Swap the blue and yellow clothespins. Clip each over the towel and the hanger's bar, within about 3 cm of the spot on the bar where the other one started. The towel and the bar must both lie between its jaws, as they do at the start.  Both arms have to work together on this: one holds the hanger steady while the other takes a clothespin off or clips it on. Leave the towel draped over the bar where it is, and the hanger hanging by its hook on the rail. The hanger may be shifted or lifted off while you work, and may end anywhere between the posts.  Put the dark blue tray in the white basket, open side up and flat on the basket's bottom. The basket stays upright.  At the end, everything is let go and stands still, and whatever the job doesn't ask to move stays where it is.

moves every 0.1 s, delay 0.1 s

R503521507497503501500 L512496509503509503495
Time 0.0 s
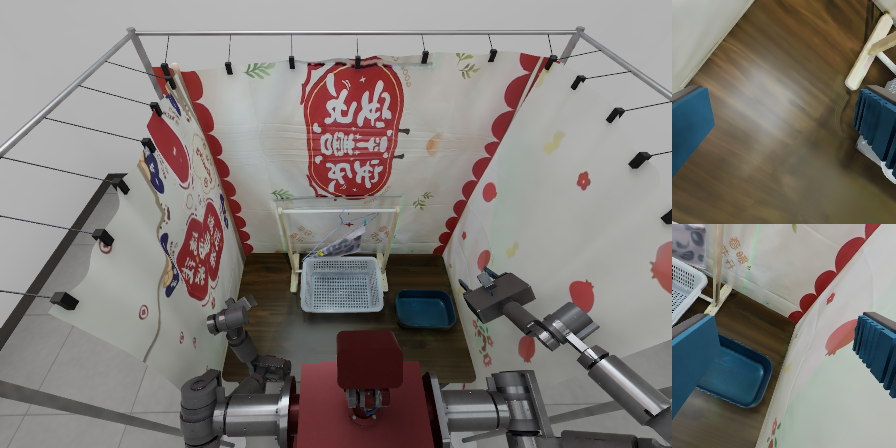C550 R607704367496559581588463531074e637637253 L415769369497586552579470554074e441761316

R507540515495506500500 L522494517506519507495
R508547516494506499493 L525493520506521508494
R508547516493506499493 L524493520506520507495e485505496
R508547516493506499494 L524492520507521507494e479506497
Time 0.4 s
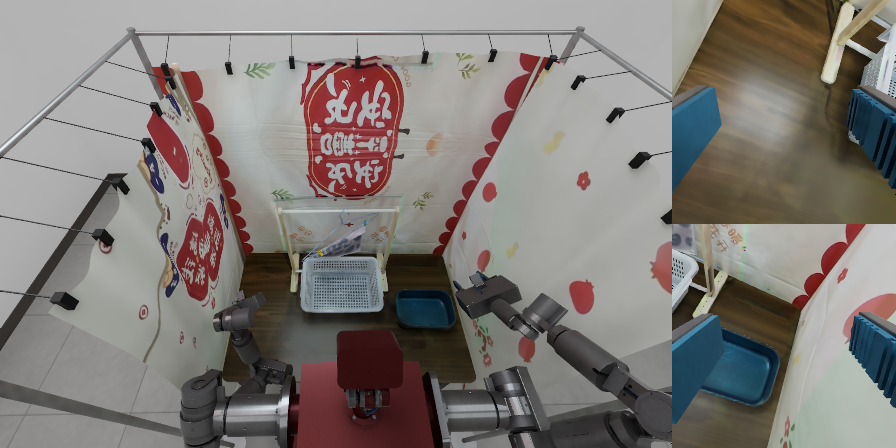C550 R608721372501565576591468526069e618628269 L425766377504581559592474529067e441762314

R508547515494506499500e425506574 L524493519506521508495
R509547514494506499495e445518570 L524493520506521508494
R510548512493506499500 L524493520507521508495
R510548510493506499495 L524493520507520508494e479500504
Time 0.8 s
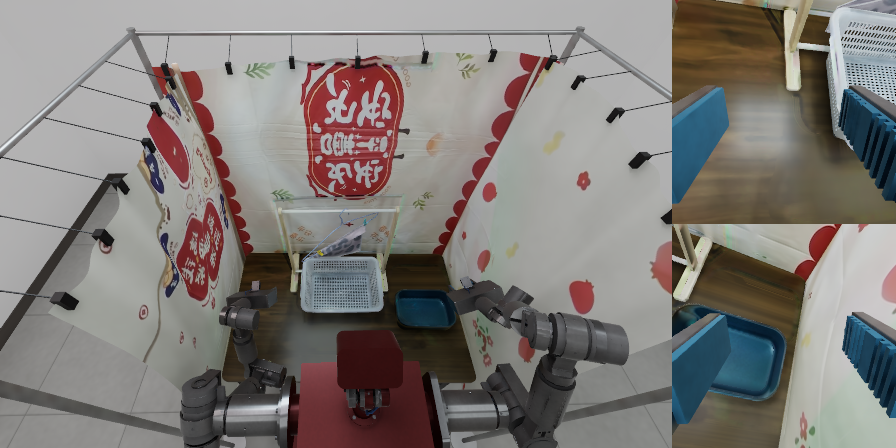C550 R611742379508573568594472519062e591630299 L437763386516575564598483495058e436763314

R510548509493506500500 L524493520506520507495e475498507
R511548506493506500500 L522493520506521508494
R512548504494506500500 L523492520507521508495
R513548502494506501493e509531539 L523493520507520507494
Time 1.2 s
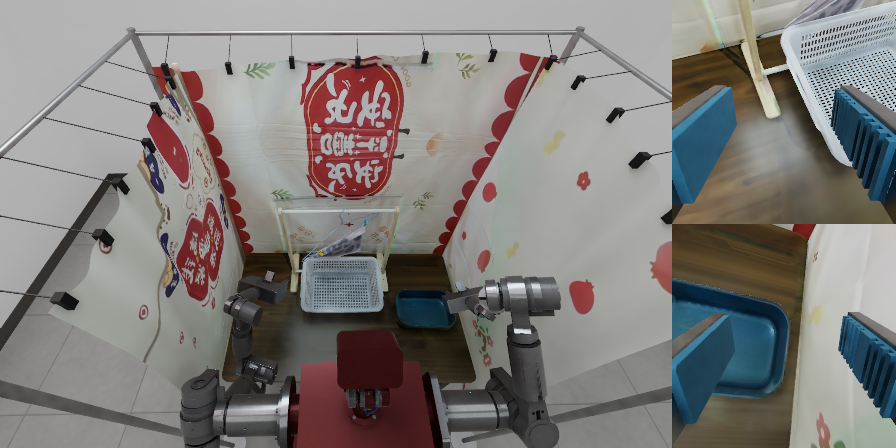C550 R616764382514579559596474512058e585643322 L448759395529571565593497462050e429762317

R514548500493506501493e516531535 L523493520507520507495
R514548500493507501494 L523492520507520508494e485487516
R514548499493507500500 L523492521506520508495e485485518
R514548499493506500495 L523492521506521508493
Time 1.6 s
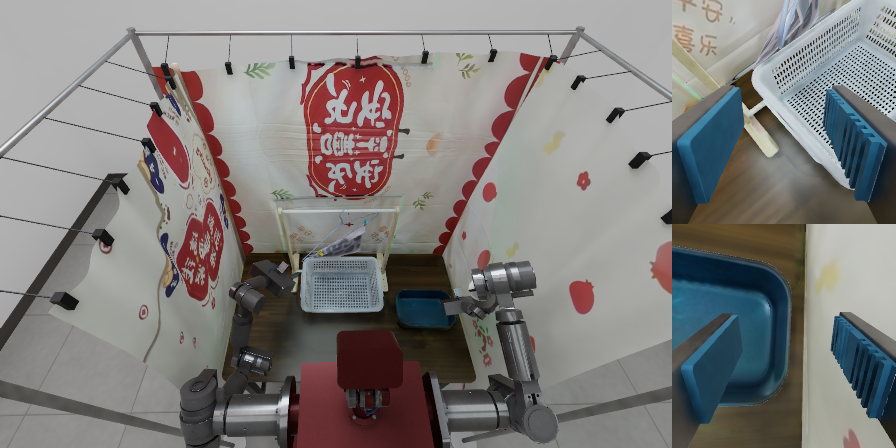C550 R622785383518585550597477504049e589658338 L460756403541568561575512435042e425758323

R514548499493506501500e521536523 L523491521507520507495
R508527499496503500500 L511495512504511504500
R502505499 L499499503
R500498502 L496501501
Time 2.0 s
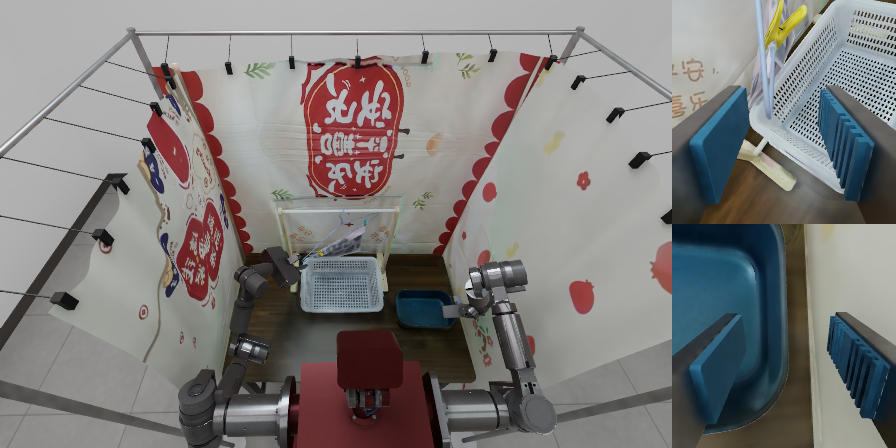C550 R626801381521589541598478498045e594670346 L468752410549566556558523422037e423752329

R500498502 L497501501
R500498502 L497501501
R500498502 L498501500
hold
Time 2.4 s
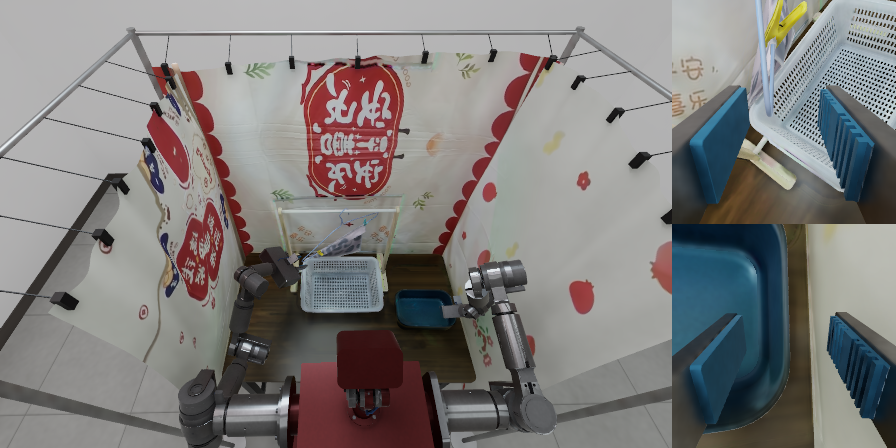C550 R626801381521589541598478498045e594671346 L468753410549567556558523422037e422752329

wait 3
R500511505 L498505506
R500523510500498498500 L497510513501499500500
R500523505 L505514515501499500491
R499518500 L511518515500500500491
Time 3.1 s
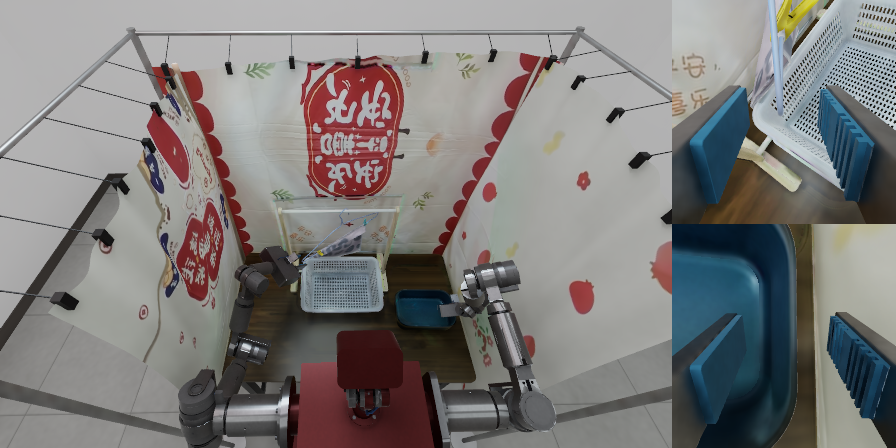C550 R626806385521588542597476500045e593676348 L467756413548567557558524422034e422752328

R500516499 L513518515500500500489
R500516499 L514518515500500500491
R500510500500500500460 L508510508500500500477
R500503500500500500460 L502502501500500500479
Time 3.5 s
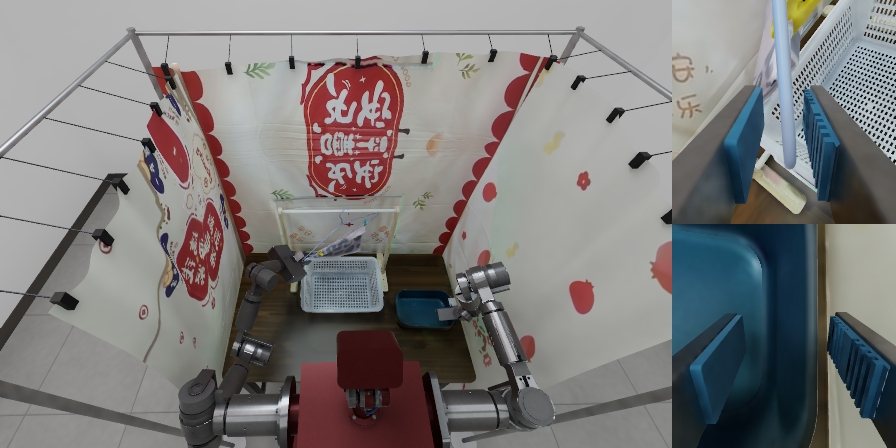C550 R626812385522588542597476501033e591683349 L472763420548567557558524422012e425753328

R500500500500500500479
R500500500500500500489
R500500499500500500489
R500500499500499500489
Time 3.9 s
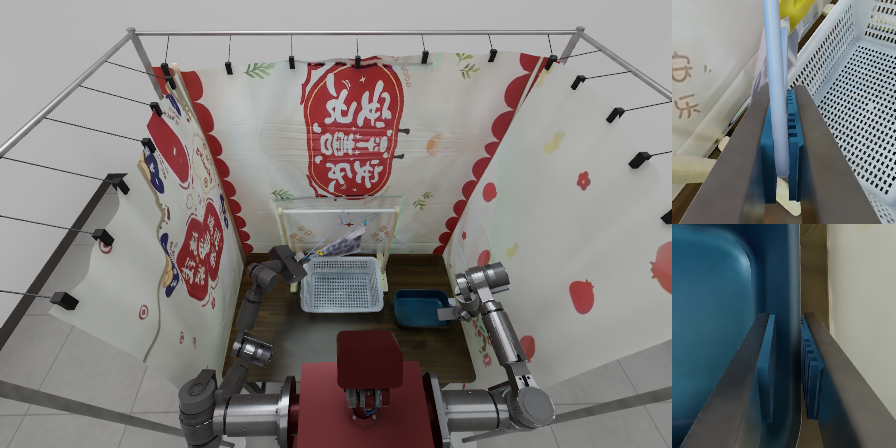C550 R626813385521588542597476500011e591683350 L472764420548567557558524422004e425753328

hold
hold
hold
hold
R495500487500510508490
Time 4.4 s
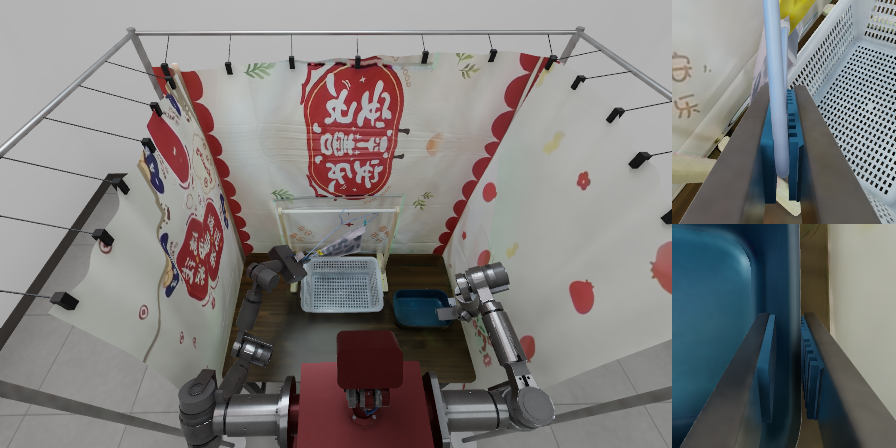C550 R626813385521588543597476500011e592683350 L472764420548567557558524422004e425753328

R490499474501519516490
R487498472503521518490
R485499472505522517492
R490488482504515511494
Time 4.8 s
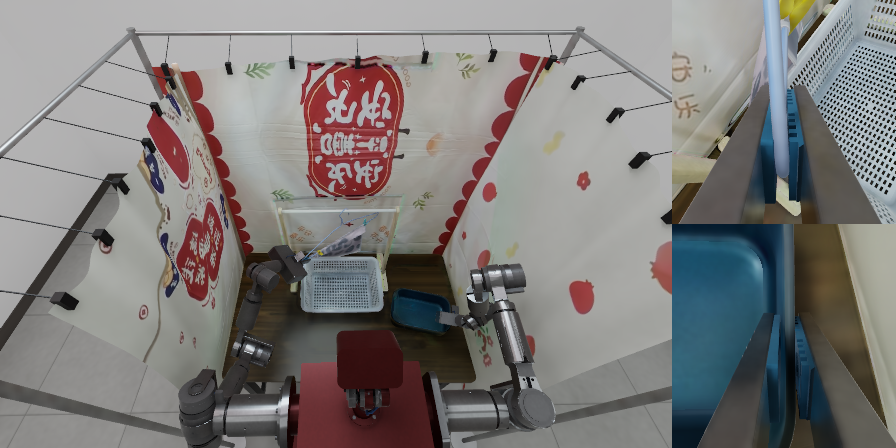C550 R621812375512591541597498474005e600679350 L472764420548567557558524422004e425753328

R495478490502508506500
R497460497501503503500
R499445501
R496444504
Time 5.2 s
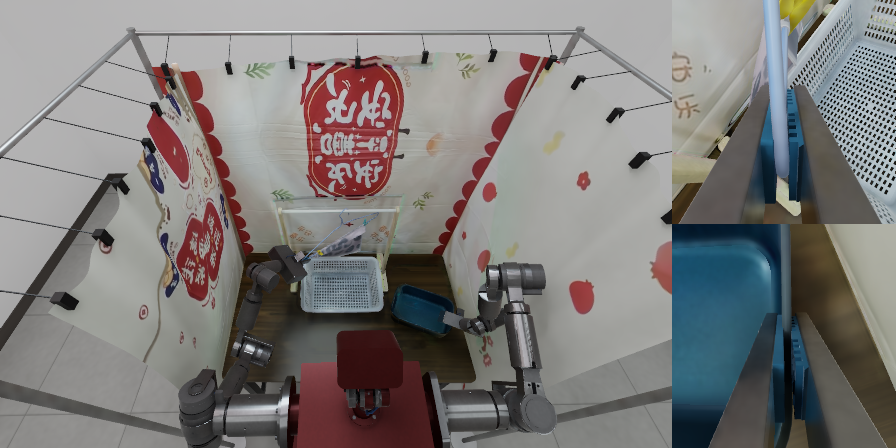C550 R619800370510591541593506464003e605667345 L472764420548567557558524422004e425753328

R493447505
R478464510501497500497
R463480516501495500497
R452491519500494500497
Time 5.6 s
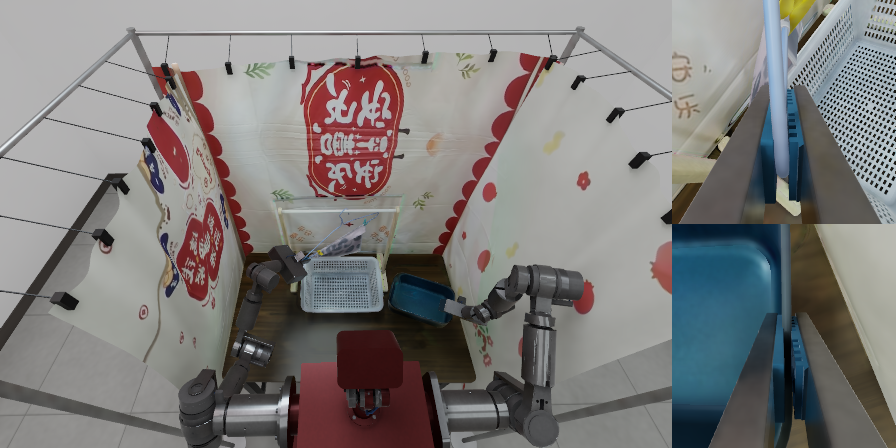C550 R612782372508591541594506467003e605648333 L472764420548567557558524422004e425753328

R447498522500493500497
R445501521500493500497
R445500521500493500497
R445500521500493501497
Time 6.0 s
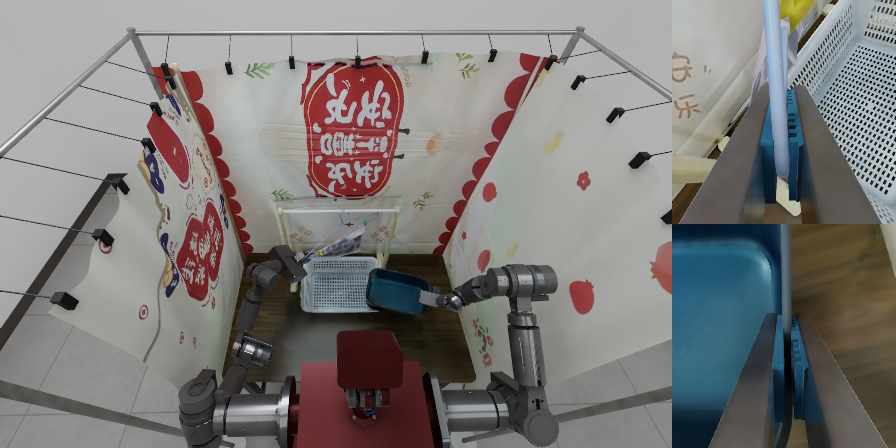C550 R589780382504590542597506478003e592649332 L472764420548567557558524422004e425753328

R445501521500493501497
R445501521500493500497
R445500521500493500497
R445500521499493500497
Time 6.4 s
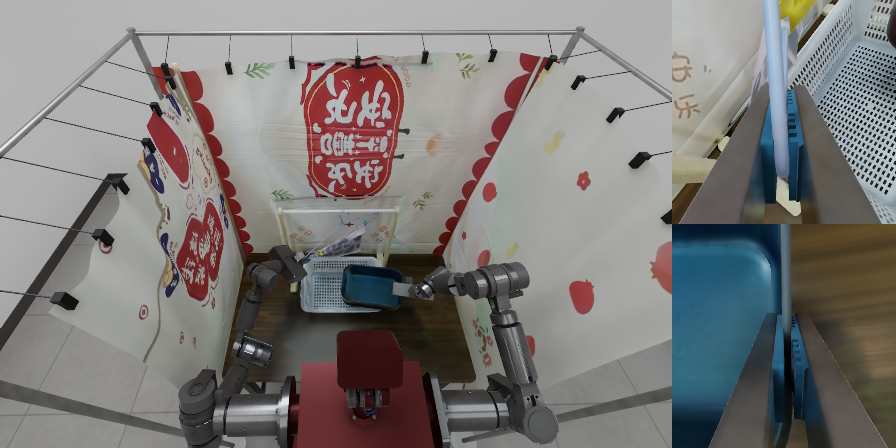C550 R565779392499590543599507489003e582653333 L472764420548567557558524422004e425753328

R445501521499493500497
R445502520500493500497
R445502520500493500497
R469501510500496500497
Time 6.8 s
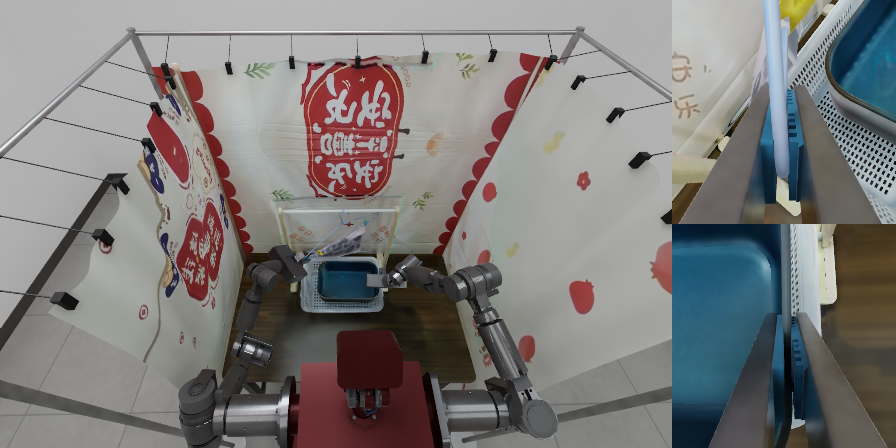C550 R541779402494590543600506500003e574661335 L472764420548567557558524422004e425753328

R494501500
hold
hold
hold
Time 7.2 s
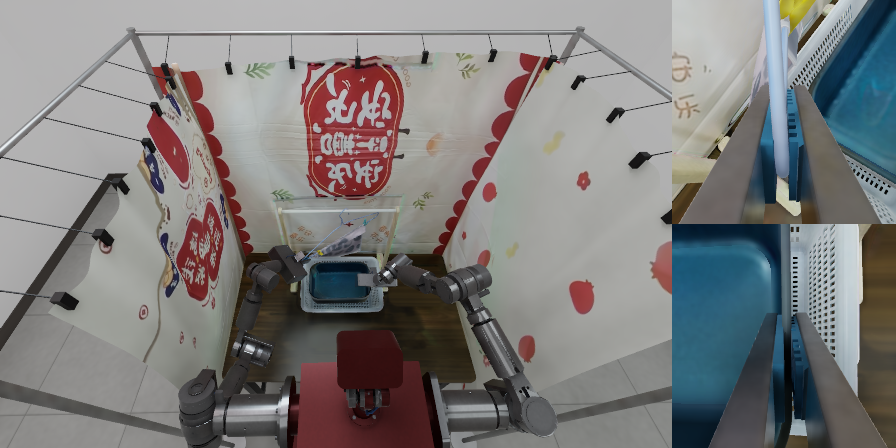C550 R535781401493591541600507502003e571666337 L472764420548567557558524422004e425753328

R499516507500501501497
R498533514500502501497
R499541511
R499543507
R500543503
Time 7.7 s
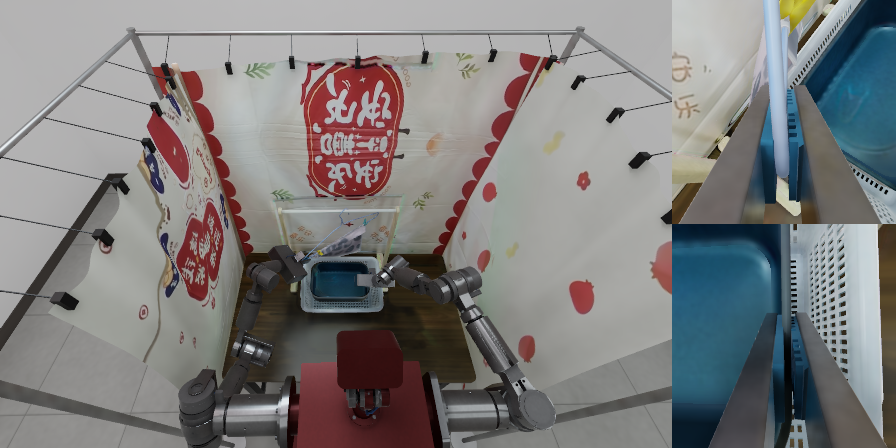C550 R536793407493590542600507500003e570677341 L472764420548567557558524422004e425753328

R500544499
R500532498
R500519499
R500508500500501500514
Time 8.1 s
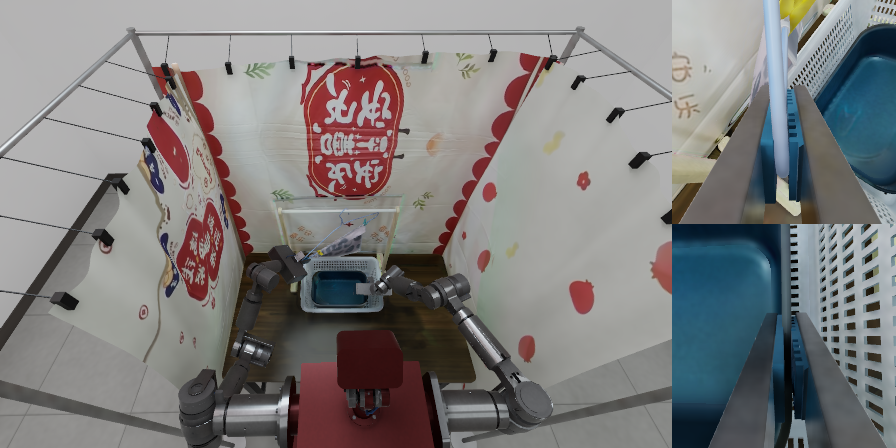C550 R536809407494591541600507500003e569690344 L472764420548567557558524422004e425753328

R500503499500501500513e504504503
Re505502503
hold
hold
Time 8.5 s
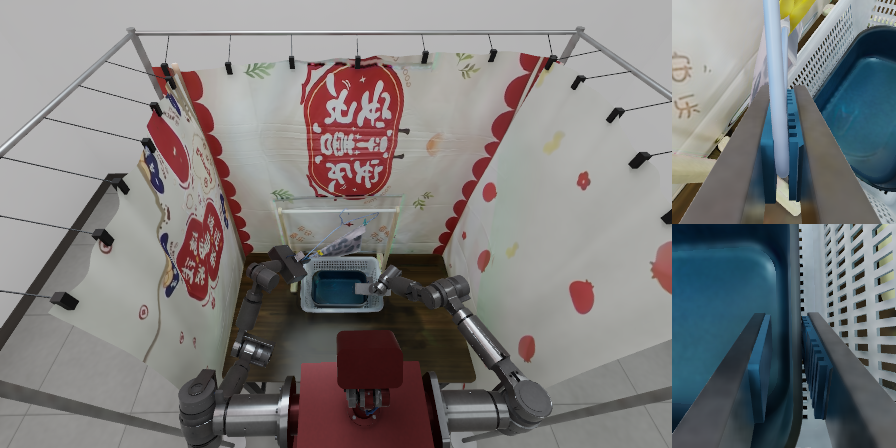C550 R535810408493590543600508499016e569692344 L472764420548567557558524422004e425753328

hold
hold
hold
hold
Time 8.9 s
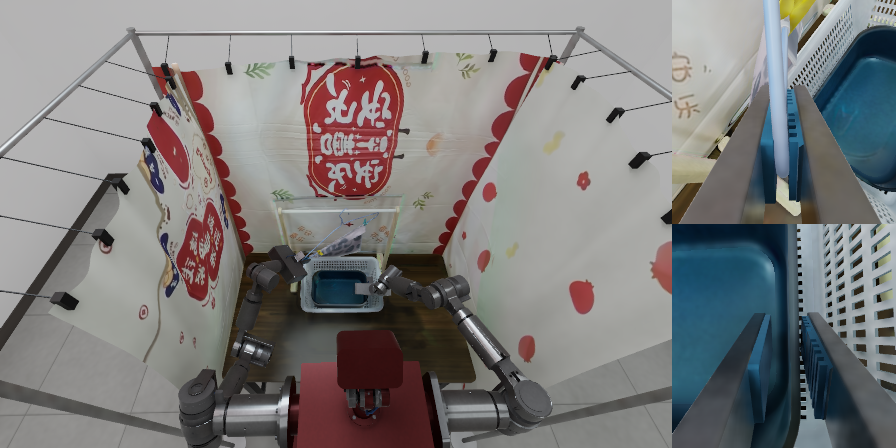C550 R535810408493590543600508499016e569692344 L472764420548567557558524422004e425753328

hold
R500479500 L500497500
R500458500 L500494499499500500496
R500455505502496498500 L499494497497500500496
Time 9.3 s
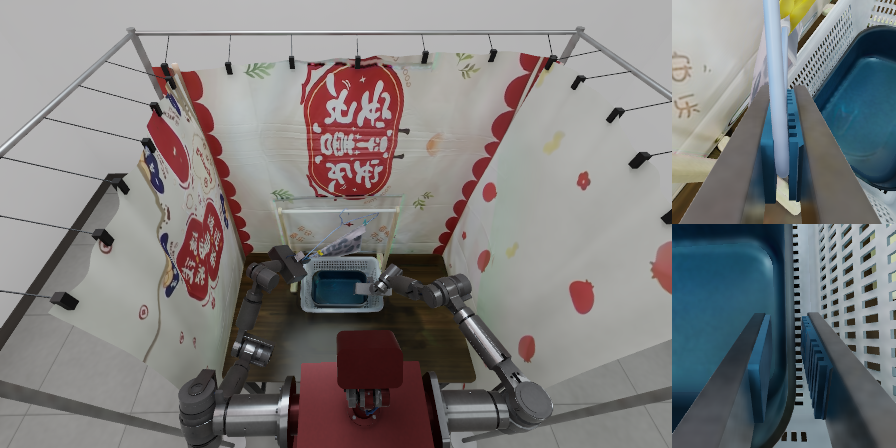C550 R535805407494591542600507499016e570688344 L472763420548567556558524422004e425752328

R500460507504492496500 L499496495496500500496
R501469510506486493500 L499496494496500499496
R501476512508481491500 L498496493495500499496
R501479513509480491506 L498495491494500500496
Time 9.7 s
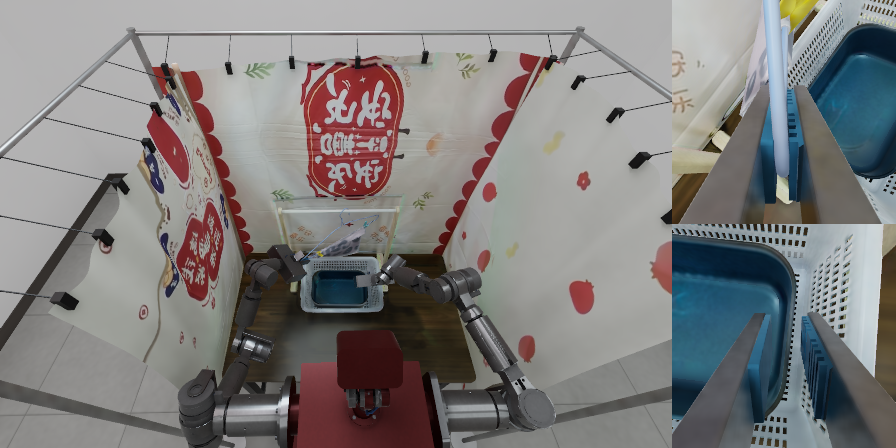C550 R535789410493588547599499516016e571676341 L472762417548570552558519421004e425750331

R501480514509479490506e508489500 L499494490494501500496e494490508
R501481514509478490505e509490501 L499493490494501500496e493490508
R501481514509478490500 L497493491494500500496
R501480513510479490500 L498494491494500500496
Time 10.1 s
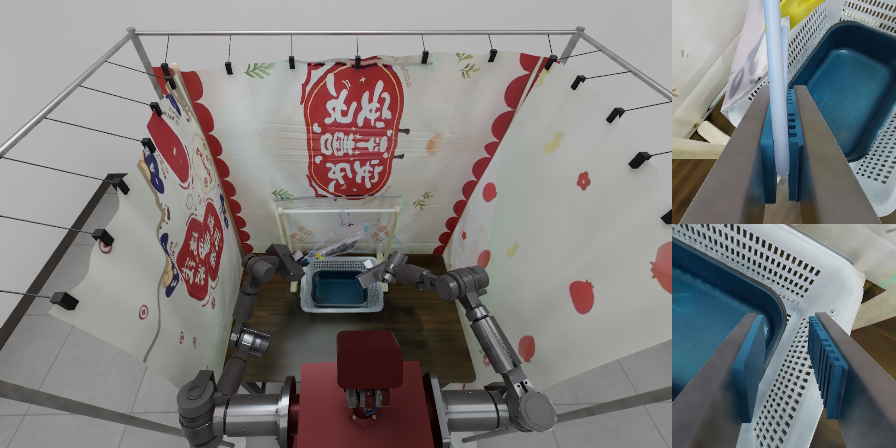C550 R535781416488582556586481546024e574671341 L471759413549575545557511418004e424746334

R501480513510479490500 L498494490494501500496
R501480514509479490506 L498493491494501499496
R501480514509479490506 L499493492494500499496
R501481513509479490500 L499493492494500500496
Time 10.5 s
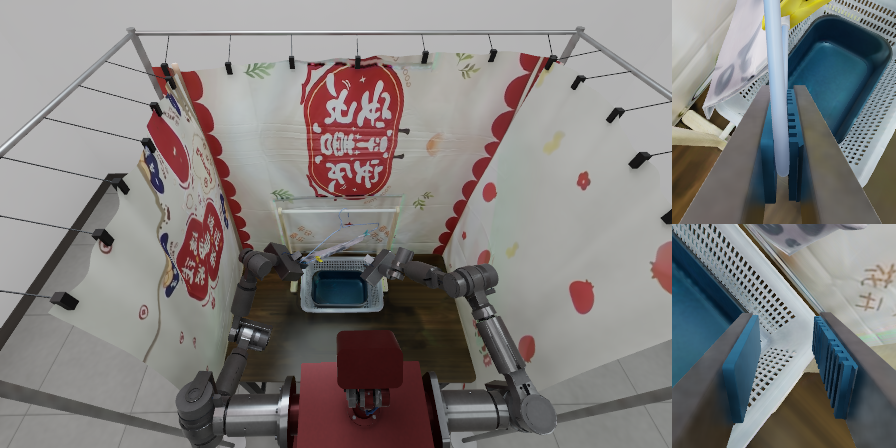C550 R536772422481575563562460567029e578667341 L471756408550578537556503417004e423742337

R501481513509479490500 L499493493495501500496
R502481514509479490505 L499494495496500500496
R502481514509479490505 L499495495496500500496
R502481513509479491500 L499497496
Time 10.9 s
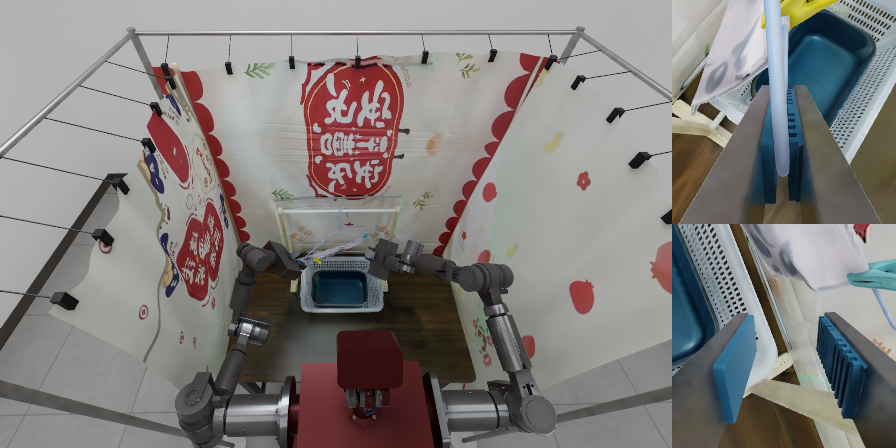C550 R536763428470570565530442576034e589665343 L470754406550581531556497417004e423738339

R502481513509479491500 L499497497498500500496
R503481514509479490506 L500499499
R503482514509480491506 L500499500
R503482513508480491500
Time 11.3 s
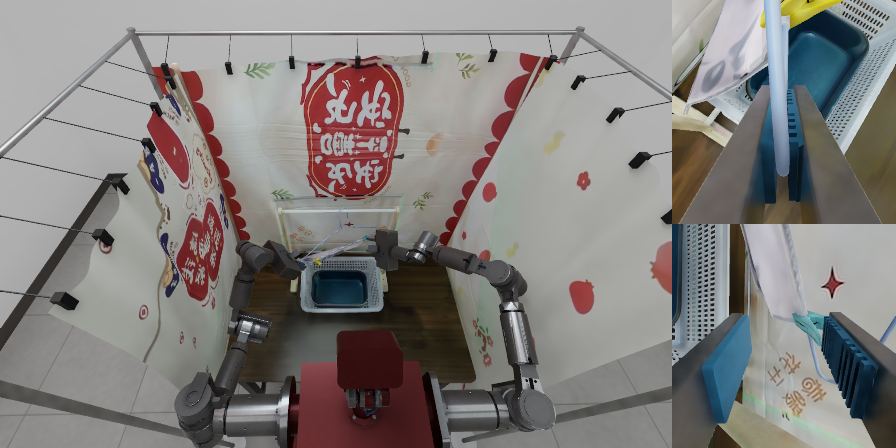C550 R535754434458565563493428569040e609672349 L469753405550582529556495417004e423737340

R502482512508480491500
R502491507504490496500 Le494500500
R501500502 Le494500500
hold
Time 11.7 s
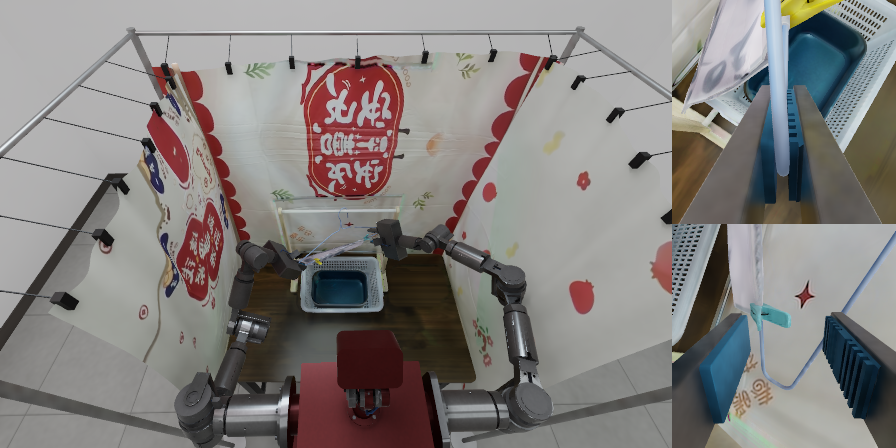C550 R537748439452563560472423558041e620682351 L470753404550582528556495417004e423737340

hold
hold
hold
hold
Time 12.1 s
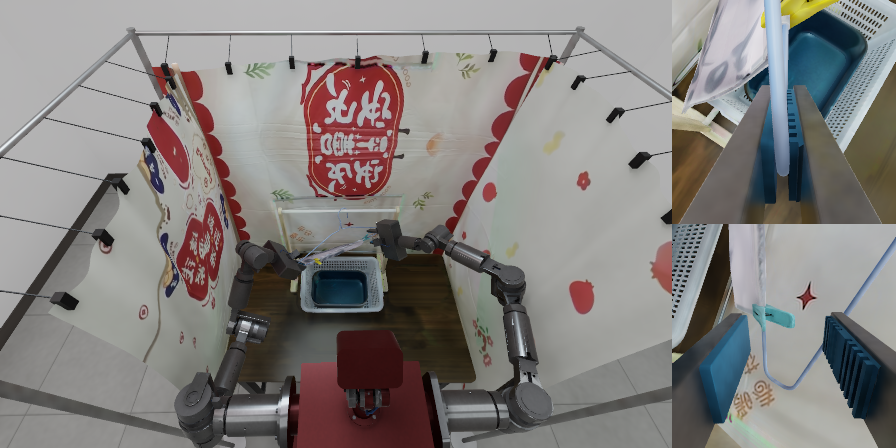C550 R537748438452564560472424558041e620682351 L470753404550582528556495417004e422737340

hold
hold
R498506504
R495513508
R495515508499501501495
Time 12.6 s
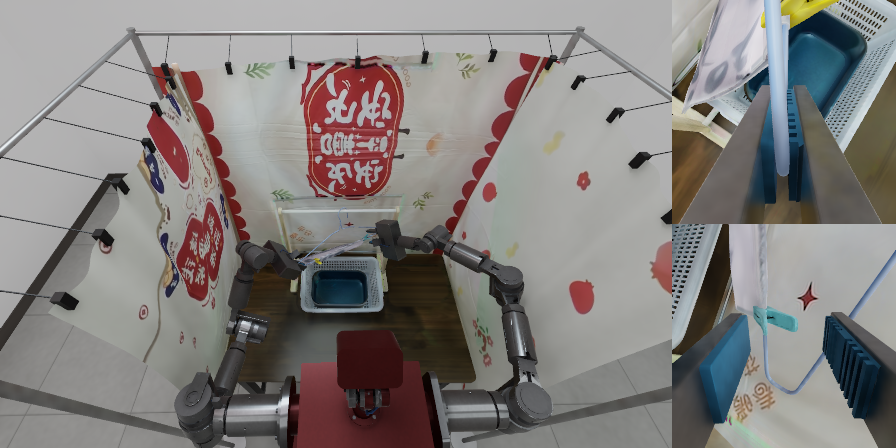C550 R536750439452564560472424558041e619684352 L470753404550582528556494417004e422737340

R495514506499501501495
R498512501500501500489e492498501
R500511496500500500490e496492499
R501505497500500500476
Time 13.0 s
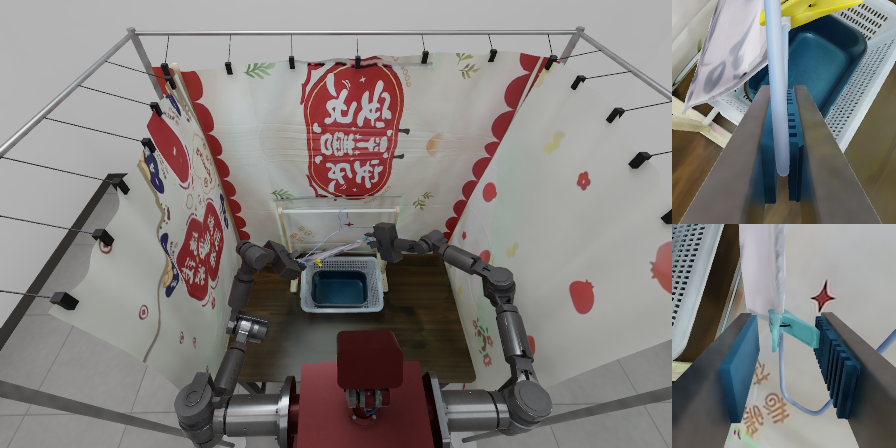C550 R535757441452564560473424560029e616687353 L470753404550582528556495417004e422737340

R500500499500500501478
R500499501500500500495
hold
hold
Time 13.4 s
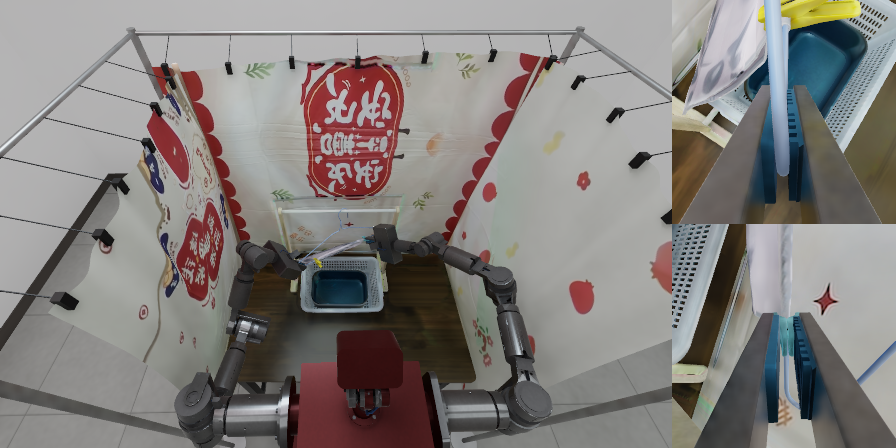C550 R534757440452564560473424560007e615686353 L470753404550582528556495417004e422737340

hold
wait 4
R507491491
R513482482
R494482478
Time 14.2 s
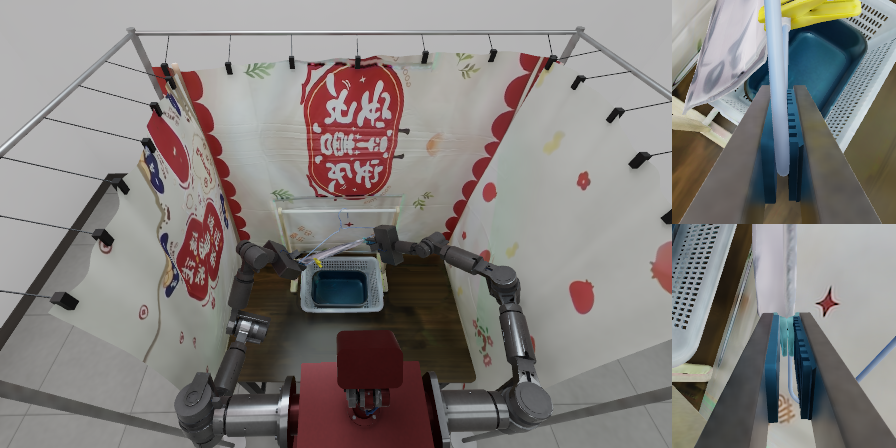C550 R536755437451564559473425560007e615682352 L470753404550582528556495417004e422737340

R472486474499500499500
R458488469499499498500
R452488469499499498500
R449489468498498498500
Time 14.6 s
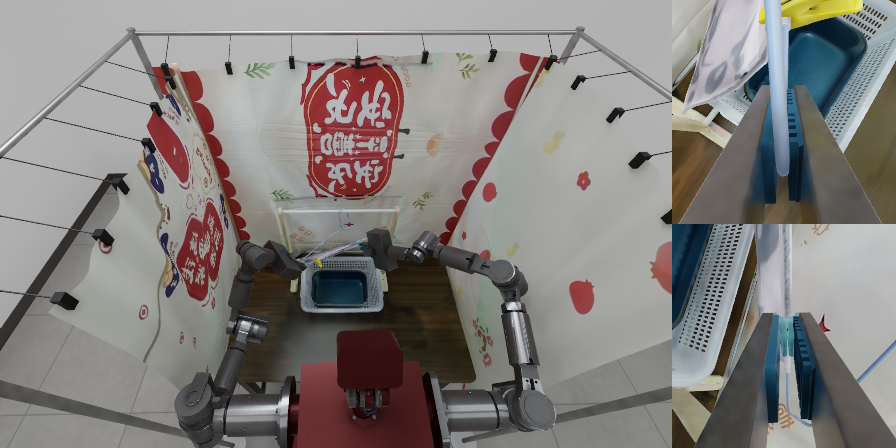C550 R524749425453566558473426562007e606668347 L470753404550582528556495417004e422737340

R449489468498499498500
R450490468498499498500
R450490468498499498500
R463495478
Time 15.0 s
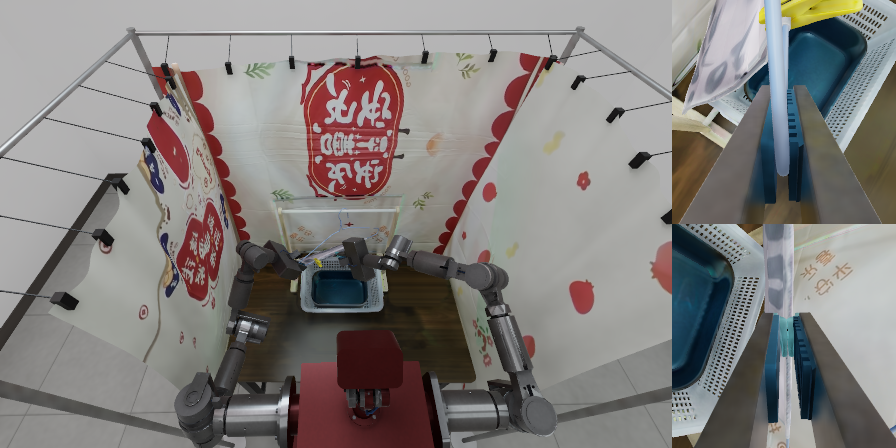C550 R503745411454569555470429564007e587660341 L470753404550582528556495417004e422737340

R475500489
R486505499
R493508505
R497505503
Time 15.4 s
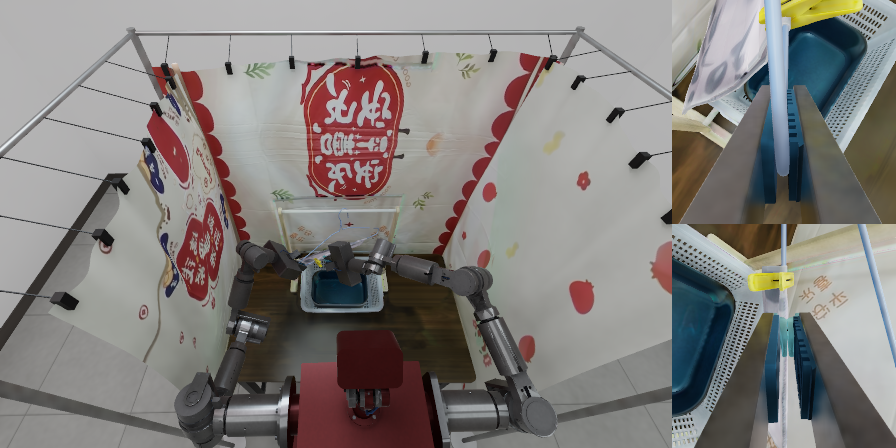C550 R493744407454570555470429564007e578661338 L470753404550582528556495417004e422737340

hold
hold
hold
R498503502
R496506504
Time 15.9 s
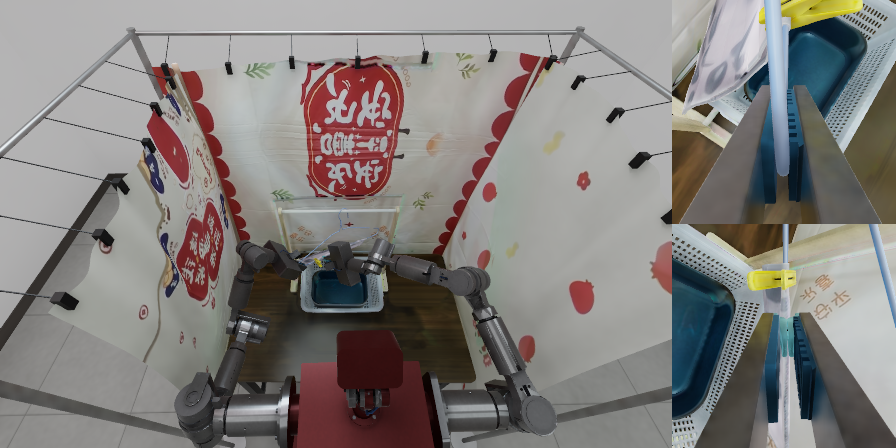C550 R492746408454570555470429564007e578662339 L470753404550582528556495417004e422737340

R496507505
R496507505
R496507505
R496507505
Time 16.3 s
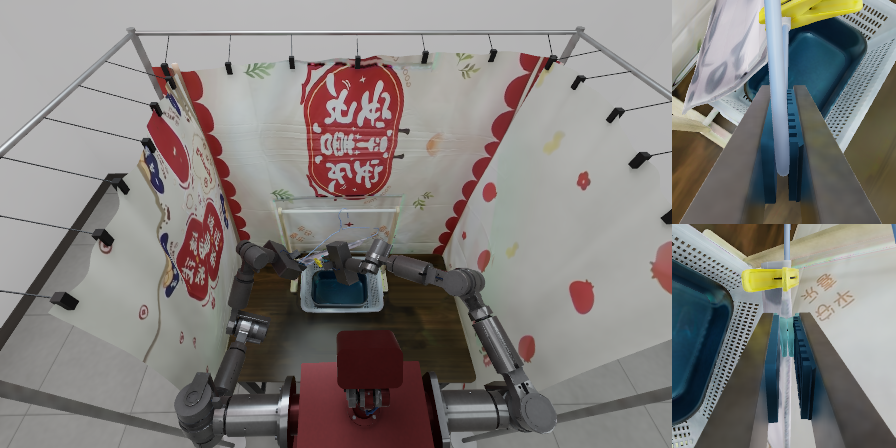C550 R491749410454570555470430564007e576666340 L470753404550582528556495417004e422737340

R497504503
hold
hold
hold
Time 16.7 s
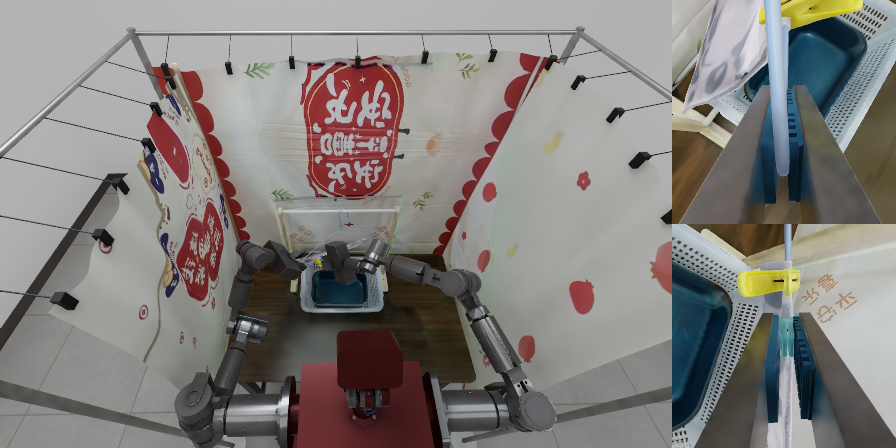C550 R490750411454570555470430564007e575668341 L470753404550582528556495417004e422737340

hold
R500500500500500499537
R500500500500500499537
R500500500500500500515
hold
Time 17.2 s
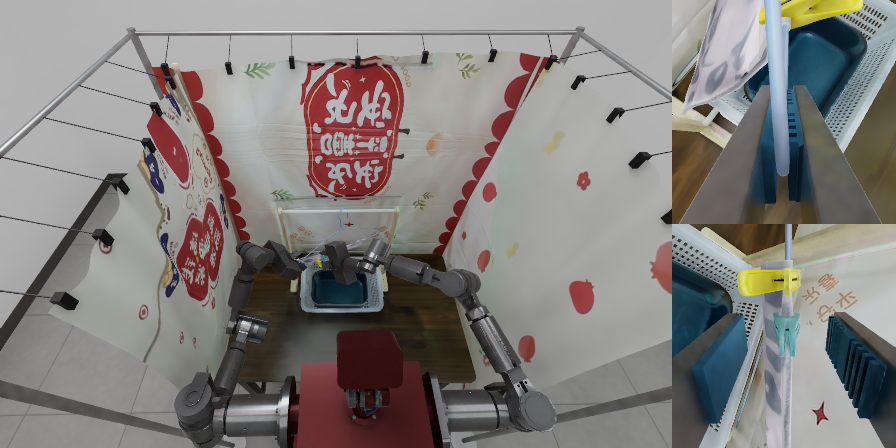C550 R490750411455570555469430564044e575668341 L470753404550582528556495417004e422737340

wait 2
R498501495
R496503490
R491500490500500500493
R486497491500500500493
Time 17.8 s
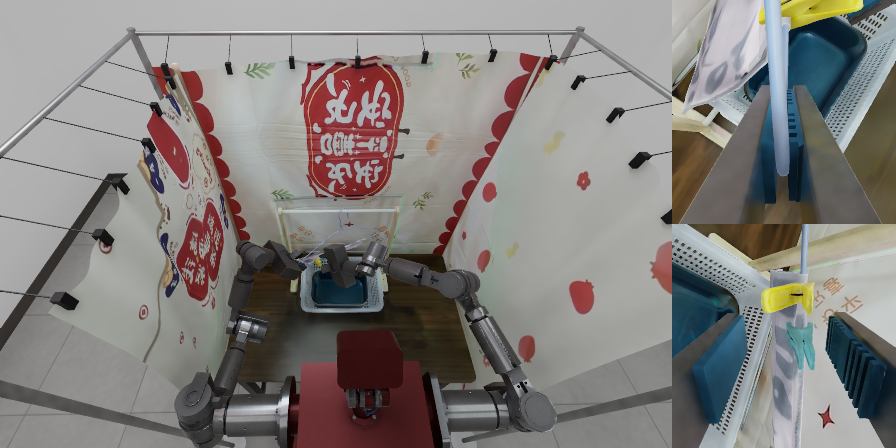C550 R488751408455571554469430565042e573668340 L470753404550582528556495417004e422737340

R488497497500500500487
R493497505500500500489
R497497505500500500476
R500500501500500500478
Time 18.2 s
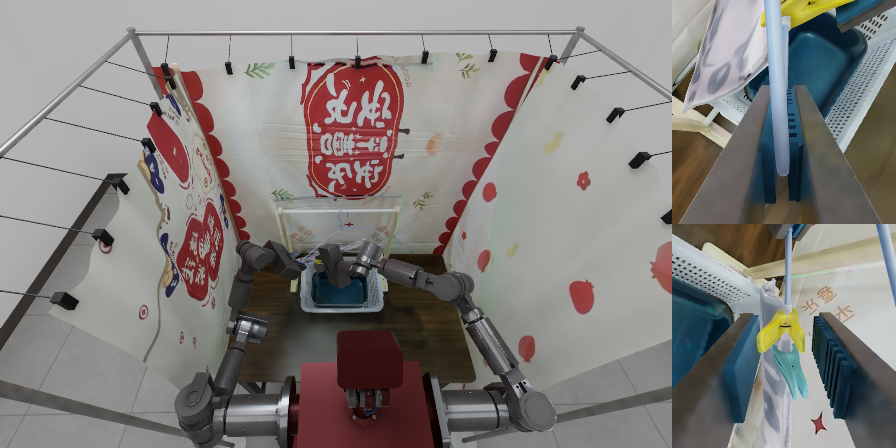C550 R484749408455570555469430564020e570668339 L470753404550582528556495417004e422737340

R500500500500500500494
hold
hold
hold
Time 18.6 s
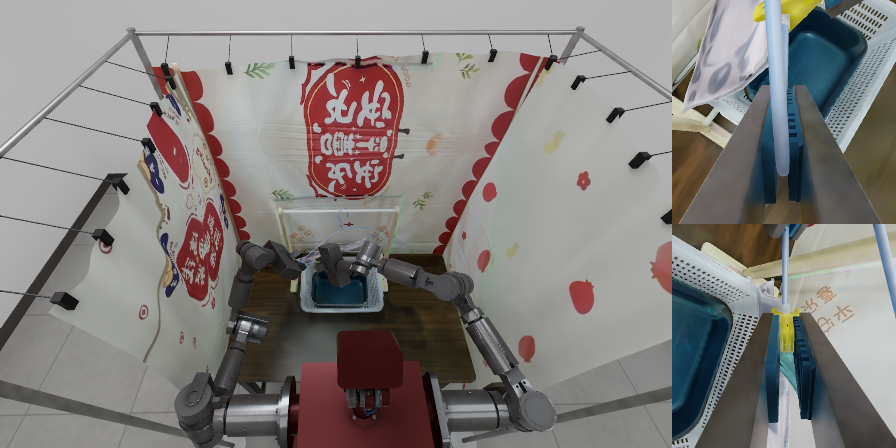C550 R484749409455570555469430564007e571668339 L470753404550582528556495417004e422737340

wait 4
R506490492
R513480483
R516476484
R516477486
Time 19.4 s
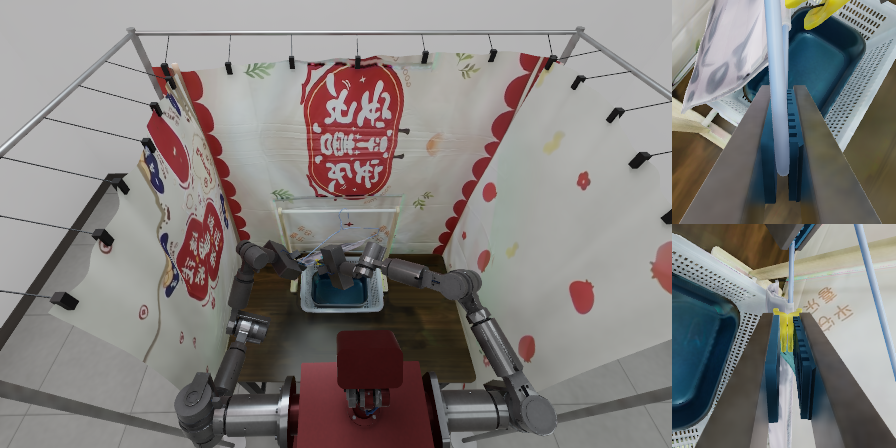C550 R487745403455571554469430565007e574662337 L470753404550582528555495417004e422737340

R531491506501500501500
R544504525502500501500
R551510533502501501500
R551511534502501502500
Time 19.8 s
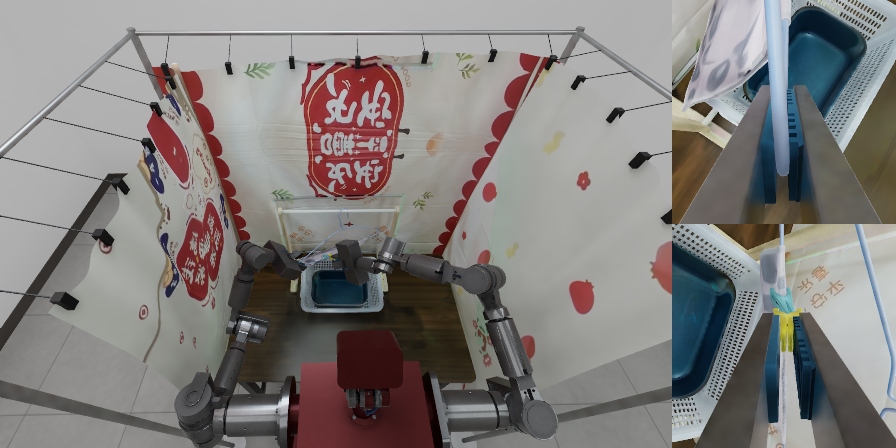C550 R502741408454569556470428563007e586657338 L470753404550582528556495417004e422737340

R551512533502501502500
R551512533502500502500
R551511533502500502500
R552512534502501502500
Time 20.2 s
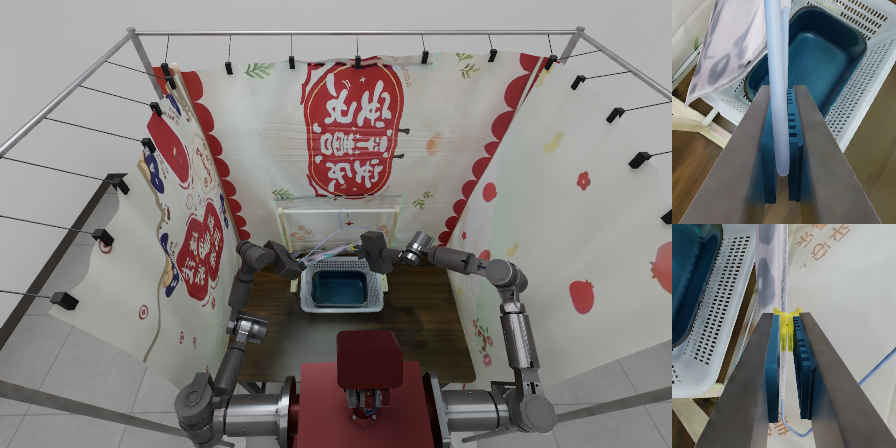C550 R524747423452566558471426560007e605664345 L470753404550582528556495417004e422737340

R537512527
R522511519
R506509512
R497509508
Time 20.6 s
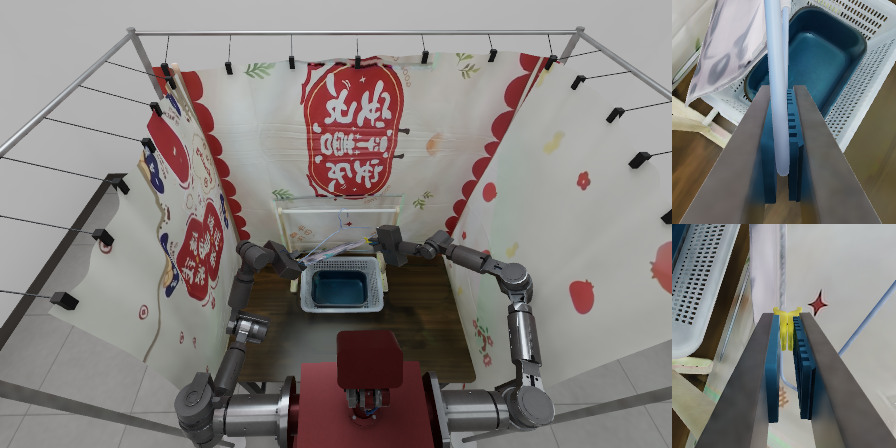C550 R537751434451564560473424559007e619676350 L470753404550582528556495417004e422737340

R498505504
hold
hold
hold
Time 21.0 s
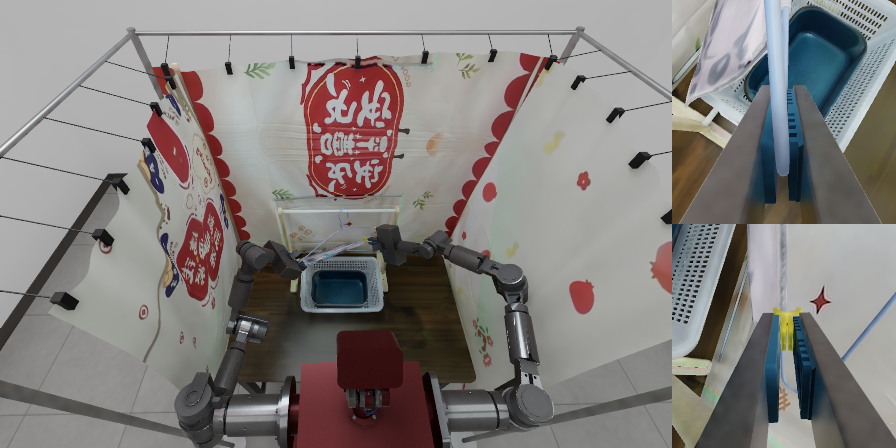C550 R536752436452564560473424559007e618679351 L470753404550582528556495417004e422737340

R497502504
R495505507
R494507507
R494508507
R494508507
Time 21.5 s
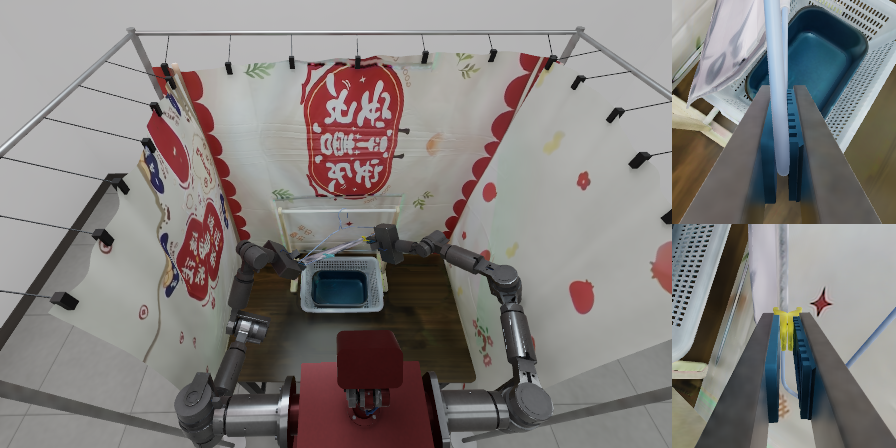C550 R535755438452564560473424559007e616683352 L470753404550582528556495417004e422737340

R494508506
R496504503
hold
hold
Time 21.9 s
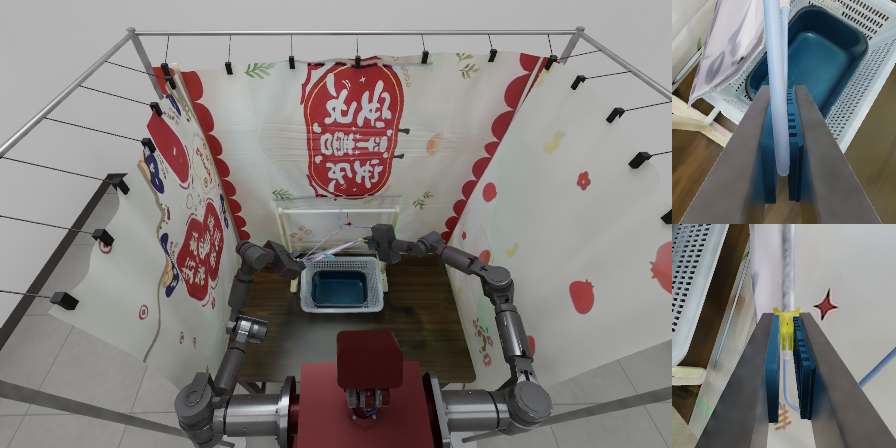C550 R533757440452564560473424559007e614686353 L469753404550582528556495417004e422737340

hold
hold
R500500500500500501531
R500500500500500501531
R500500500500500500511
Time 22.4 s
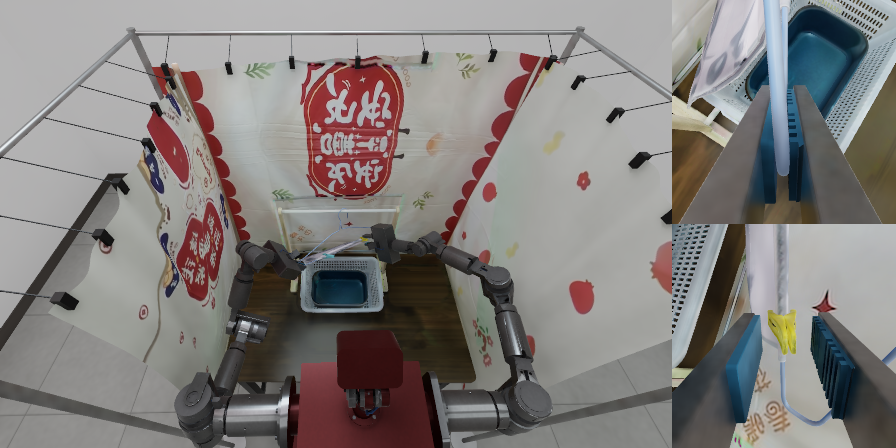C550 R532757440451564560473424559032e614686353 L469753404550582528556495417004e422737340

hold
hold
hold
R502499499
R503497497
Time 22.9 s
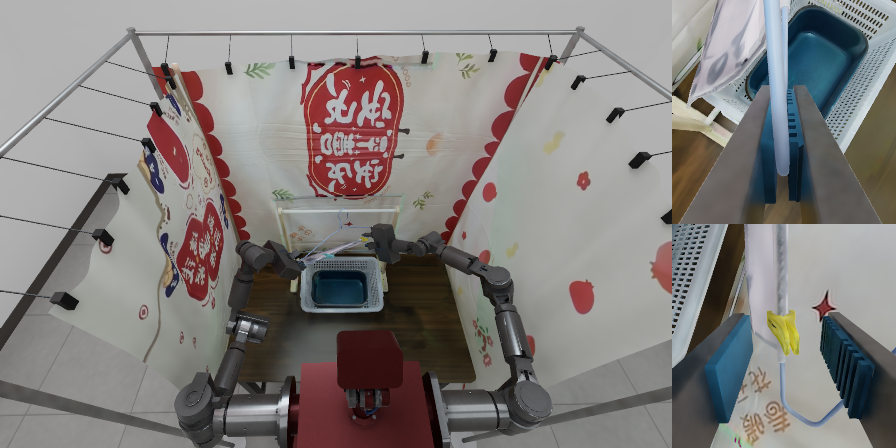C550 R532757440451564560473424559038e614685353 L470753404550582528556495417004e422737340

R506487488
R510479479
R485480474499500499500
R458484470498500498500
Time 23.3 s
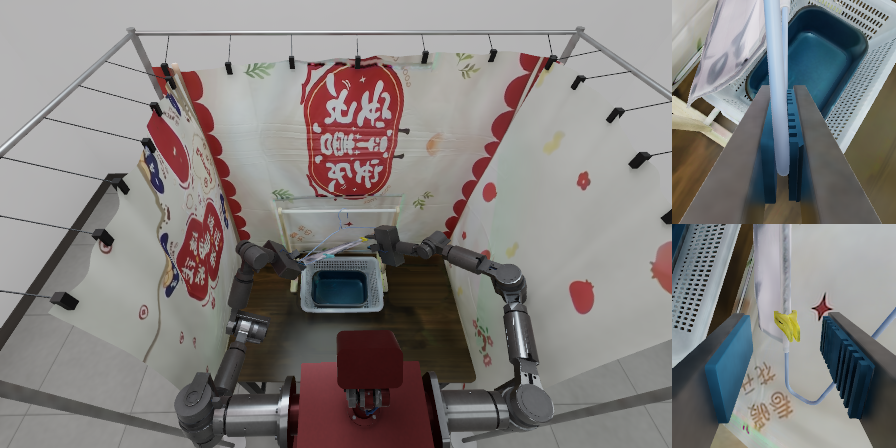C550 R534752433452565559474425561038e615677350 L470753404550582528556495417004e422737340

R446485467499499497500e445462486
R446485468499499497500
R446485467498499498500
R445486466498499498500
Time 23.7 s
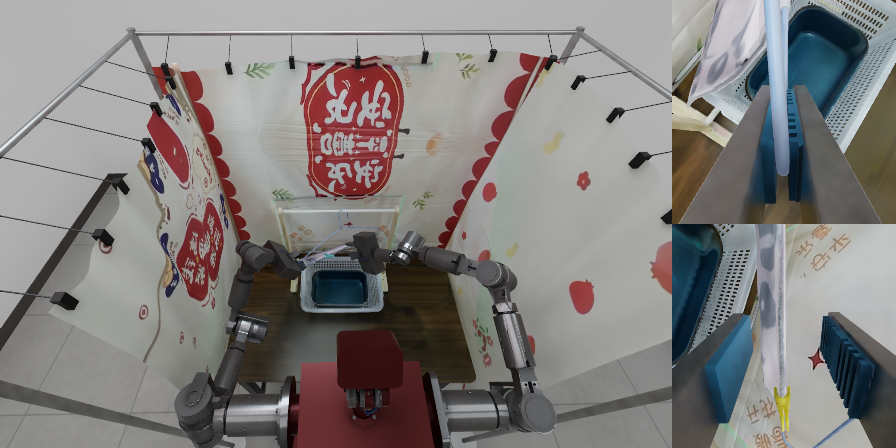C550 R512746419453568557471428563038e595663344 L470753404550582528556495417004e422737340

R454490473
R462494480499499499500
R477501493
R490508502
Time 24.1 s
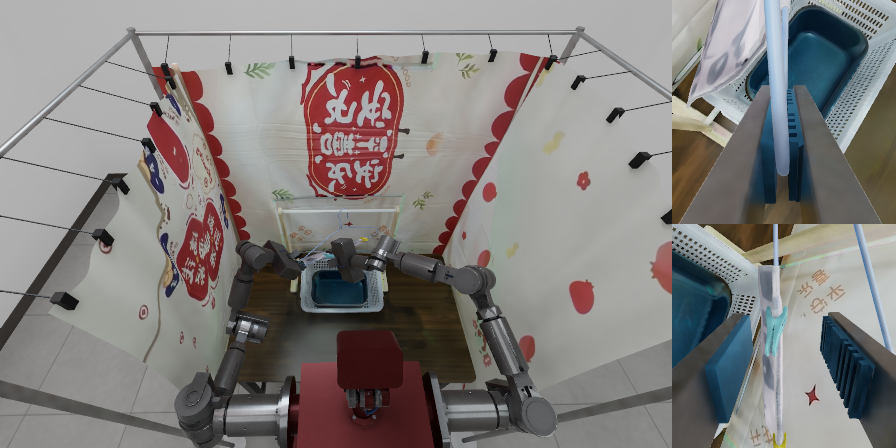C550 R494742409454570555469429564038e580660339 L470753404550582528556495417004e422737340

R497506503
hold
hold
hold
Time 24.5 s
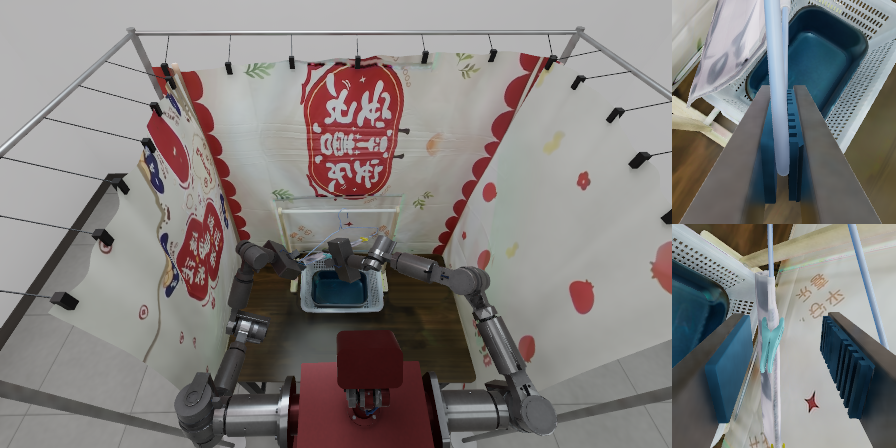C550 R492743410454570555470429564038e580663340 L470753404550582528556495417004e422737340

R503503502498497503500
R507506505496493506500
R509507507496492508500
R509507507496492509500
R510508506495493508500
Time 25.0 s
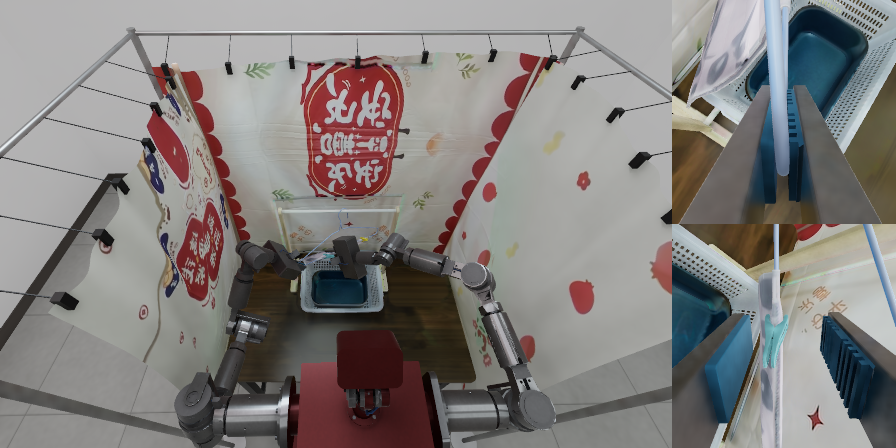C550 R495745412443567547468429563038e591671348 L470753404550582528556495417004e422737340

R510508506495493508500
R509508507496492508500
R509508506495493508500
R506505503497497505500e509512502
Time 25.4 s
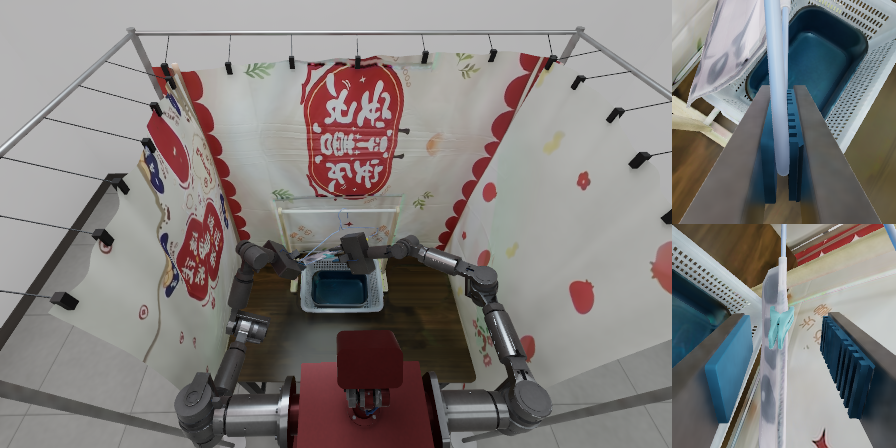C550 R498748414430562534468429563038e605687354 L470753404550582528556495417004e422737340

R502502501
hold
hold
hold
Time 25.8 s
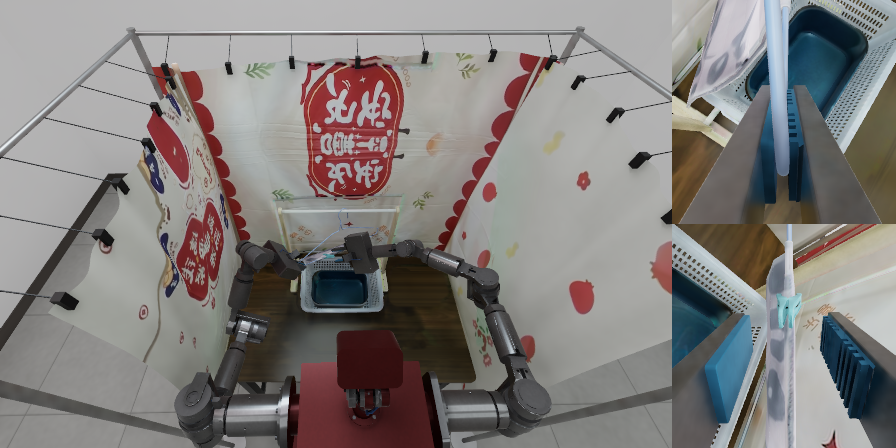C550 R500750415428561532470430565038e607690354 L470753404550582528556495417004e422737340

R494502500500500500491
R489503500500500500491
R489504500500499500490
R491504503500500500492
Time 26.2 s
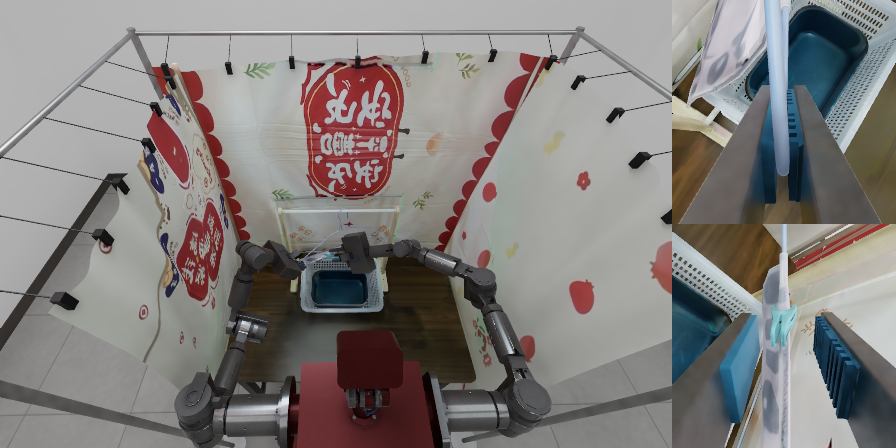C550 R497750415428561533469429564028e604690354 L470753404550582528556495417004e422737340

R495502502499500500481e491496499
R499500500500500500483e496494499
hold
hold
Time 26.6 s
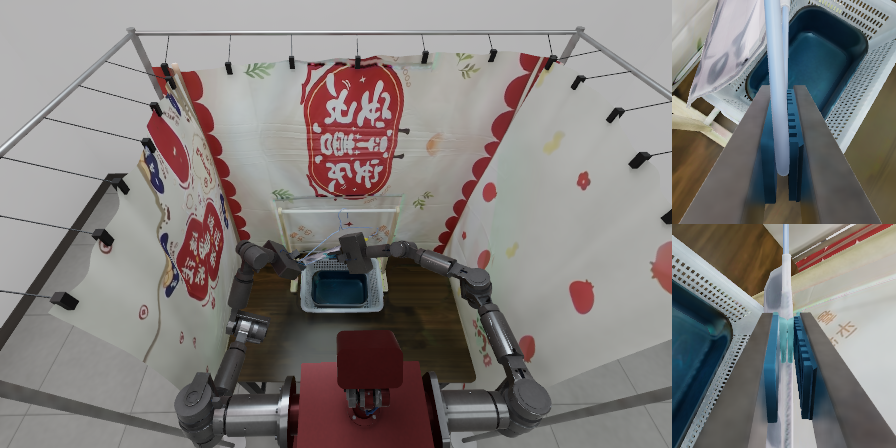C550 R495751416428561532469430565008e601690354 L469753404550582528556495417004e422737340

hold
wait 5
R497500499501503497500
R494500497503507493500
R493498496504508492500
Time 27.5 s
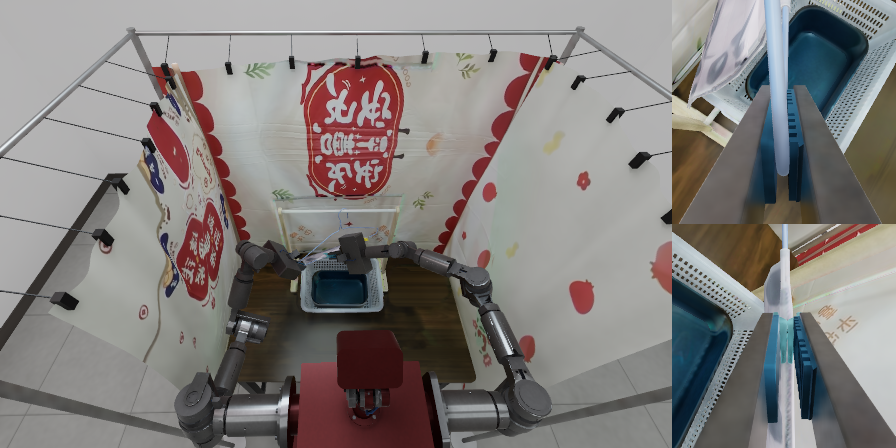C550 R495751416431563536470431566008e599687353 L469753404550582528556495417004e422737340

R493498496504507492500
R493499496505507492500
R493498495505508492500
R493498495504507492500
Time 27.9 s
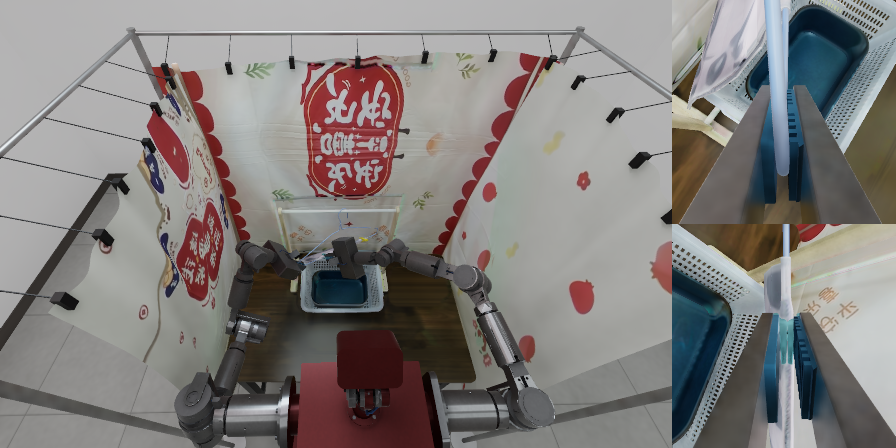C550 R492751414444568548470430565008e585673347 L469753404550582528556495417004e422737340

R493498496504507492500
R495500497502504495500
R498500498
R501500500
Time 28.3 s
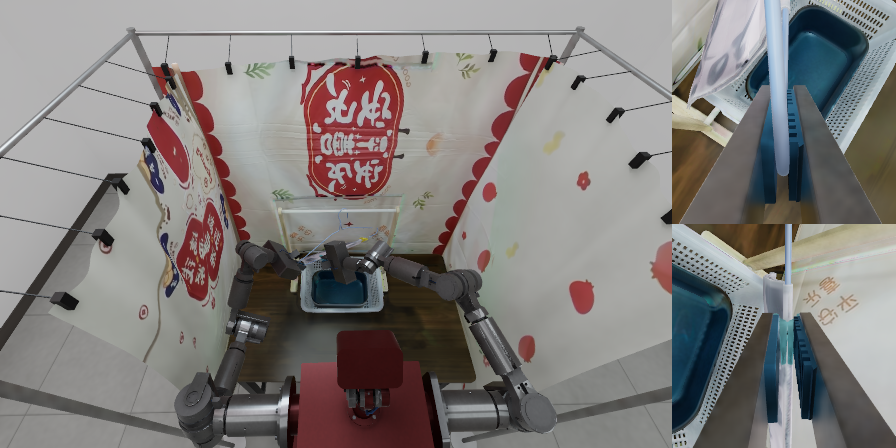C550 R489750412454570554469430565008e572667339 L469753404550582528556495417004e422737340

hold
hold
hold
R496500498
R491499495
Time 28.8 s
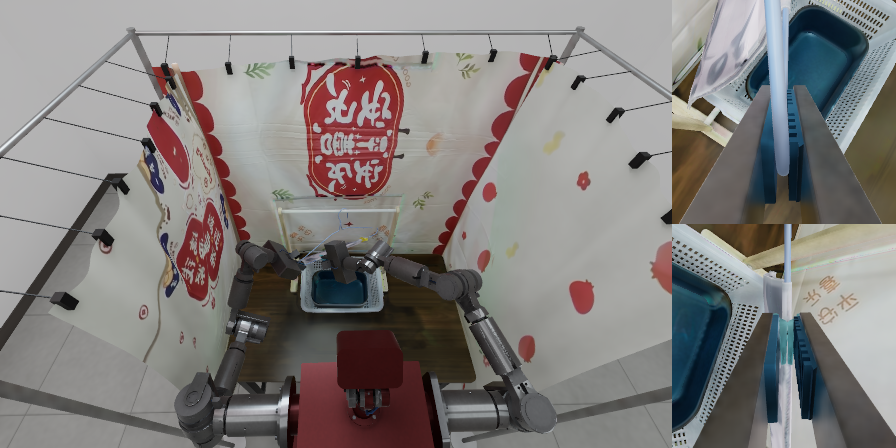C550 R489750412454570554469430565008e572667339 L469753404550582529556495417004e422737340

R490498494
R490498494
R495500496
hold
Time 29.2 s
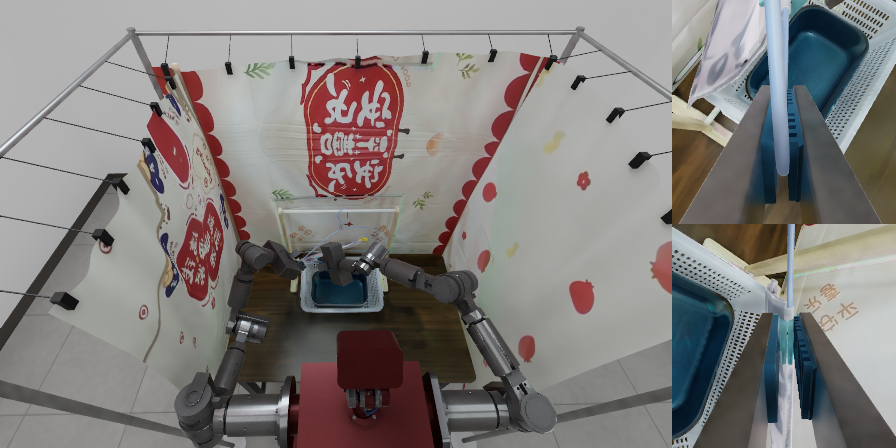C550 R486750410454571554469430565008e569667337 L469753404550582528556495417004e422737340

hold
hold
hold
R500500500500500500528
R500500500500500500528
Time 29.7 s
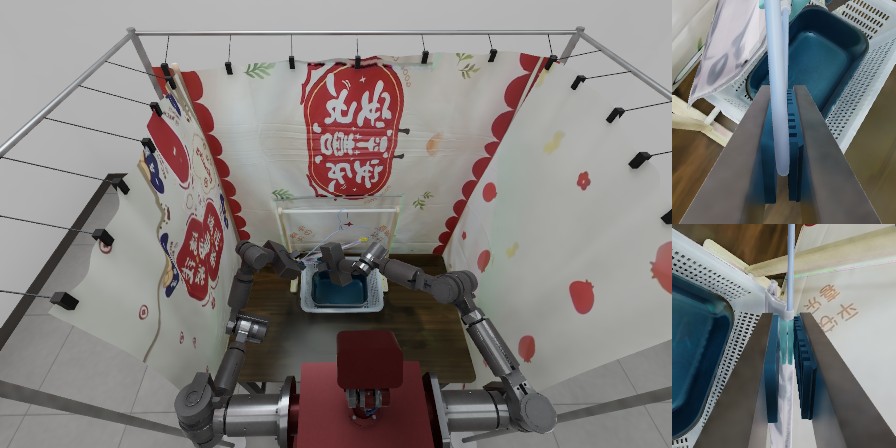C550 R485750410454571554469430565017e569667337 L469753404550582528556495417004e422737340

R500500500500500500509
hold
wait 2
R501498499
R502496497
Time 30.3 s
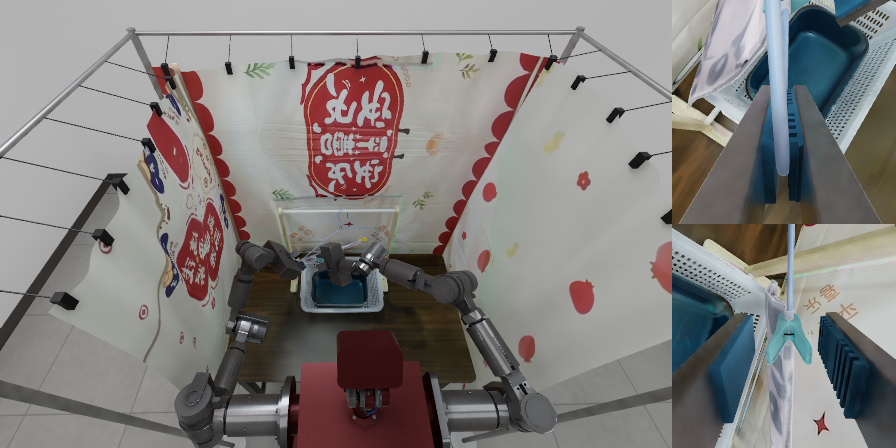C550 R486750409454571554469430565035e569666337 L469753404550582528556495417004e422737340

R508487490
R515479484
R523481487501500500505 L500502502501500500496
R528487490501500500505 L501503504502500500496
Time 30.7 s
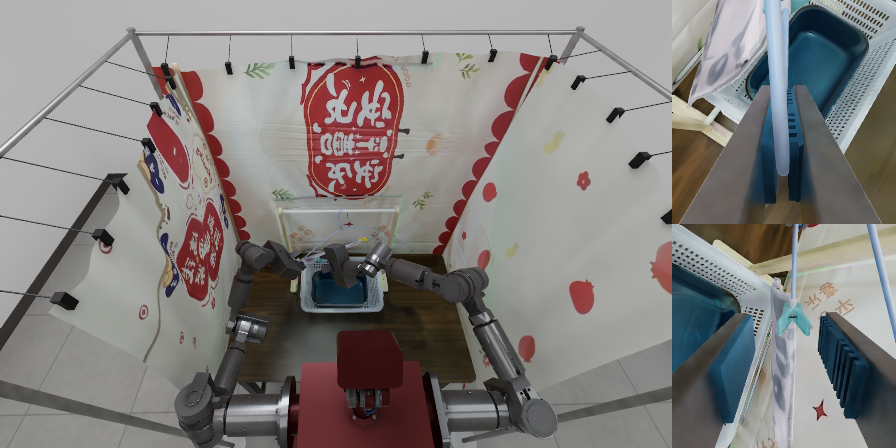C550 R491745404455571554468431565037e573659334 L469753405550582529556495417004e422737340

R530490492500500500505 L501505506505500500496
R531490493 L501507508506499500496
R531490492501501500505 L502509511507499500496
R530491492 L503510513509499500496
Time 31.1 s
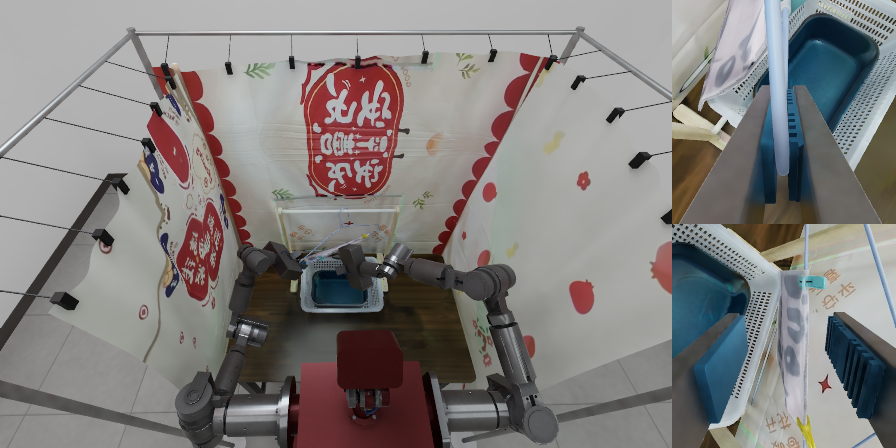C550 R504741400455571554469431565045e583649331 L471755408550579535556501417004e422740338

R530491492500500500505e528486495 L502510513509499500496
R531491492500500501505e531488495 L502510514509499501496
R518494496 L502509514509499501496
R503498500 L502508513508500500496
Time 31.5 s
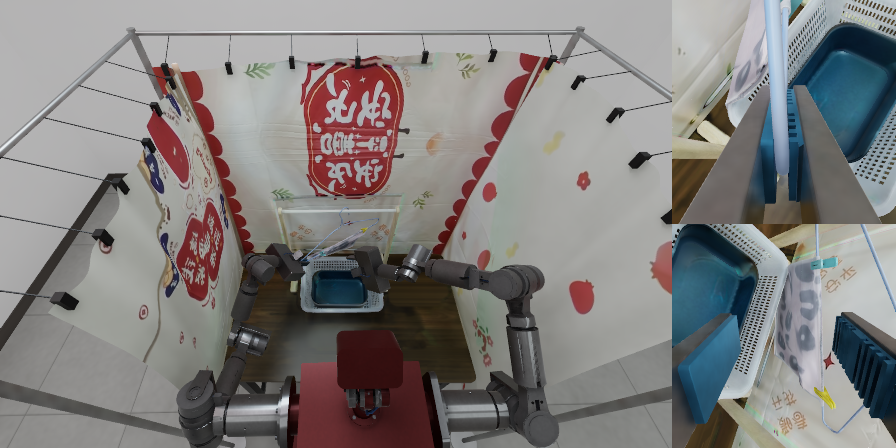C550 R516737397454570554469430565052e593643328 L472759414549574547558513419004e422746334

L501508511507500500496
L501508509506499500496
L501507507505499500496
L501505506504500500496
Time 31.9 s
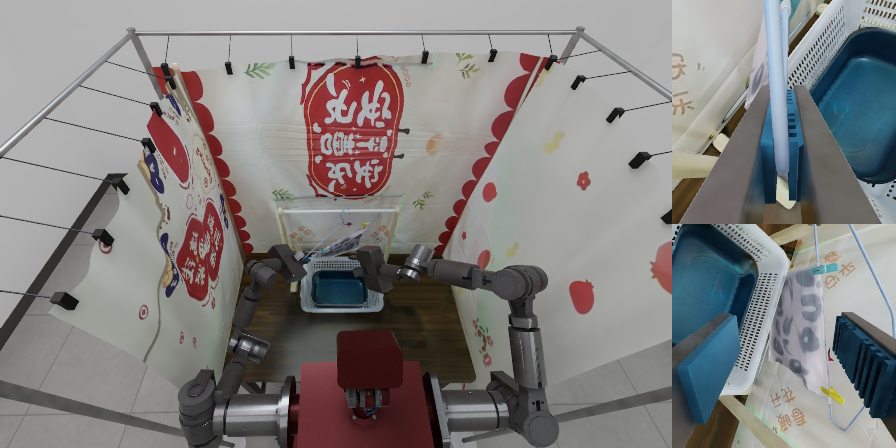C550 R517737397454570555469430565052e594643327 L472762419549568554558521421004e422751330

L501503503502500500528
L500501501500500500528
L499500500500500500511
hold
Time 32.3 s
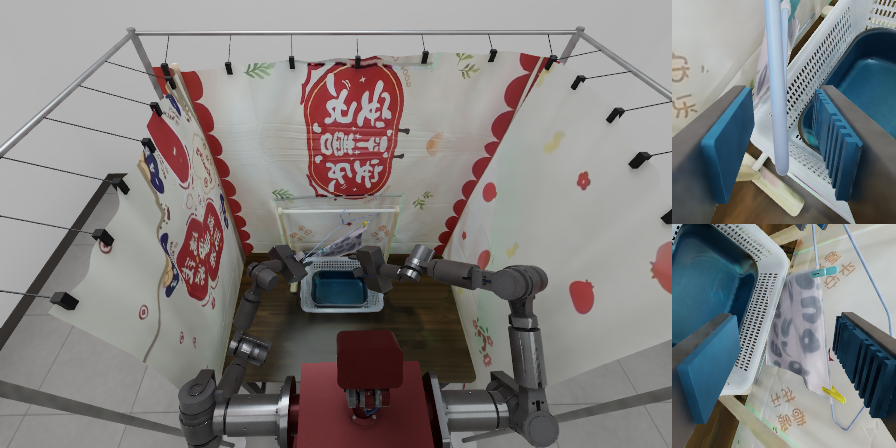C550 R517737397454570555469430565052e594643327 L473763420549567556559523422031e422752329

hold
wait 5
L494491493
L487482485
L485480483
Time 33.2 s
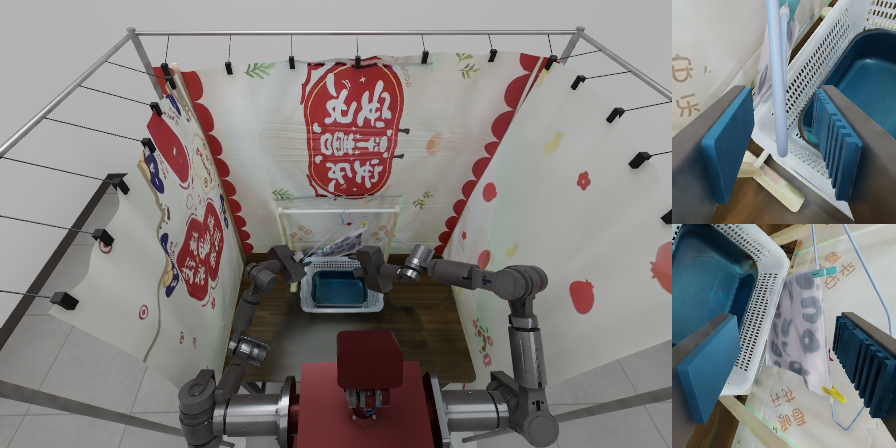C550 R517737397454570555469430565052e594643327 L471760417549567557558523422031e421752329

L485480483
L485480483
L485480484
L491489491
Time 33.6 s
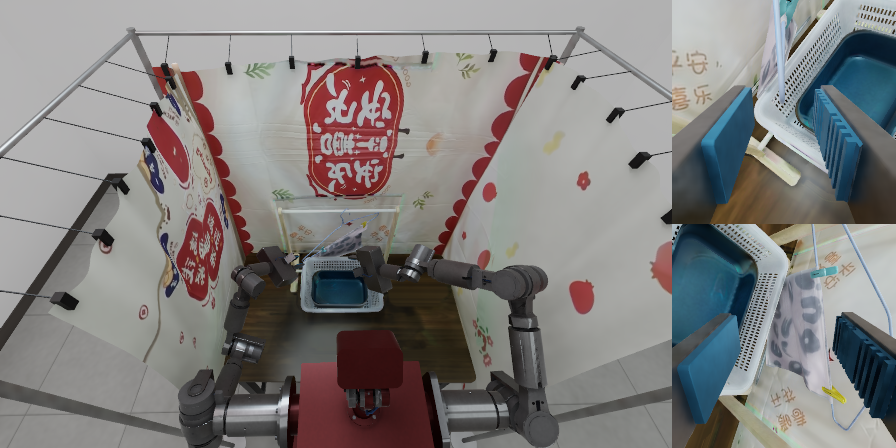C550 R517737397454570555469430565052e594643327 L464752410549567556558523422031e417751329

L498498498
hold
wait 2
L504505505500500501500
L509511509
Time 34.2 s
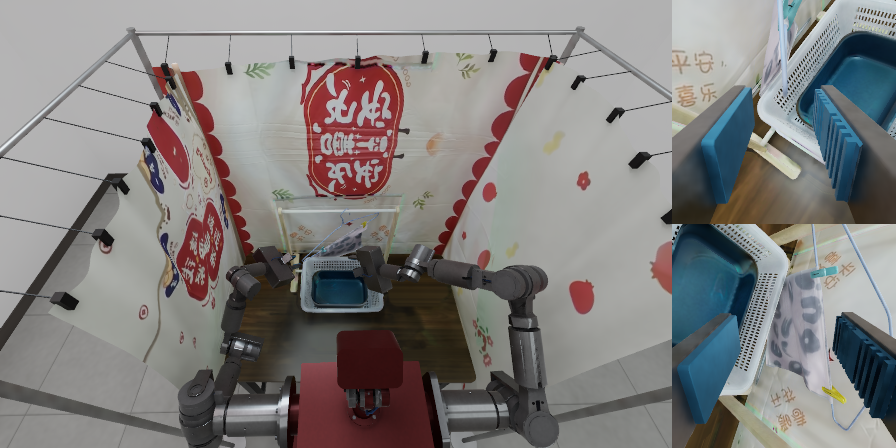C550 R517737397454570555469430565052e594643327 L463750409548567557558524422031e416751329

L511512510501500501500
L510512510
L511515512501500501494
L513518515500500501494
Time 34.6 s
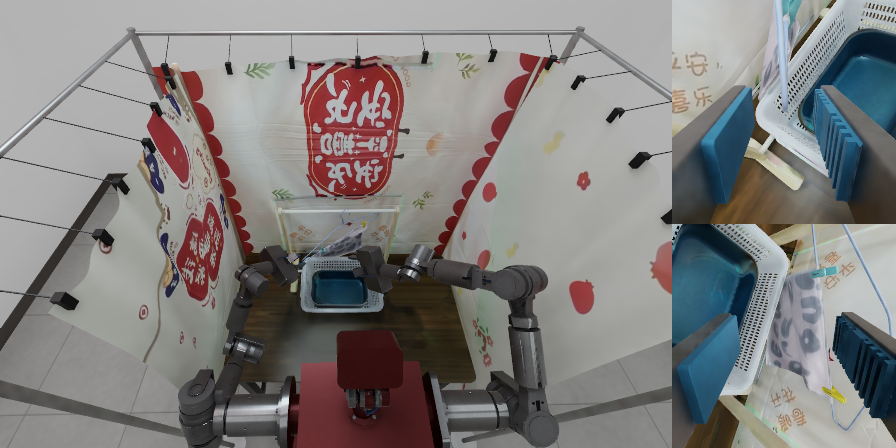C550 R517737397454570555469430565052e594643327 L467755414547567557558525423029e419751329

L514518515500500500492
L513517515500500500494
L507510508500500500478
L502502502500500500479
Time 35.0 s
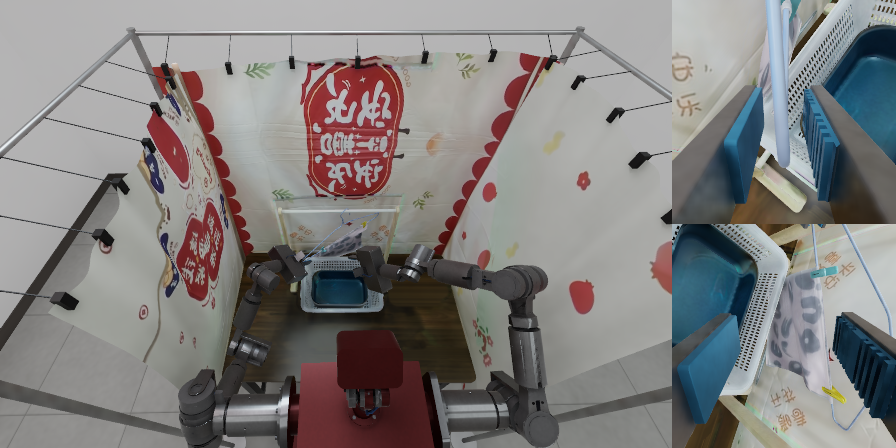C550 R517737397454570555469430565052e594643328 L472763420547567557558525423012e422752329

hold
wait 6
R505503509 L500496499
R510506517 L500493499
R511507519501500501494 L499495497498500500496
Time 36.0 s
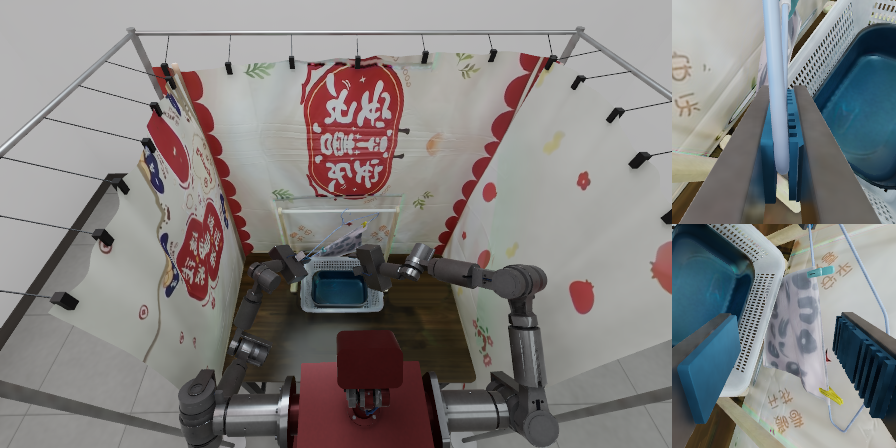C550 R517737400454570555470430564052e595644329 L472763420547568557558525423004e422751329

R512508519501500501494 L499497495496500500496
R511508519501500500494 L499496493496500500496
R511508519501500500495 L499495492495501500496
R511507518501500501495 L499495491494501500496
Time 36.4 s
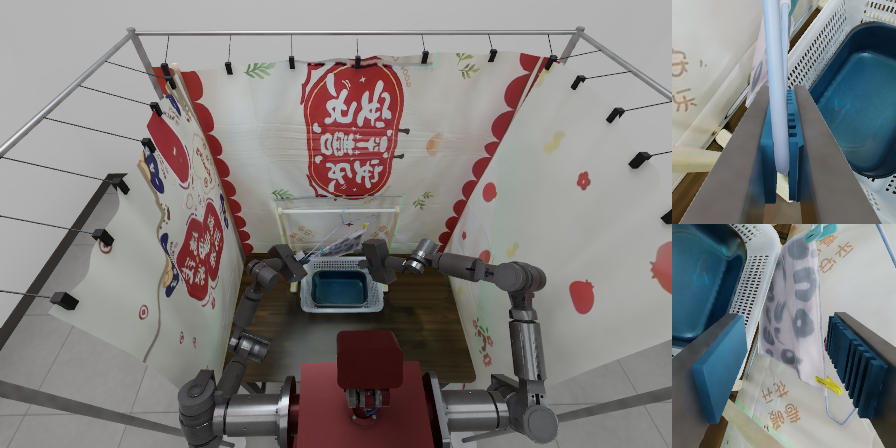C550 R522741408454569556470428563043e600650335 L472761417547571553558521421004e422749331

R511507519 L498494491494500499496
R511508519500500501495 L498494490494500499496
R511508519 L498494490494501500496
R512508519501500501495 L498494491494501500496
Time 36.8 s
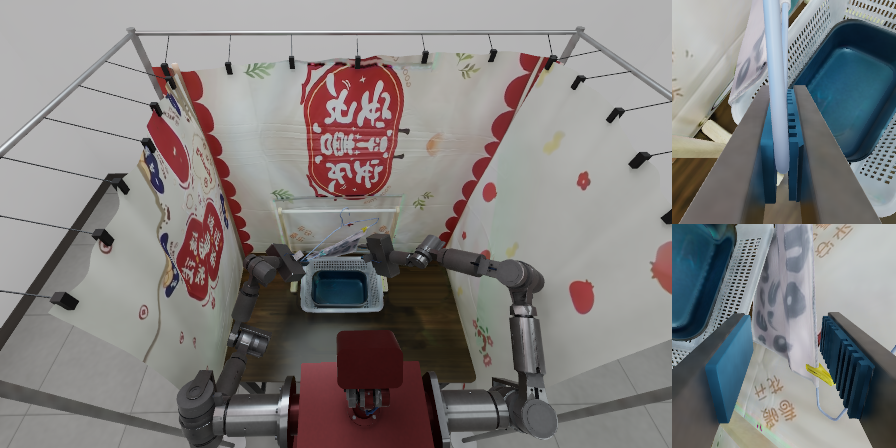C550 R527743417452567557471427562037e607657341 L471759413548575546557513419004e422746334

R511508519 L499493491494500500496
R511508519501500500495 L499493491494501500496
R511508518 L498493491494501500496
R511508518500501501495 L498493492494500500496
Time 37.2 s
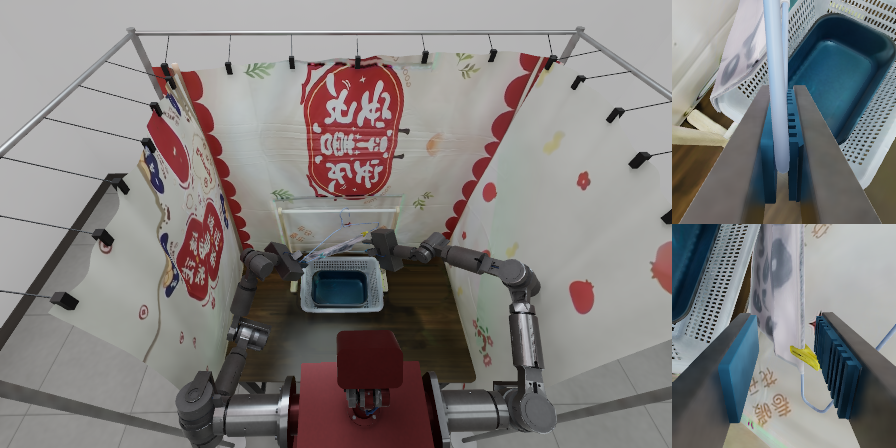C550 R531746425452566558471426561031e612665346 L471756409548579538556505418004e422741337

R511508519 L499494493495500499496
R511508519501500501495 L499495494496501499496
R511508518 L499496495496501500496
R512509519501500501495 L499496496
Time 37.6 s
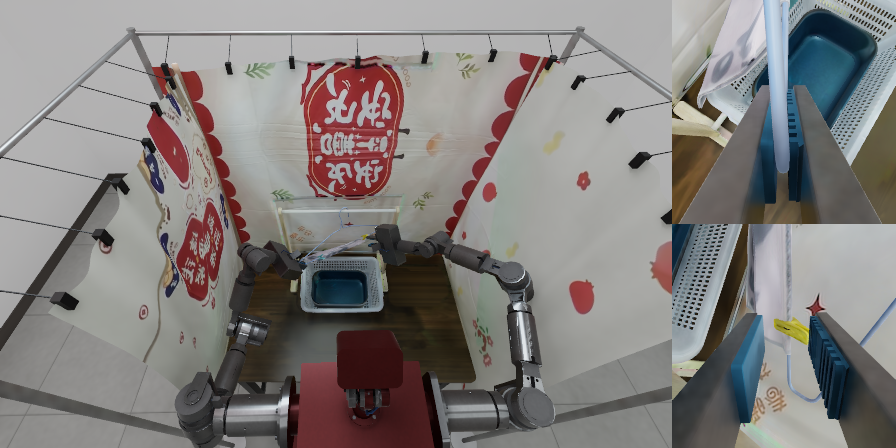C550 R536749434451565559472425560024e617674349 L470754406549581532556499417004e422738339

R511508519 L500497497498500500496
R507506510 L500499498
R501502501
hold
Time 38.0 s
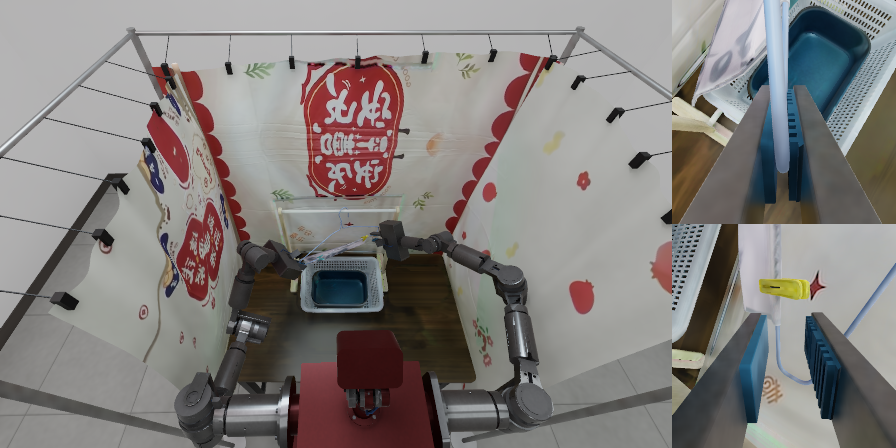C550 R540752440451564560473424559020e620682351 L470753405549582530556497417004e423736340

hold
hold
R498504505500500500487
R497508511500501500487
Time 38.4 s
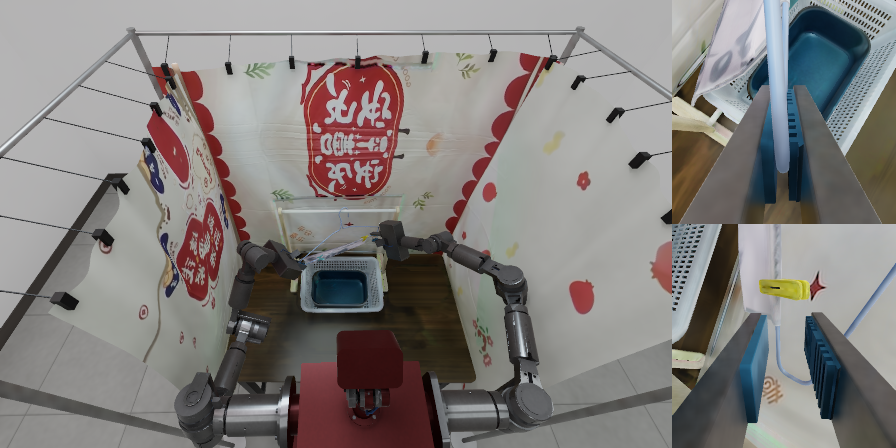C550 R540752441451564560473424559015e619682351 L470753405549582529556497417004e423736340

R494511510
R492511508
R491509505
R491505502
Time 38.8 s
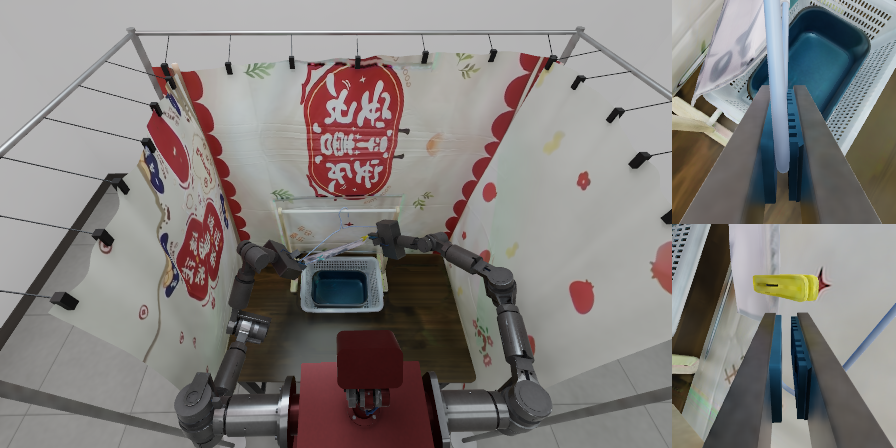C550 R537756445452564560473424559005e615687353 L470753405549582529556497417004e423736340

R492502498e490493500
R492500496e491489499
R493500495
R492498495
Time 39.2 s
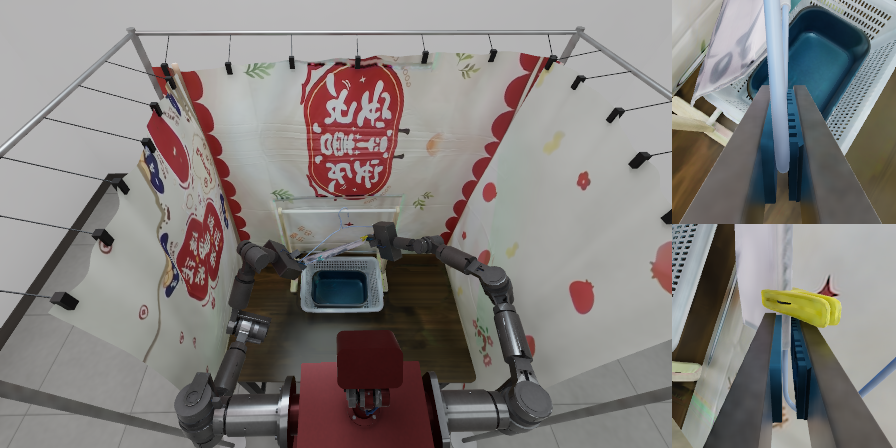C550 R534758444452564560473424560005e612686353 L470753405549582529556496417004e423736340

R501491493500500500511
R510485490500500500511
R508485490501500499514
R502488490501500499511
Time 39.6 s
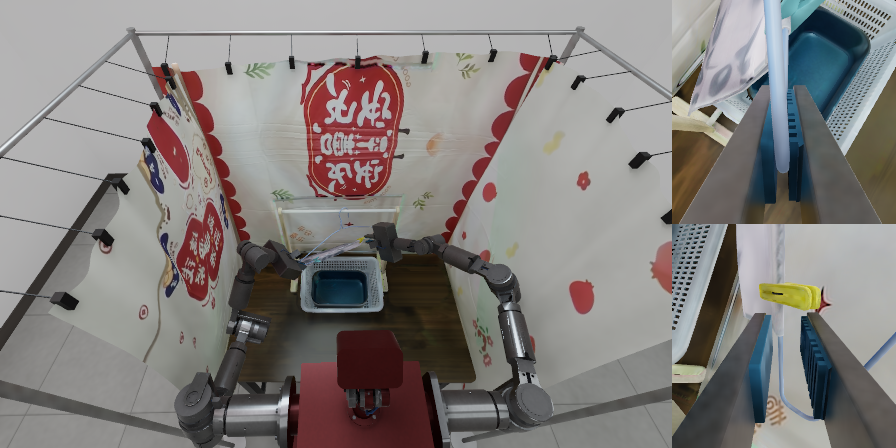C550 R534754440452564559473424560020e613680352 L470753405549582529556497417004e423736340

R496490491500500500510
R493492491500500500507
R496496495
hold
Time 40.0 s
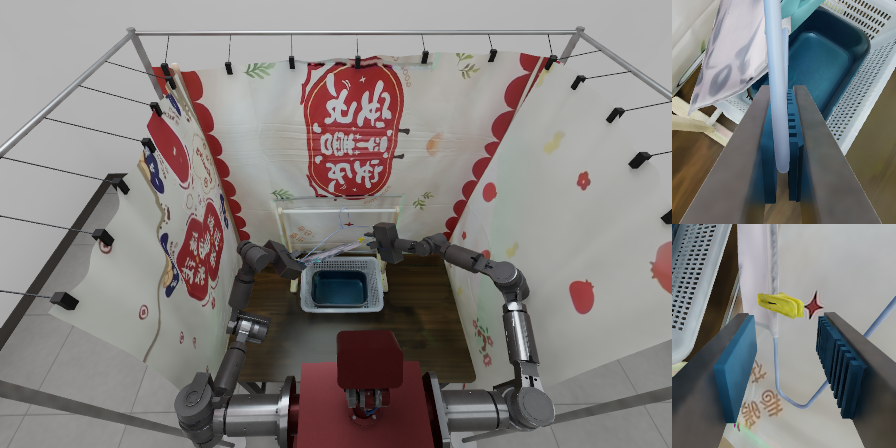C550 R533750436452564560473424559033e613674350 L470753405549582529556497417004e423736340

hold
hold
R493505505
R487510511
R492512505500500500493
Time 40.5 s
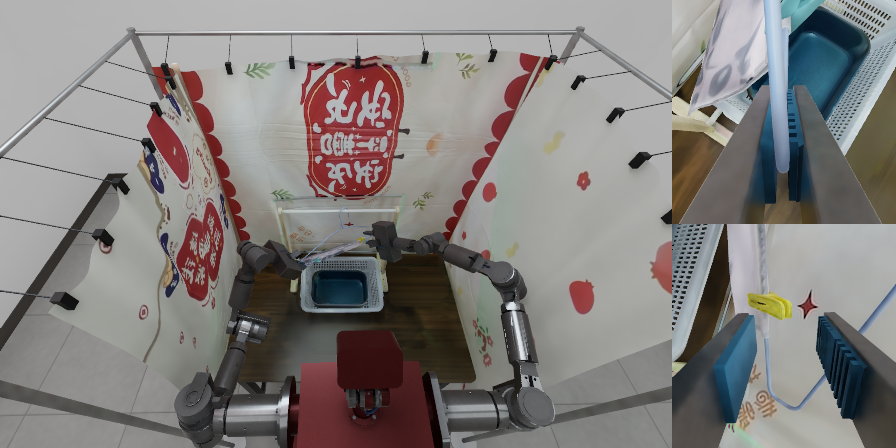C550 R532750438452564561473424559033e611675350 L470753405549582529556497417004e423736340

R498513496500500500493
R501507498500500500477
R500502499500500500479
hold
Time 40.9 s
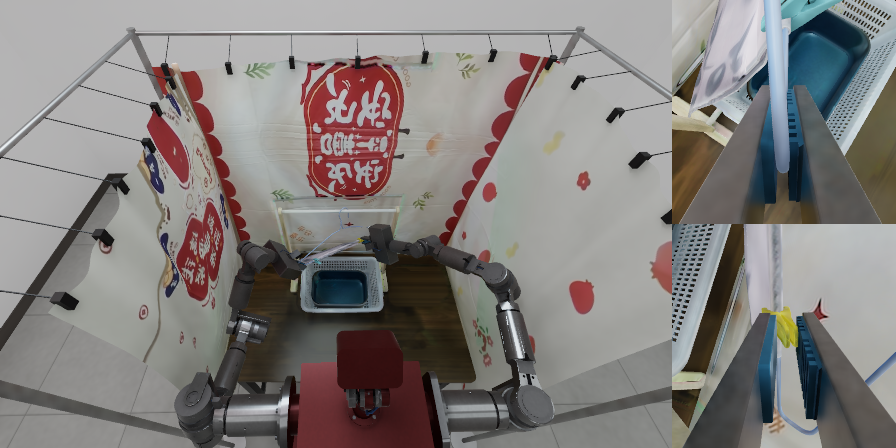C550 R530754438452564560473424559009e609678351 L470753405549582529556496417004e423736340

hold
hold
hold
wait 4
R505493493
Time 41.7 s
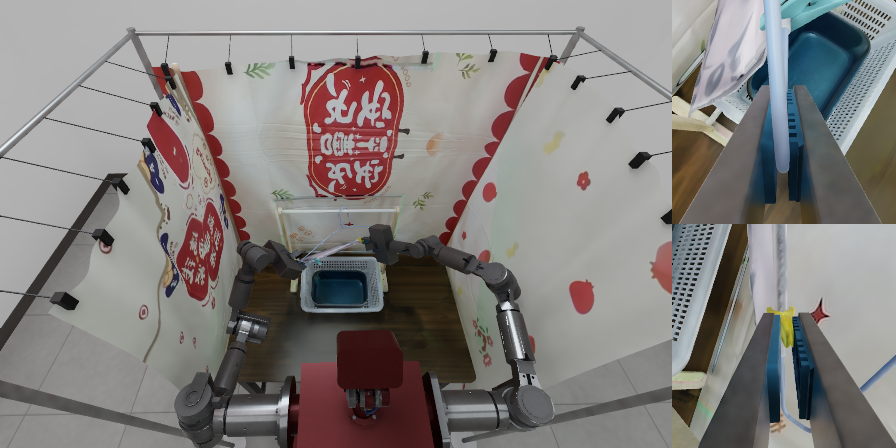C550 R530755438452564560473424559006e609677351 L470753405549582529556496417004e423736340

R511485486
R515489494
R518497503
R511504507
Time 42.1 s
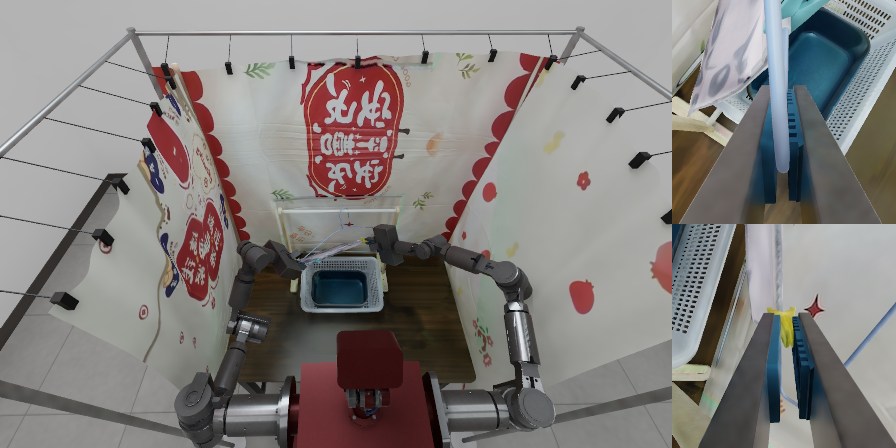C550 R534750435452563561474424559006e613673349 L470753405549582529556497417004e423736340

R503508509500499500500
R497508508
R495509507
R493509507
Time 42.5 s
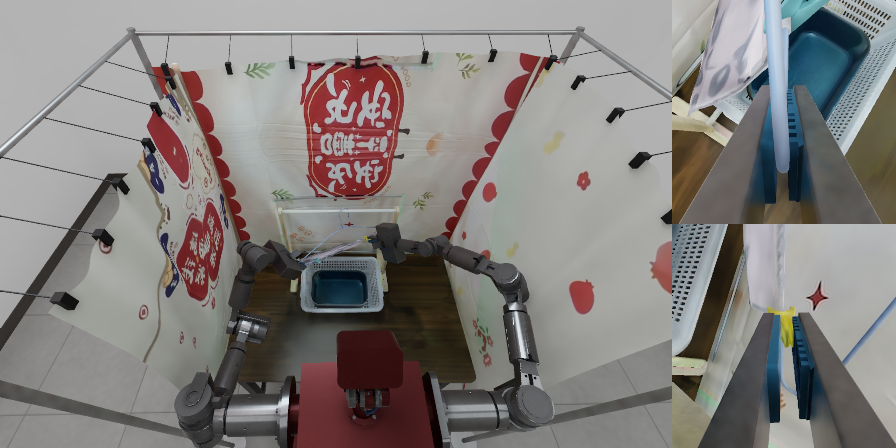C550 R536753439452563560473424559006e615678351 L470753405549582529556496417004e423736340

R493509507
R496505503
hold
hold
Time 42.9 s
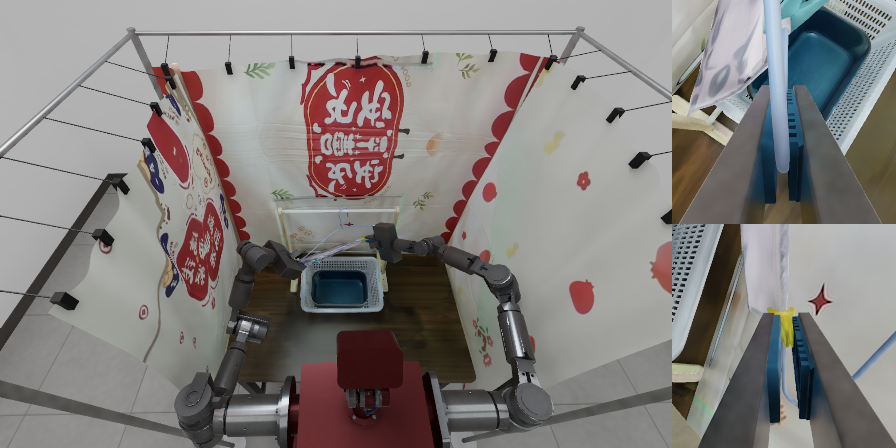C550 R534756441451563560473424559006e613682352 L470753405549582529556496418004e423736340

hold
R500500500500500500530
R500500500500500500530
R500500500500500500509
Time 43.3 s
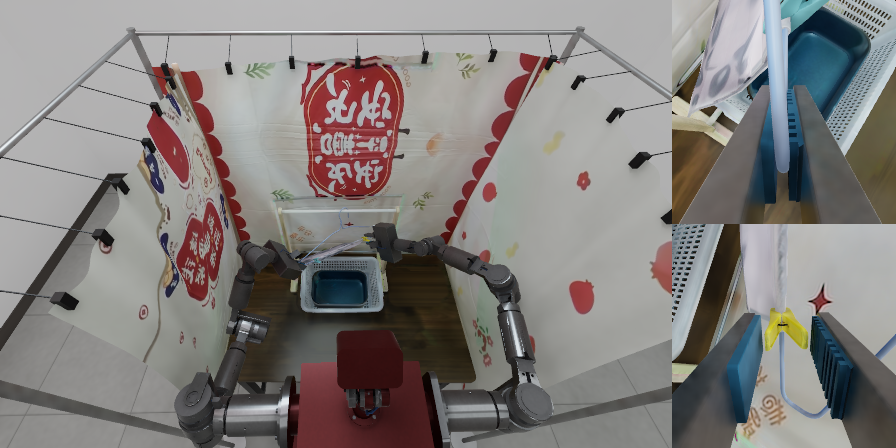C550 R534756441451563560473424559031e613682352 L470753405549582529556497417004e423736340

hold
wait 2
R501498499
R502497497
R509489489
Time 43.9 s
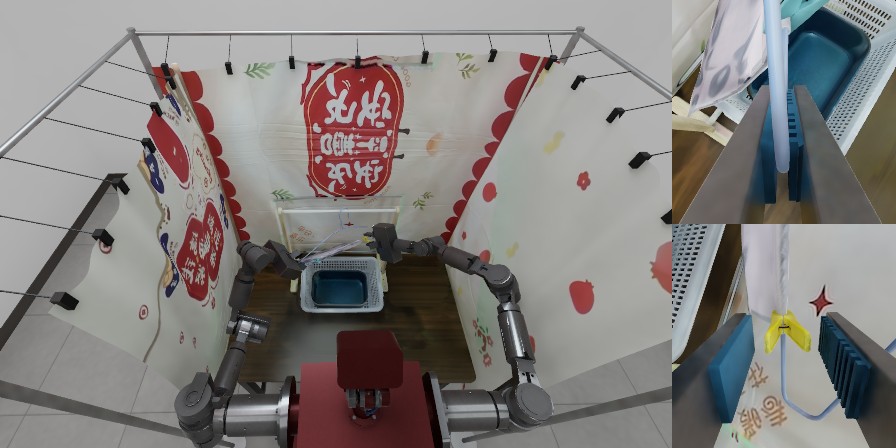C550 R534756440451564560473424559036e614681352 L470753405549582529556497417004e423736340

R515481481
R514481477500500500505 L501501502501500500496
R511485474500500500505 L501503504503500500496
R509487472500500500507 L501505506505499500496
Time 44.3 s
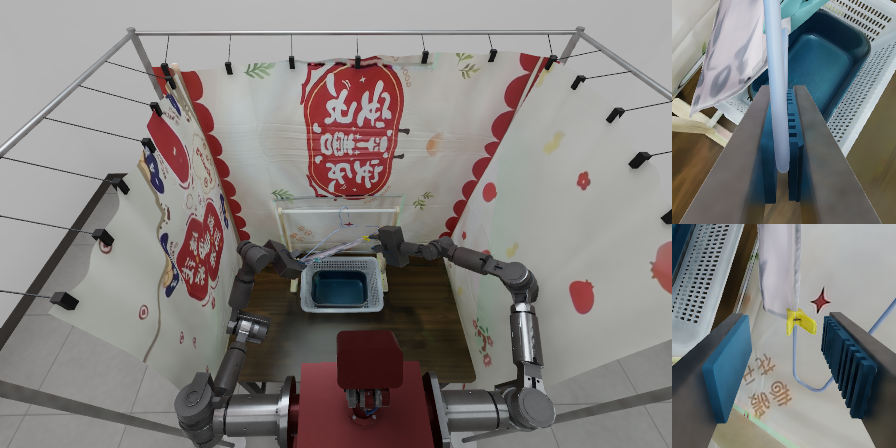C550 R538750431451564559473424560040e619671347 L470753405549582531556497417004e423737340

R509488472500500500506 L501507508506499500496
R509488472501500500507 L502509511507500501496
R509488472501501500506 L503510513508499501496
R505493485 L502509513509499500496
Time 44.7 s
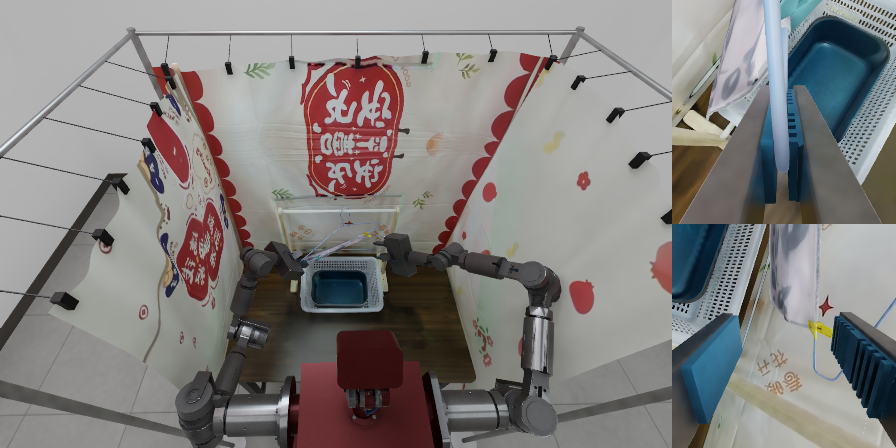C550 R542745418451564559473424559051e621659341 L471756409549578539556506418004e423742337

R501497498 L502509513509499500496
L502509513508499500496
L502508513508499500496
L502508511507499500496
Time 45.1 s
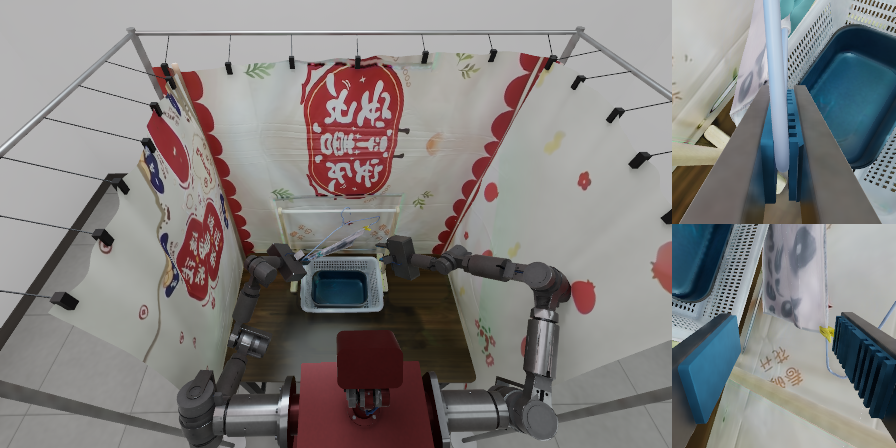C550 R543743416451564560473424559051e621655338 L472759415548572550557517420004e422747333

L501508510506499500496
L501506508505500500496
L501505505504500500496
L500503503502499500528
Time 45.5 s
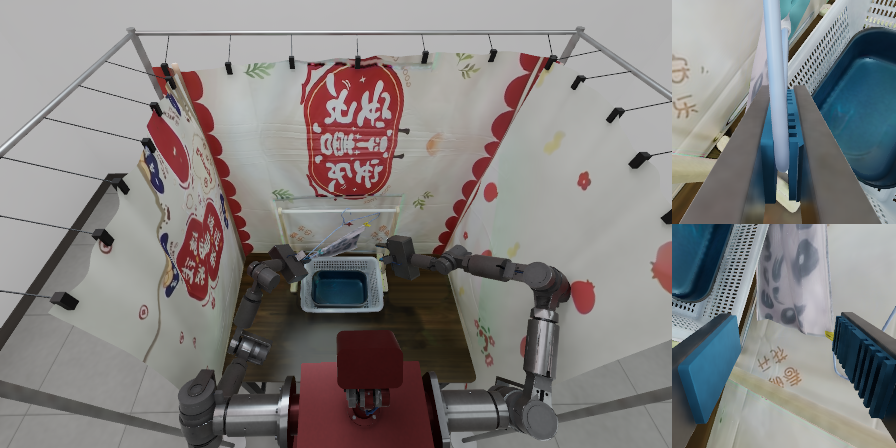C550 R543743416451564560473424559051e621655338 L473762419548568556558524422004e422751329

L500501501500500500528
L500500500500500500511
hold
hold
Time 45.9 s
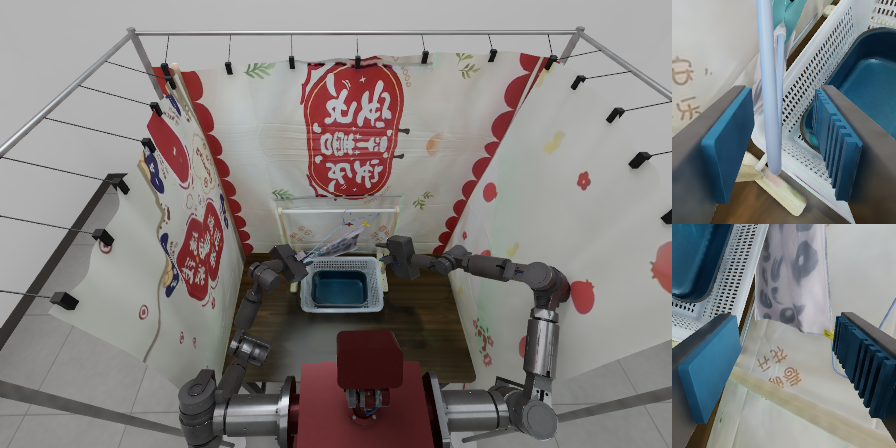C550 R543743416451564560473424559051e621655338 L473762420547567557558525423031e422752329

hold
hold
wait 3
L494491492
L487482484
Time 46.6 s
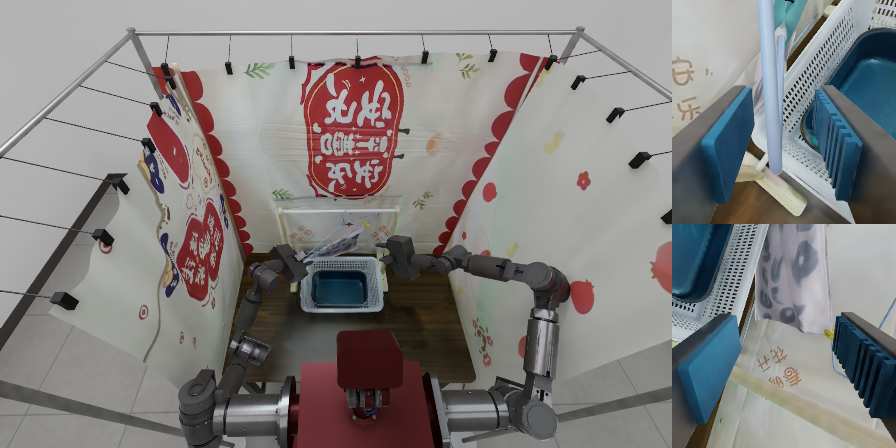C550 R543743416451564560473424559051e621655338 L473762419547567558558525423031e422752329

L485480483
L485481483
L485480483
L485480483
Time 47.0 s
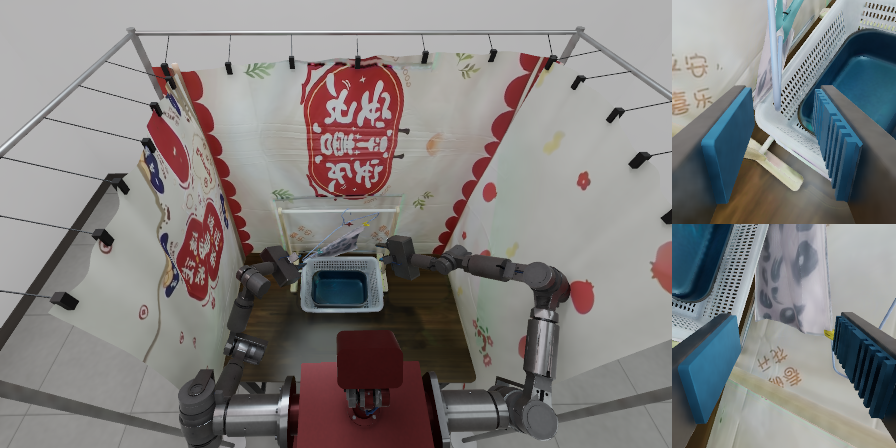C550 R543743416451564560473424559051e621655338 L467753412547567558558525423031e419751329

L492488491
L498497499
hold
hold
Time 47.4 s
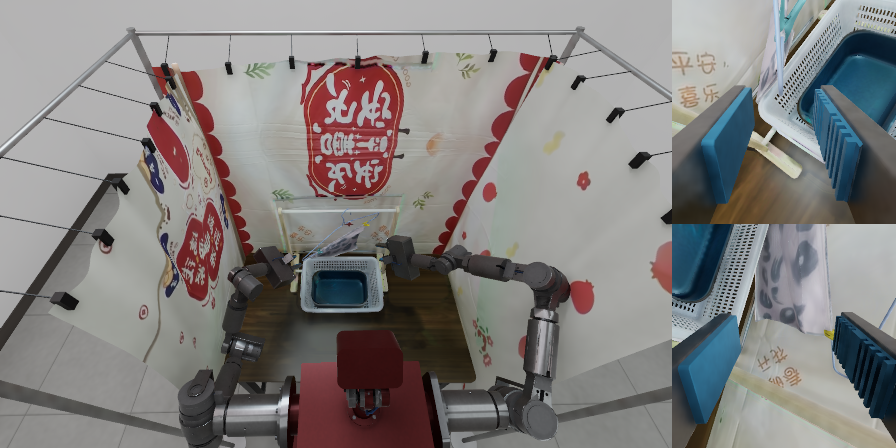C550 R543743416451564560473424559051e621655338 L463749408547567558558525423031e417750330

hold
hold
hold
hold
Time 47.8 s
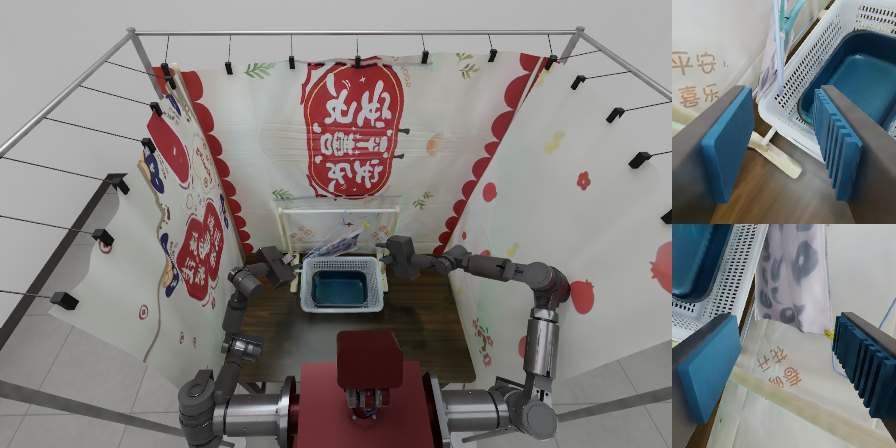C550 R543743416451564560473424559051e621655338 L463749408547567558558525423031e417750330

hold
hold
hold
hold
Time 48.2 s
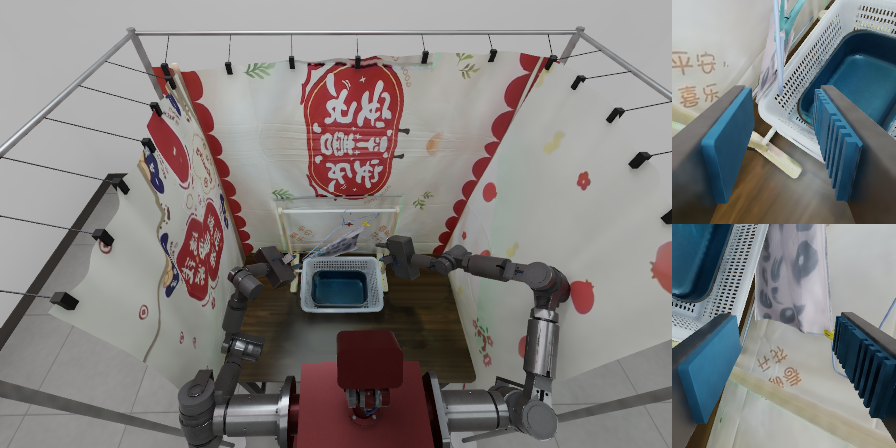C550 R543743416451564560473424559051e621655338 L463749408547567558558525423031e417750330

hold
hold
hold
hold
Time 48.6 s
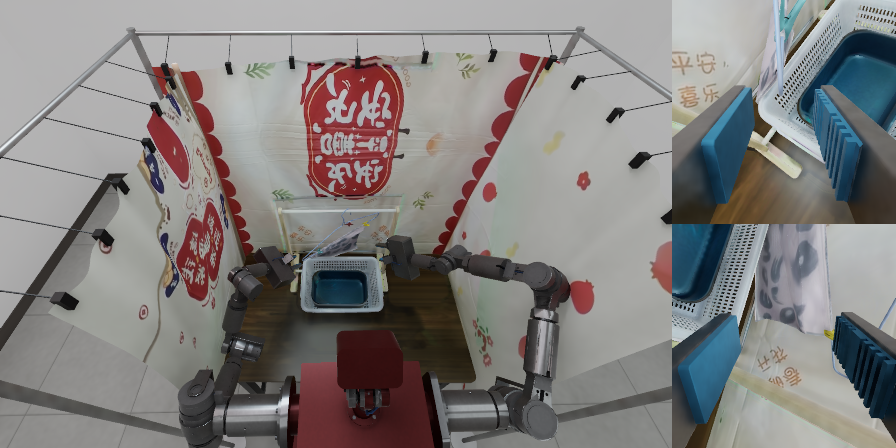C550 R543743416451564560473424559051e621655338 L463749408547567558558525423031e417750330

done
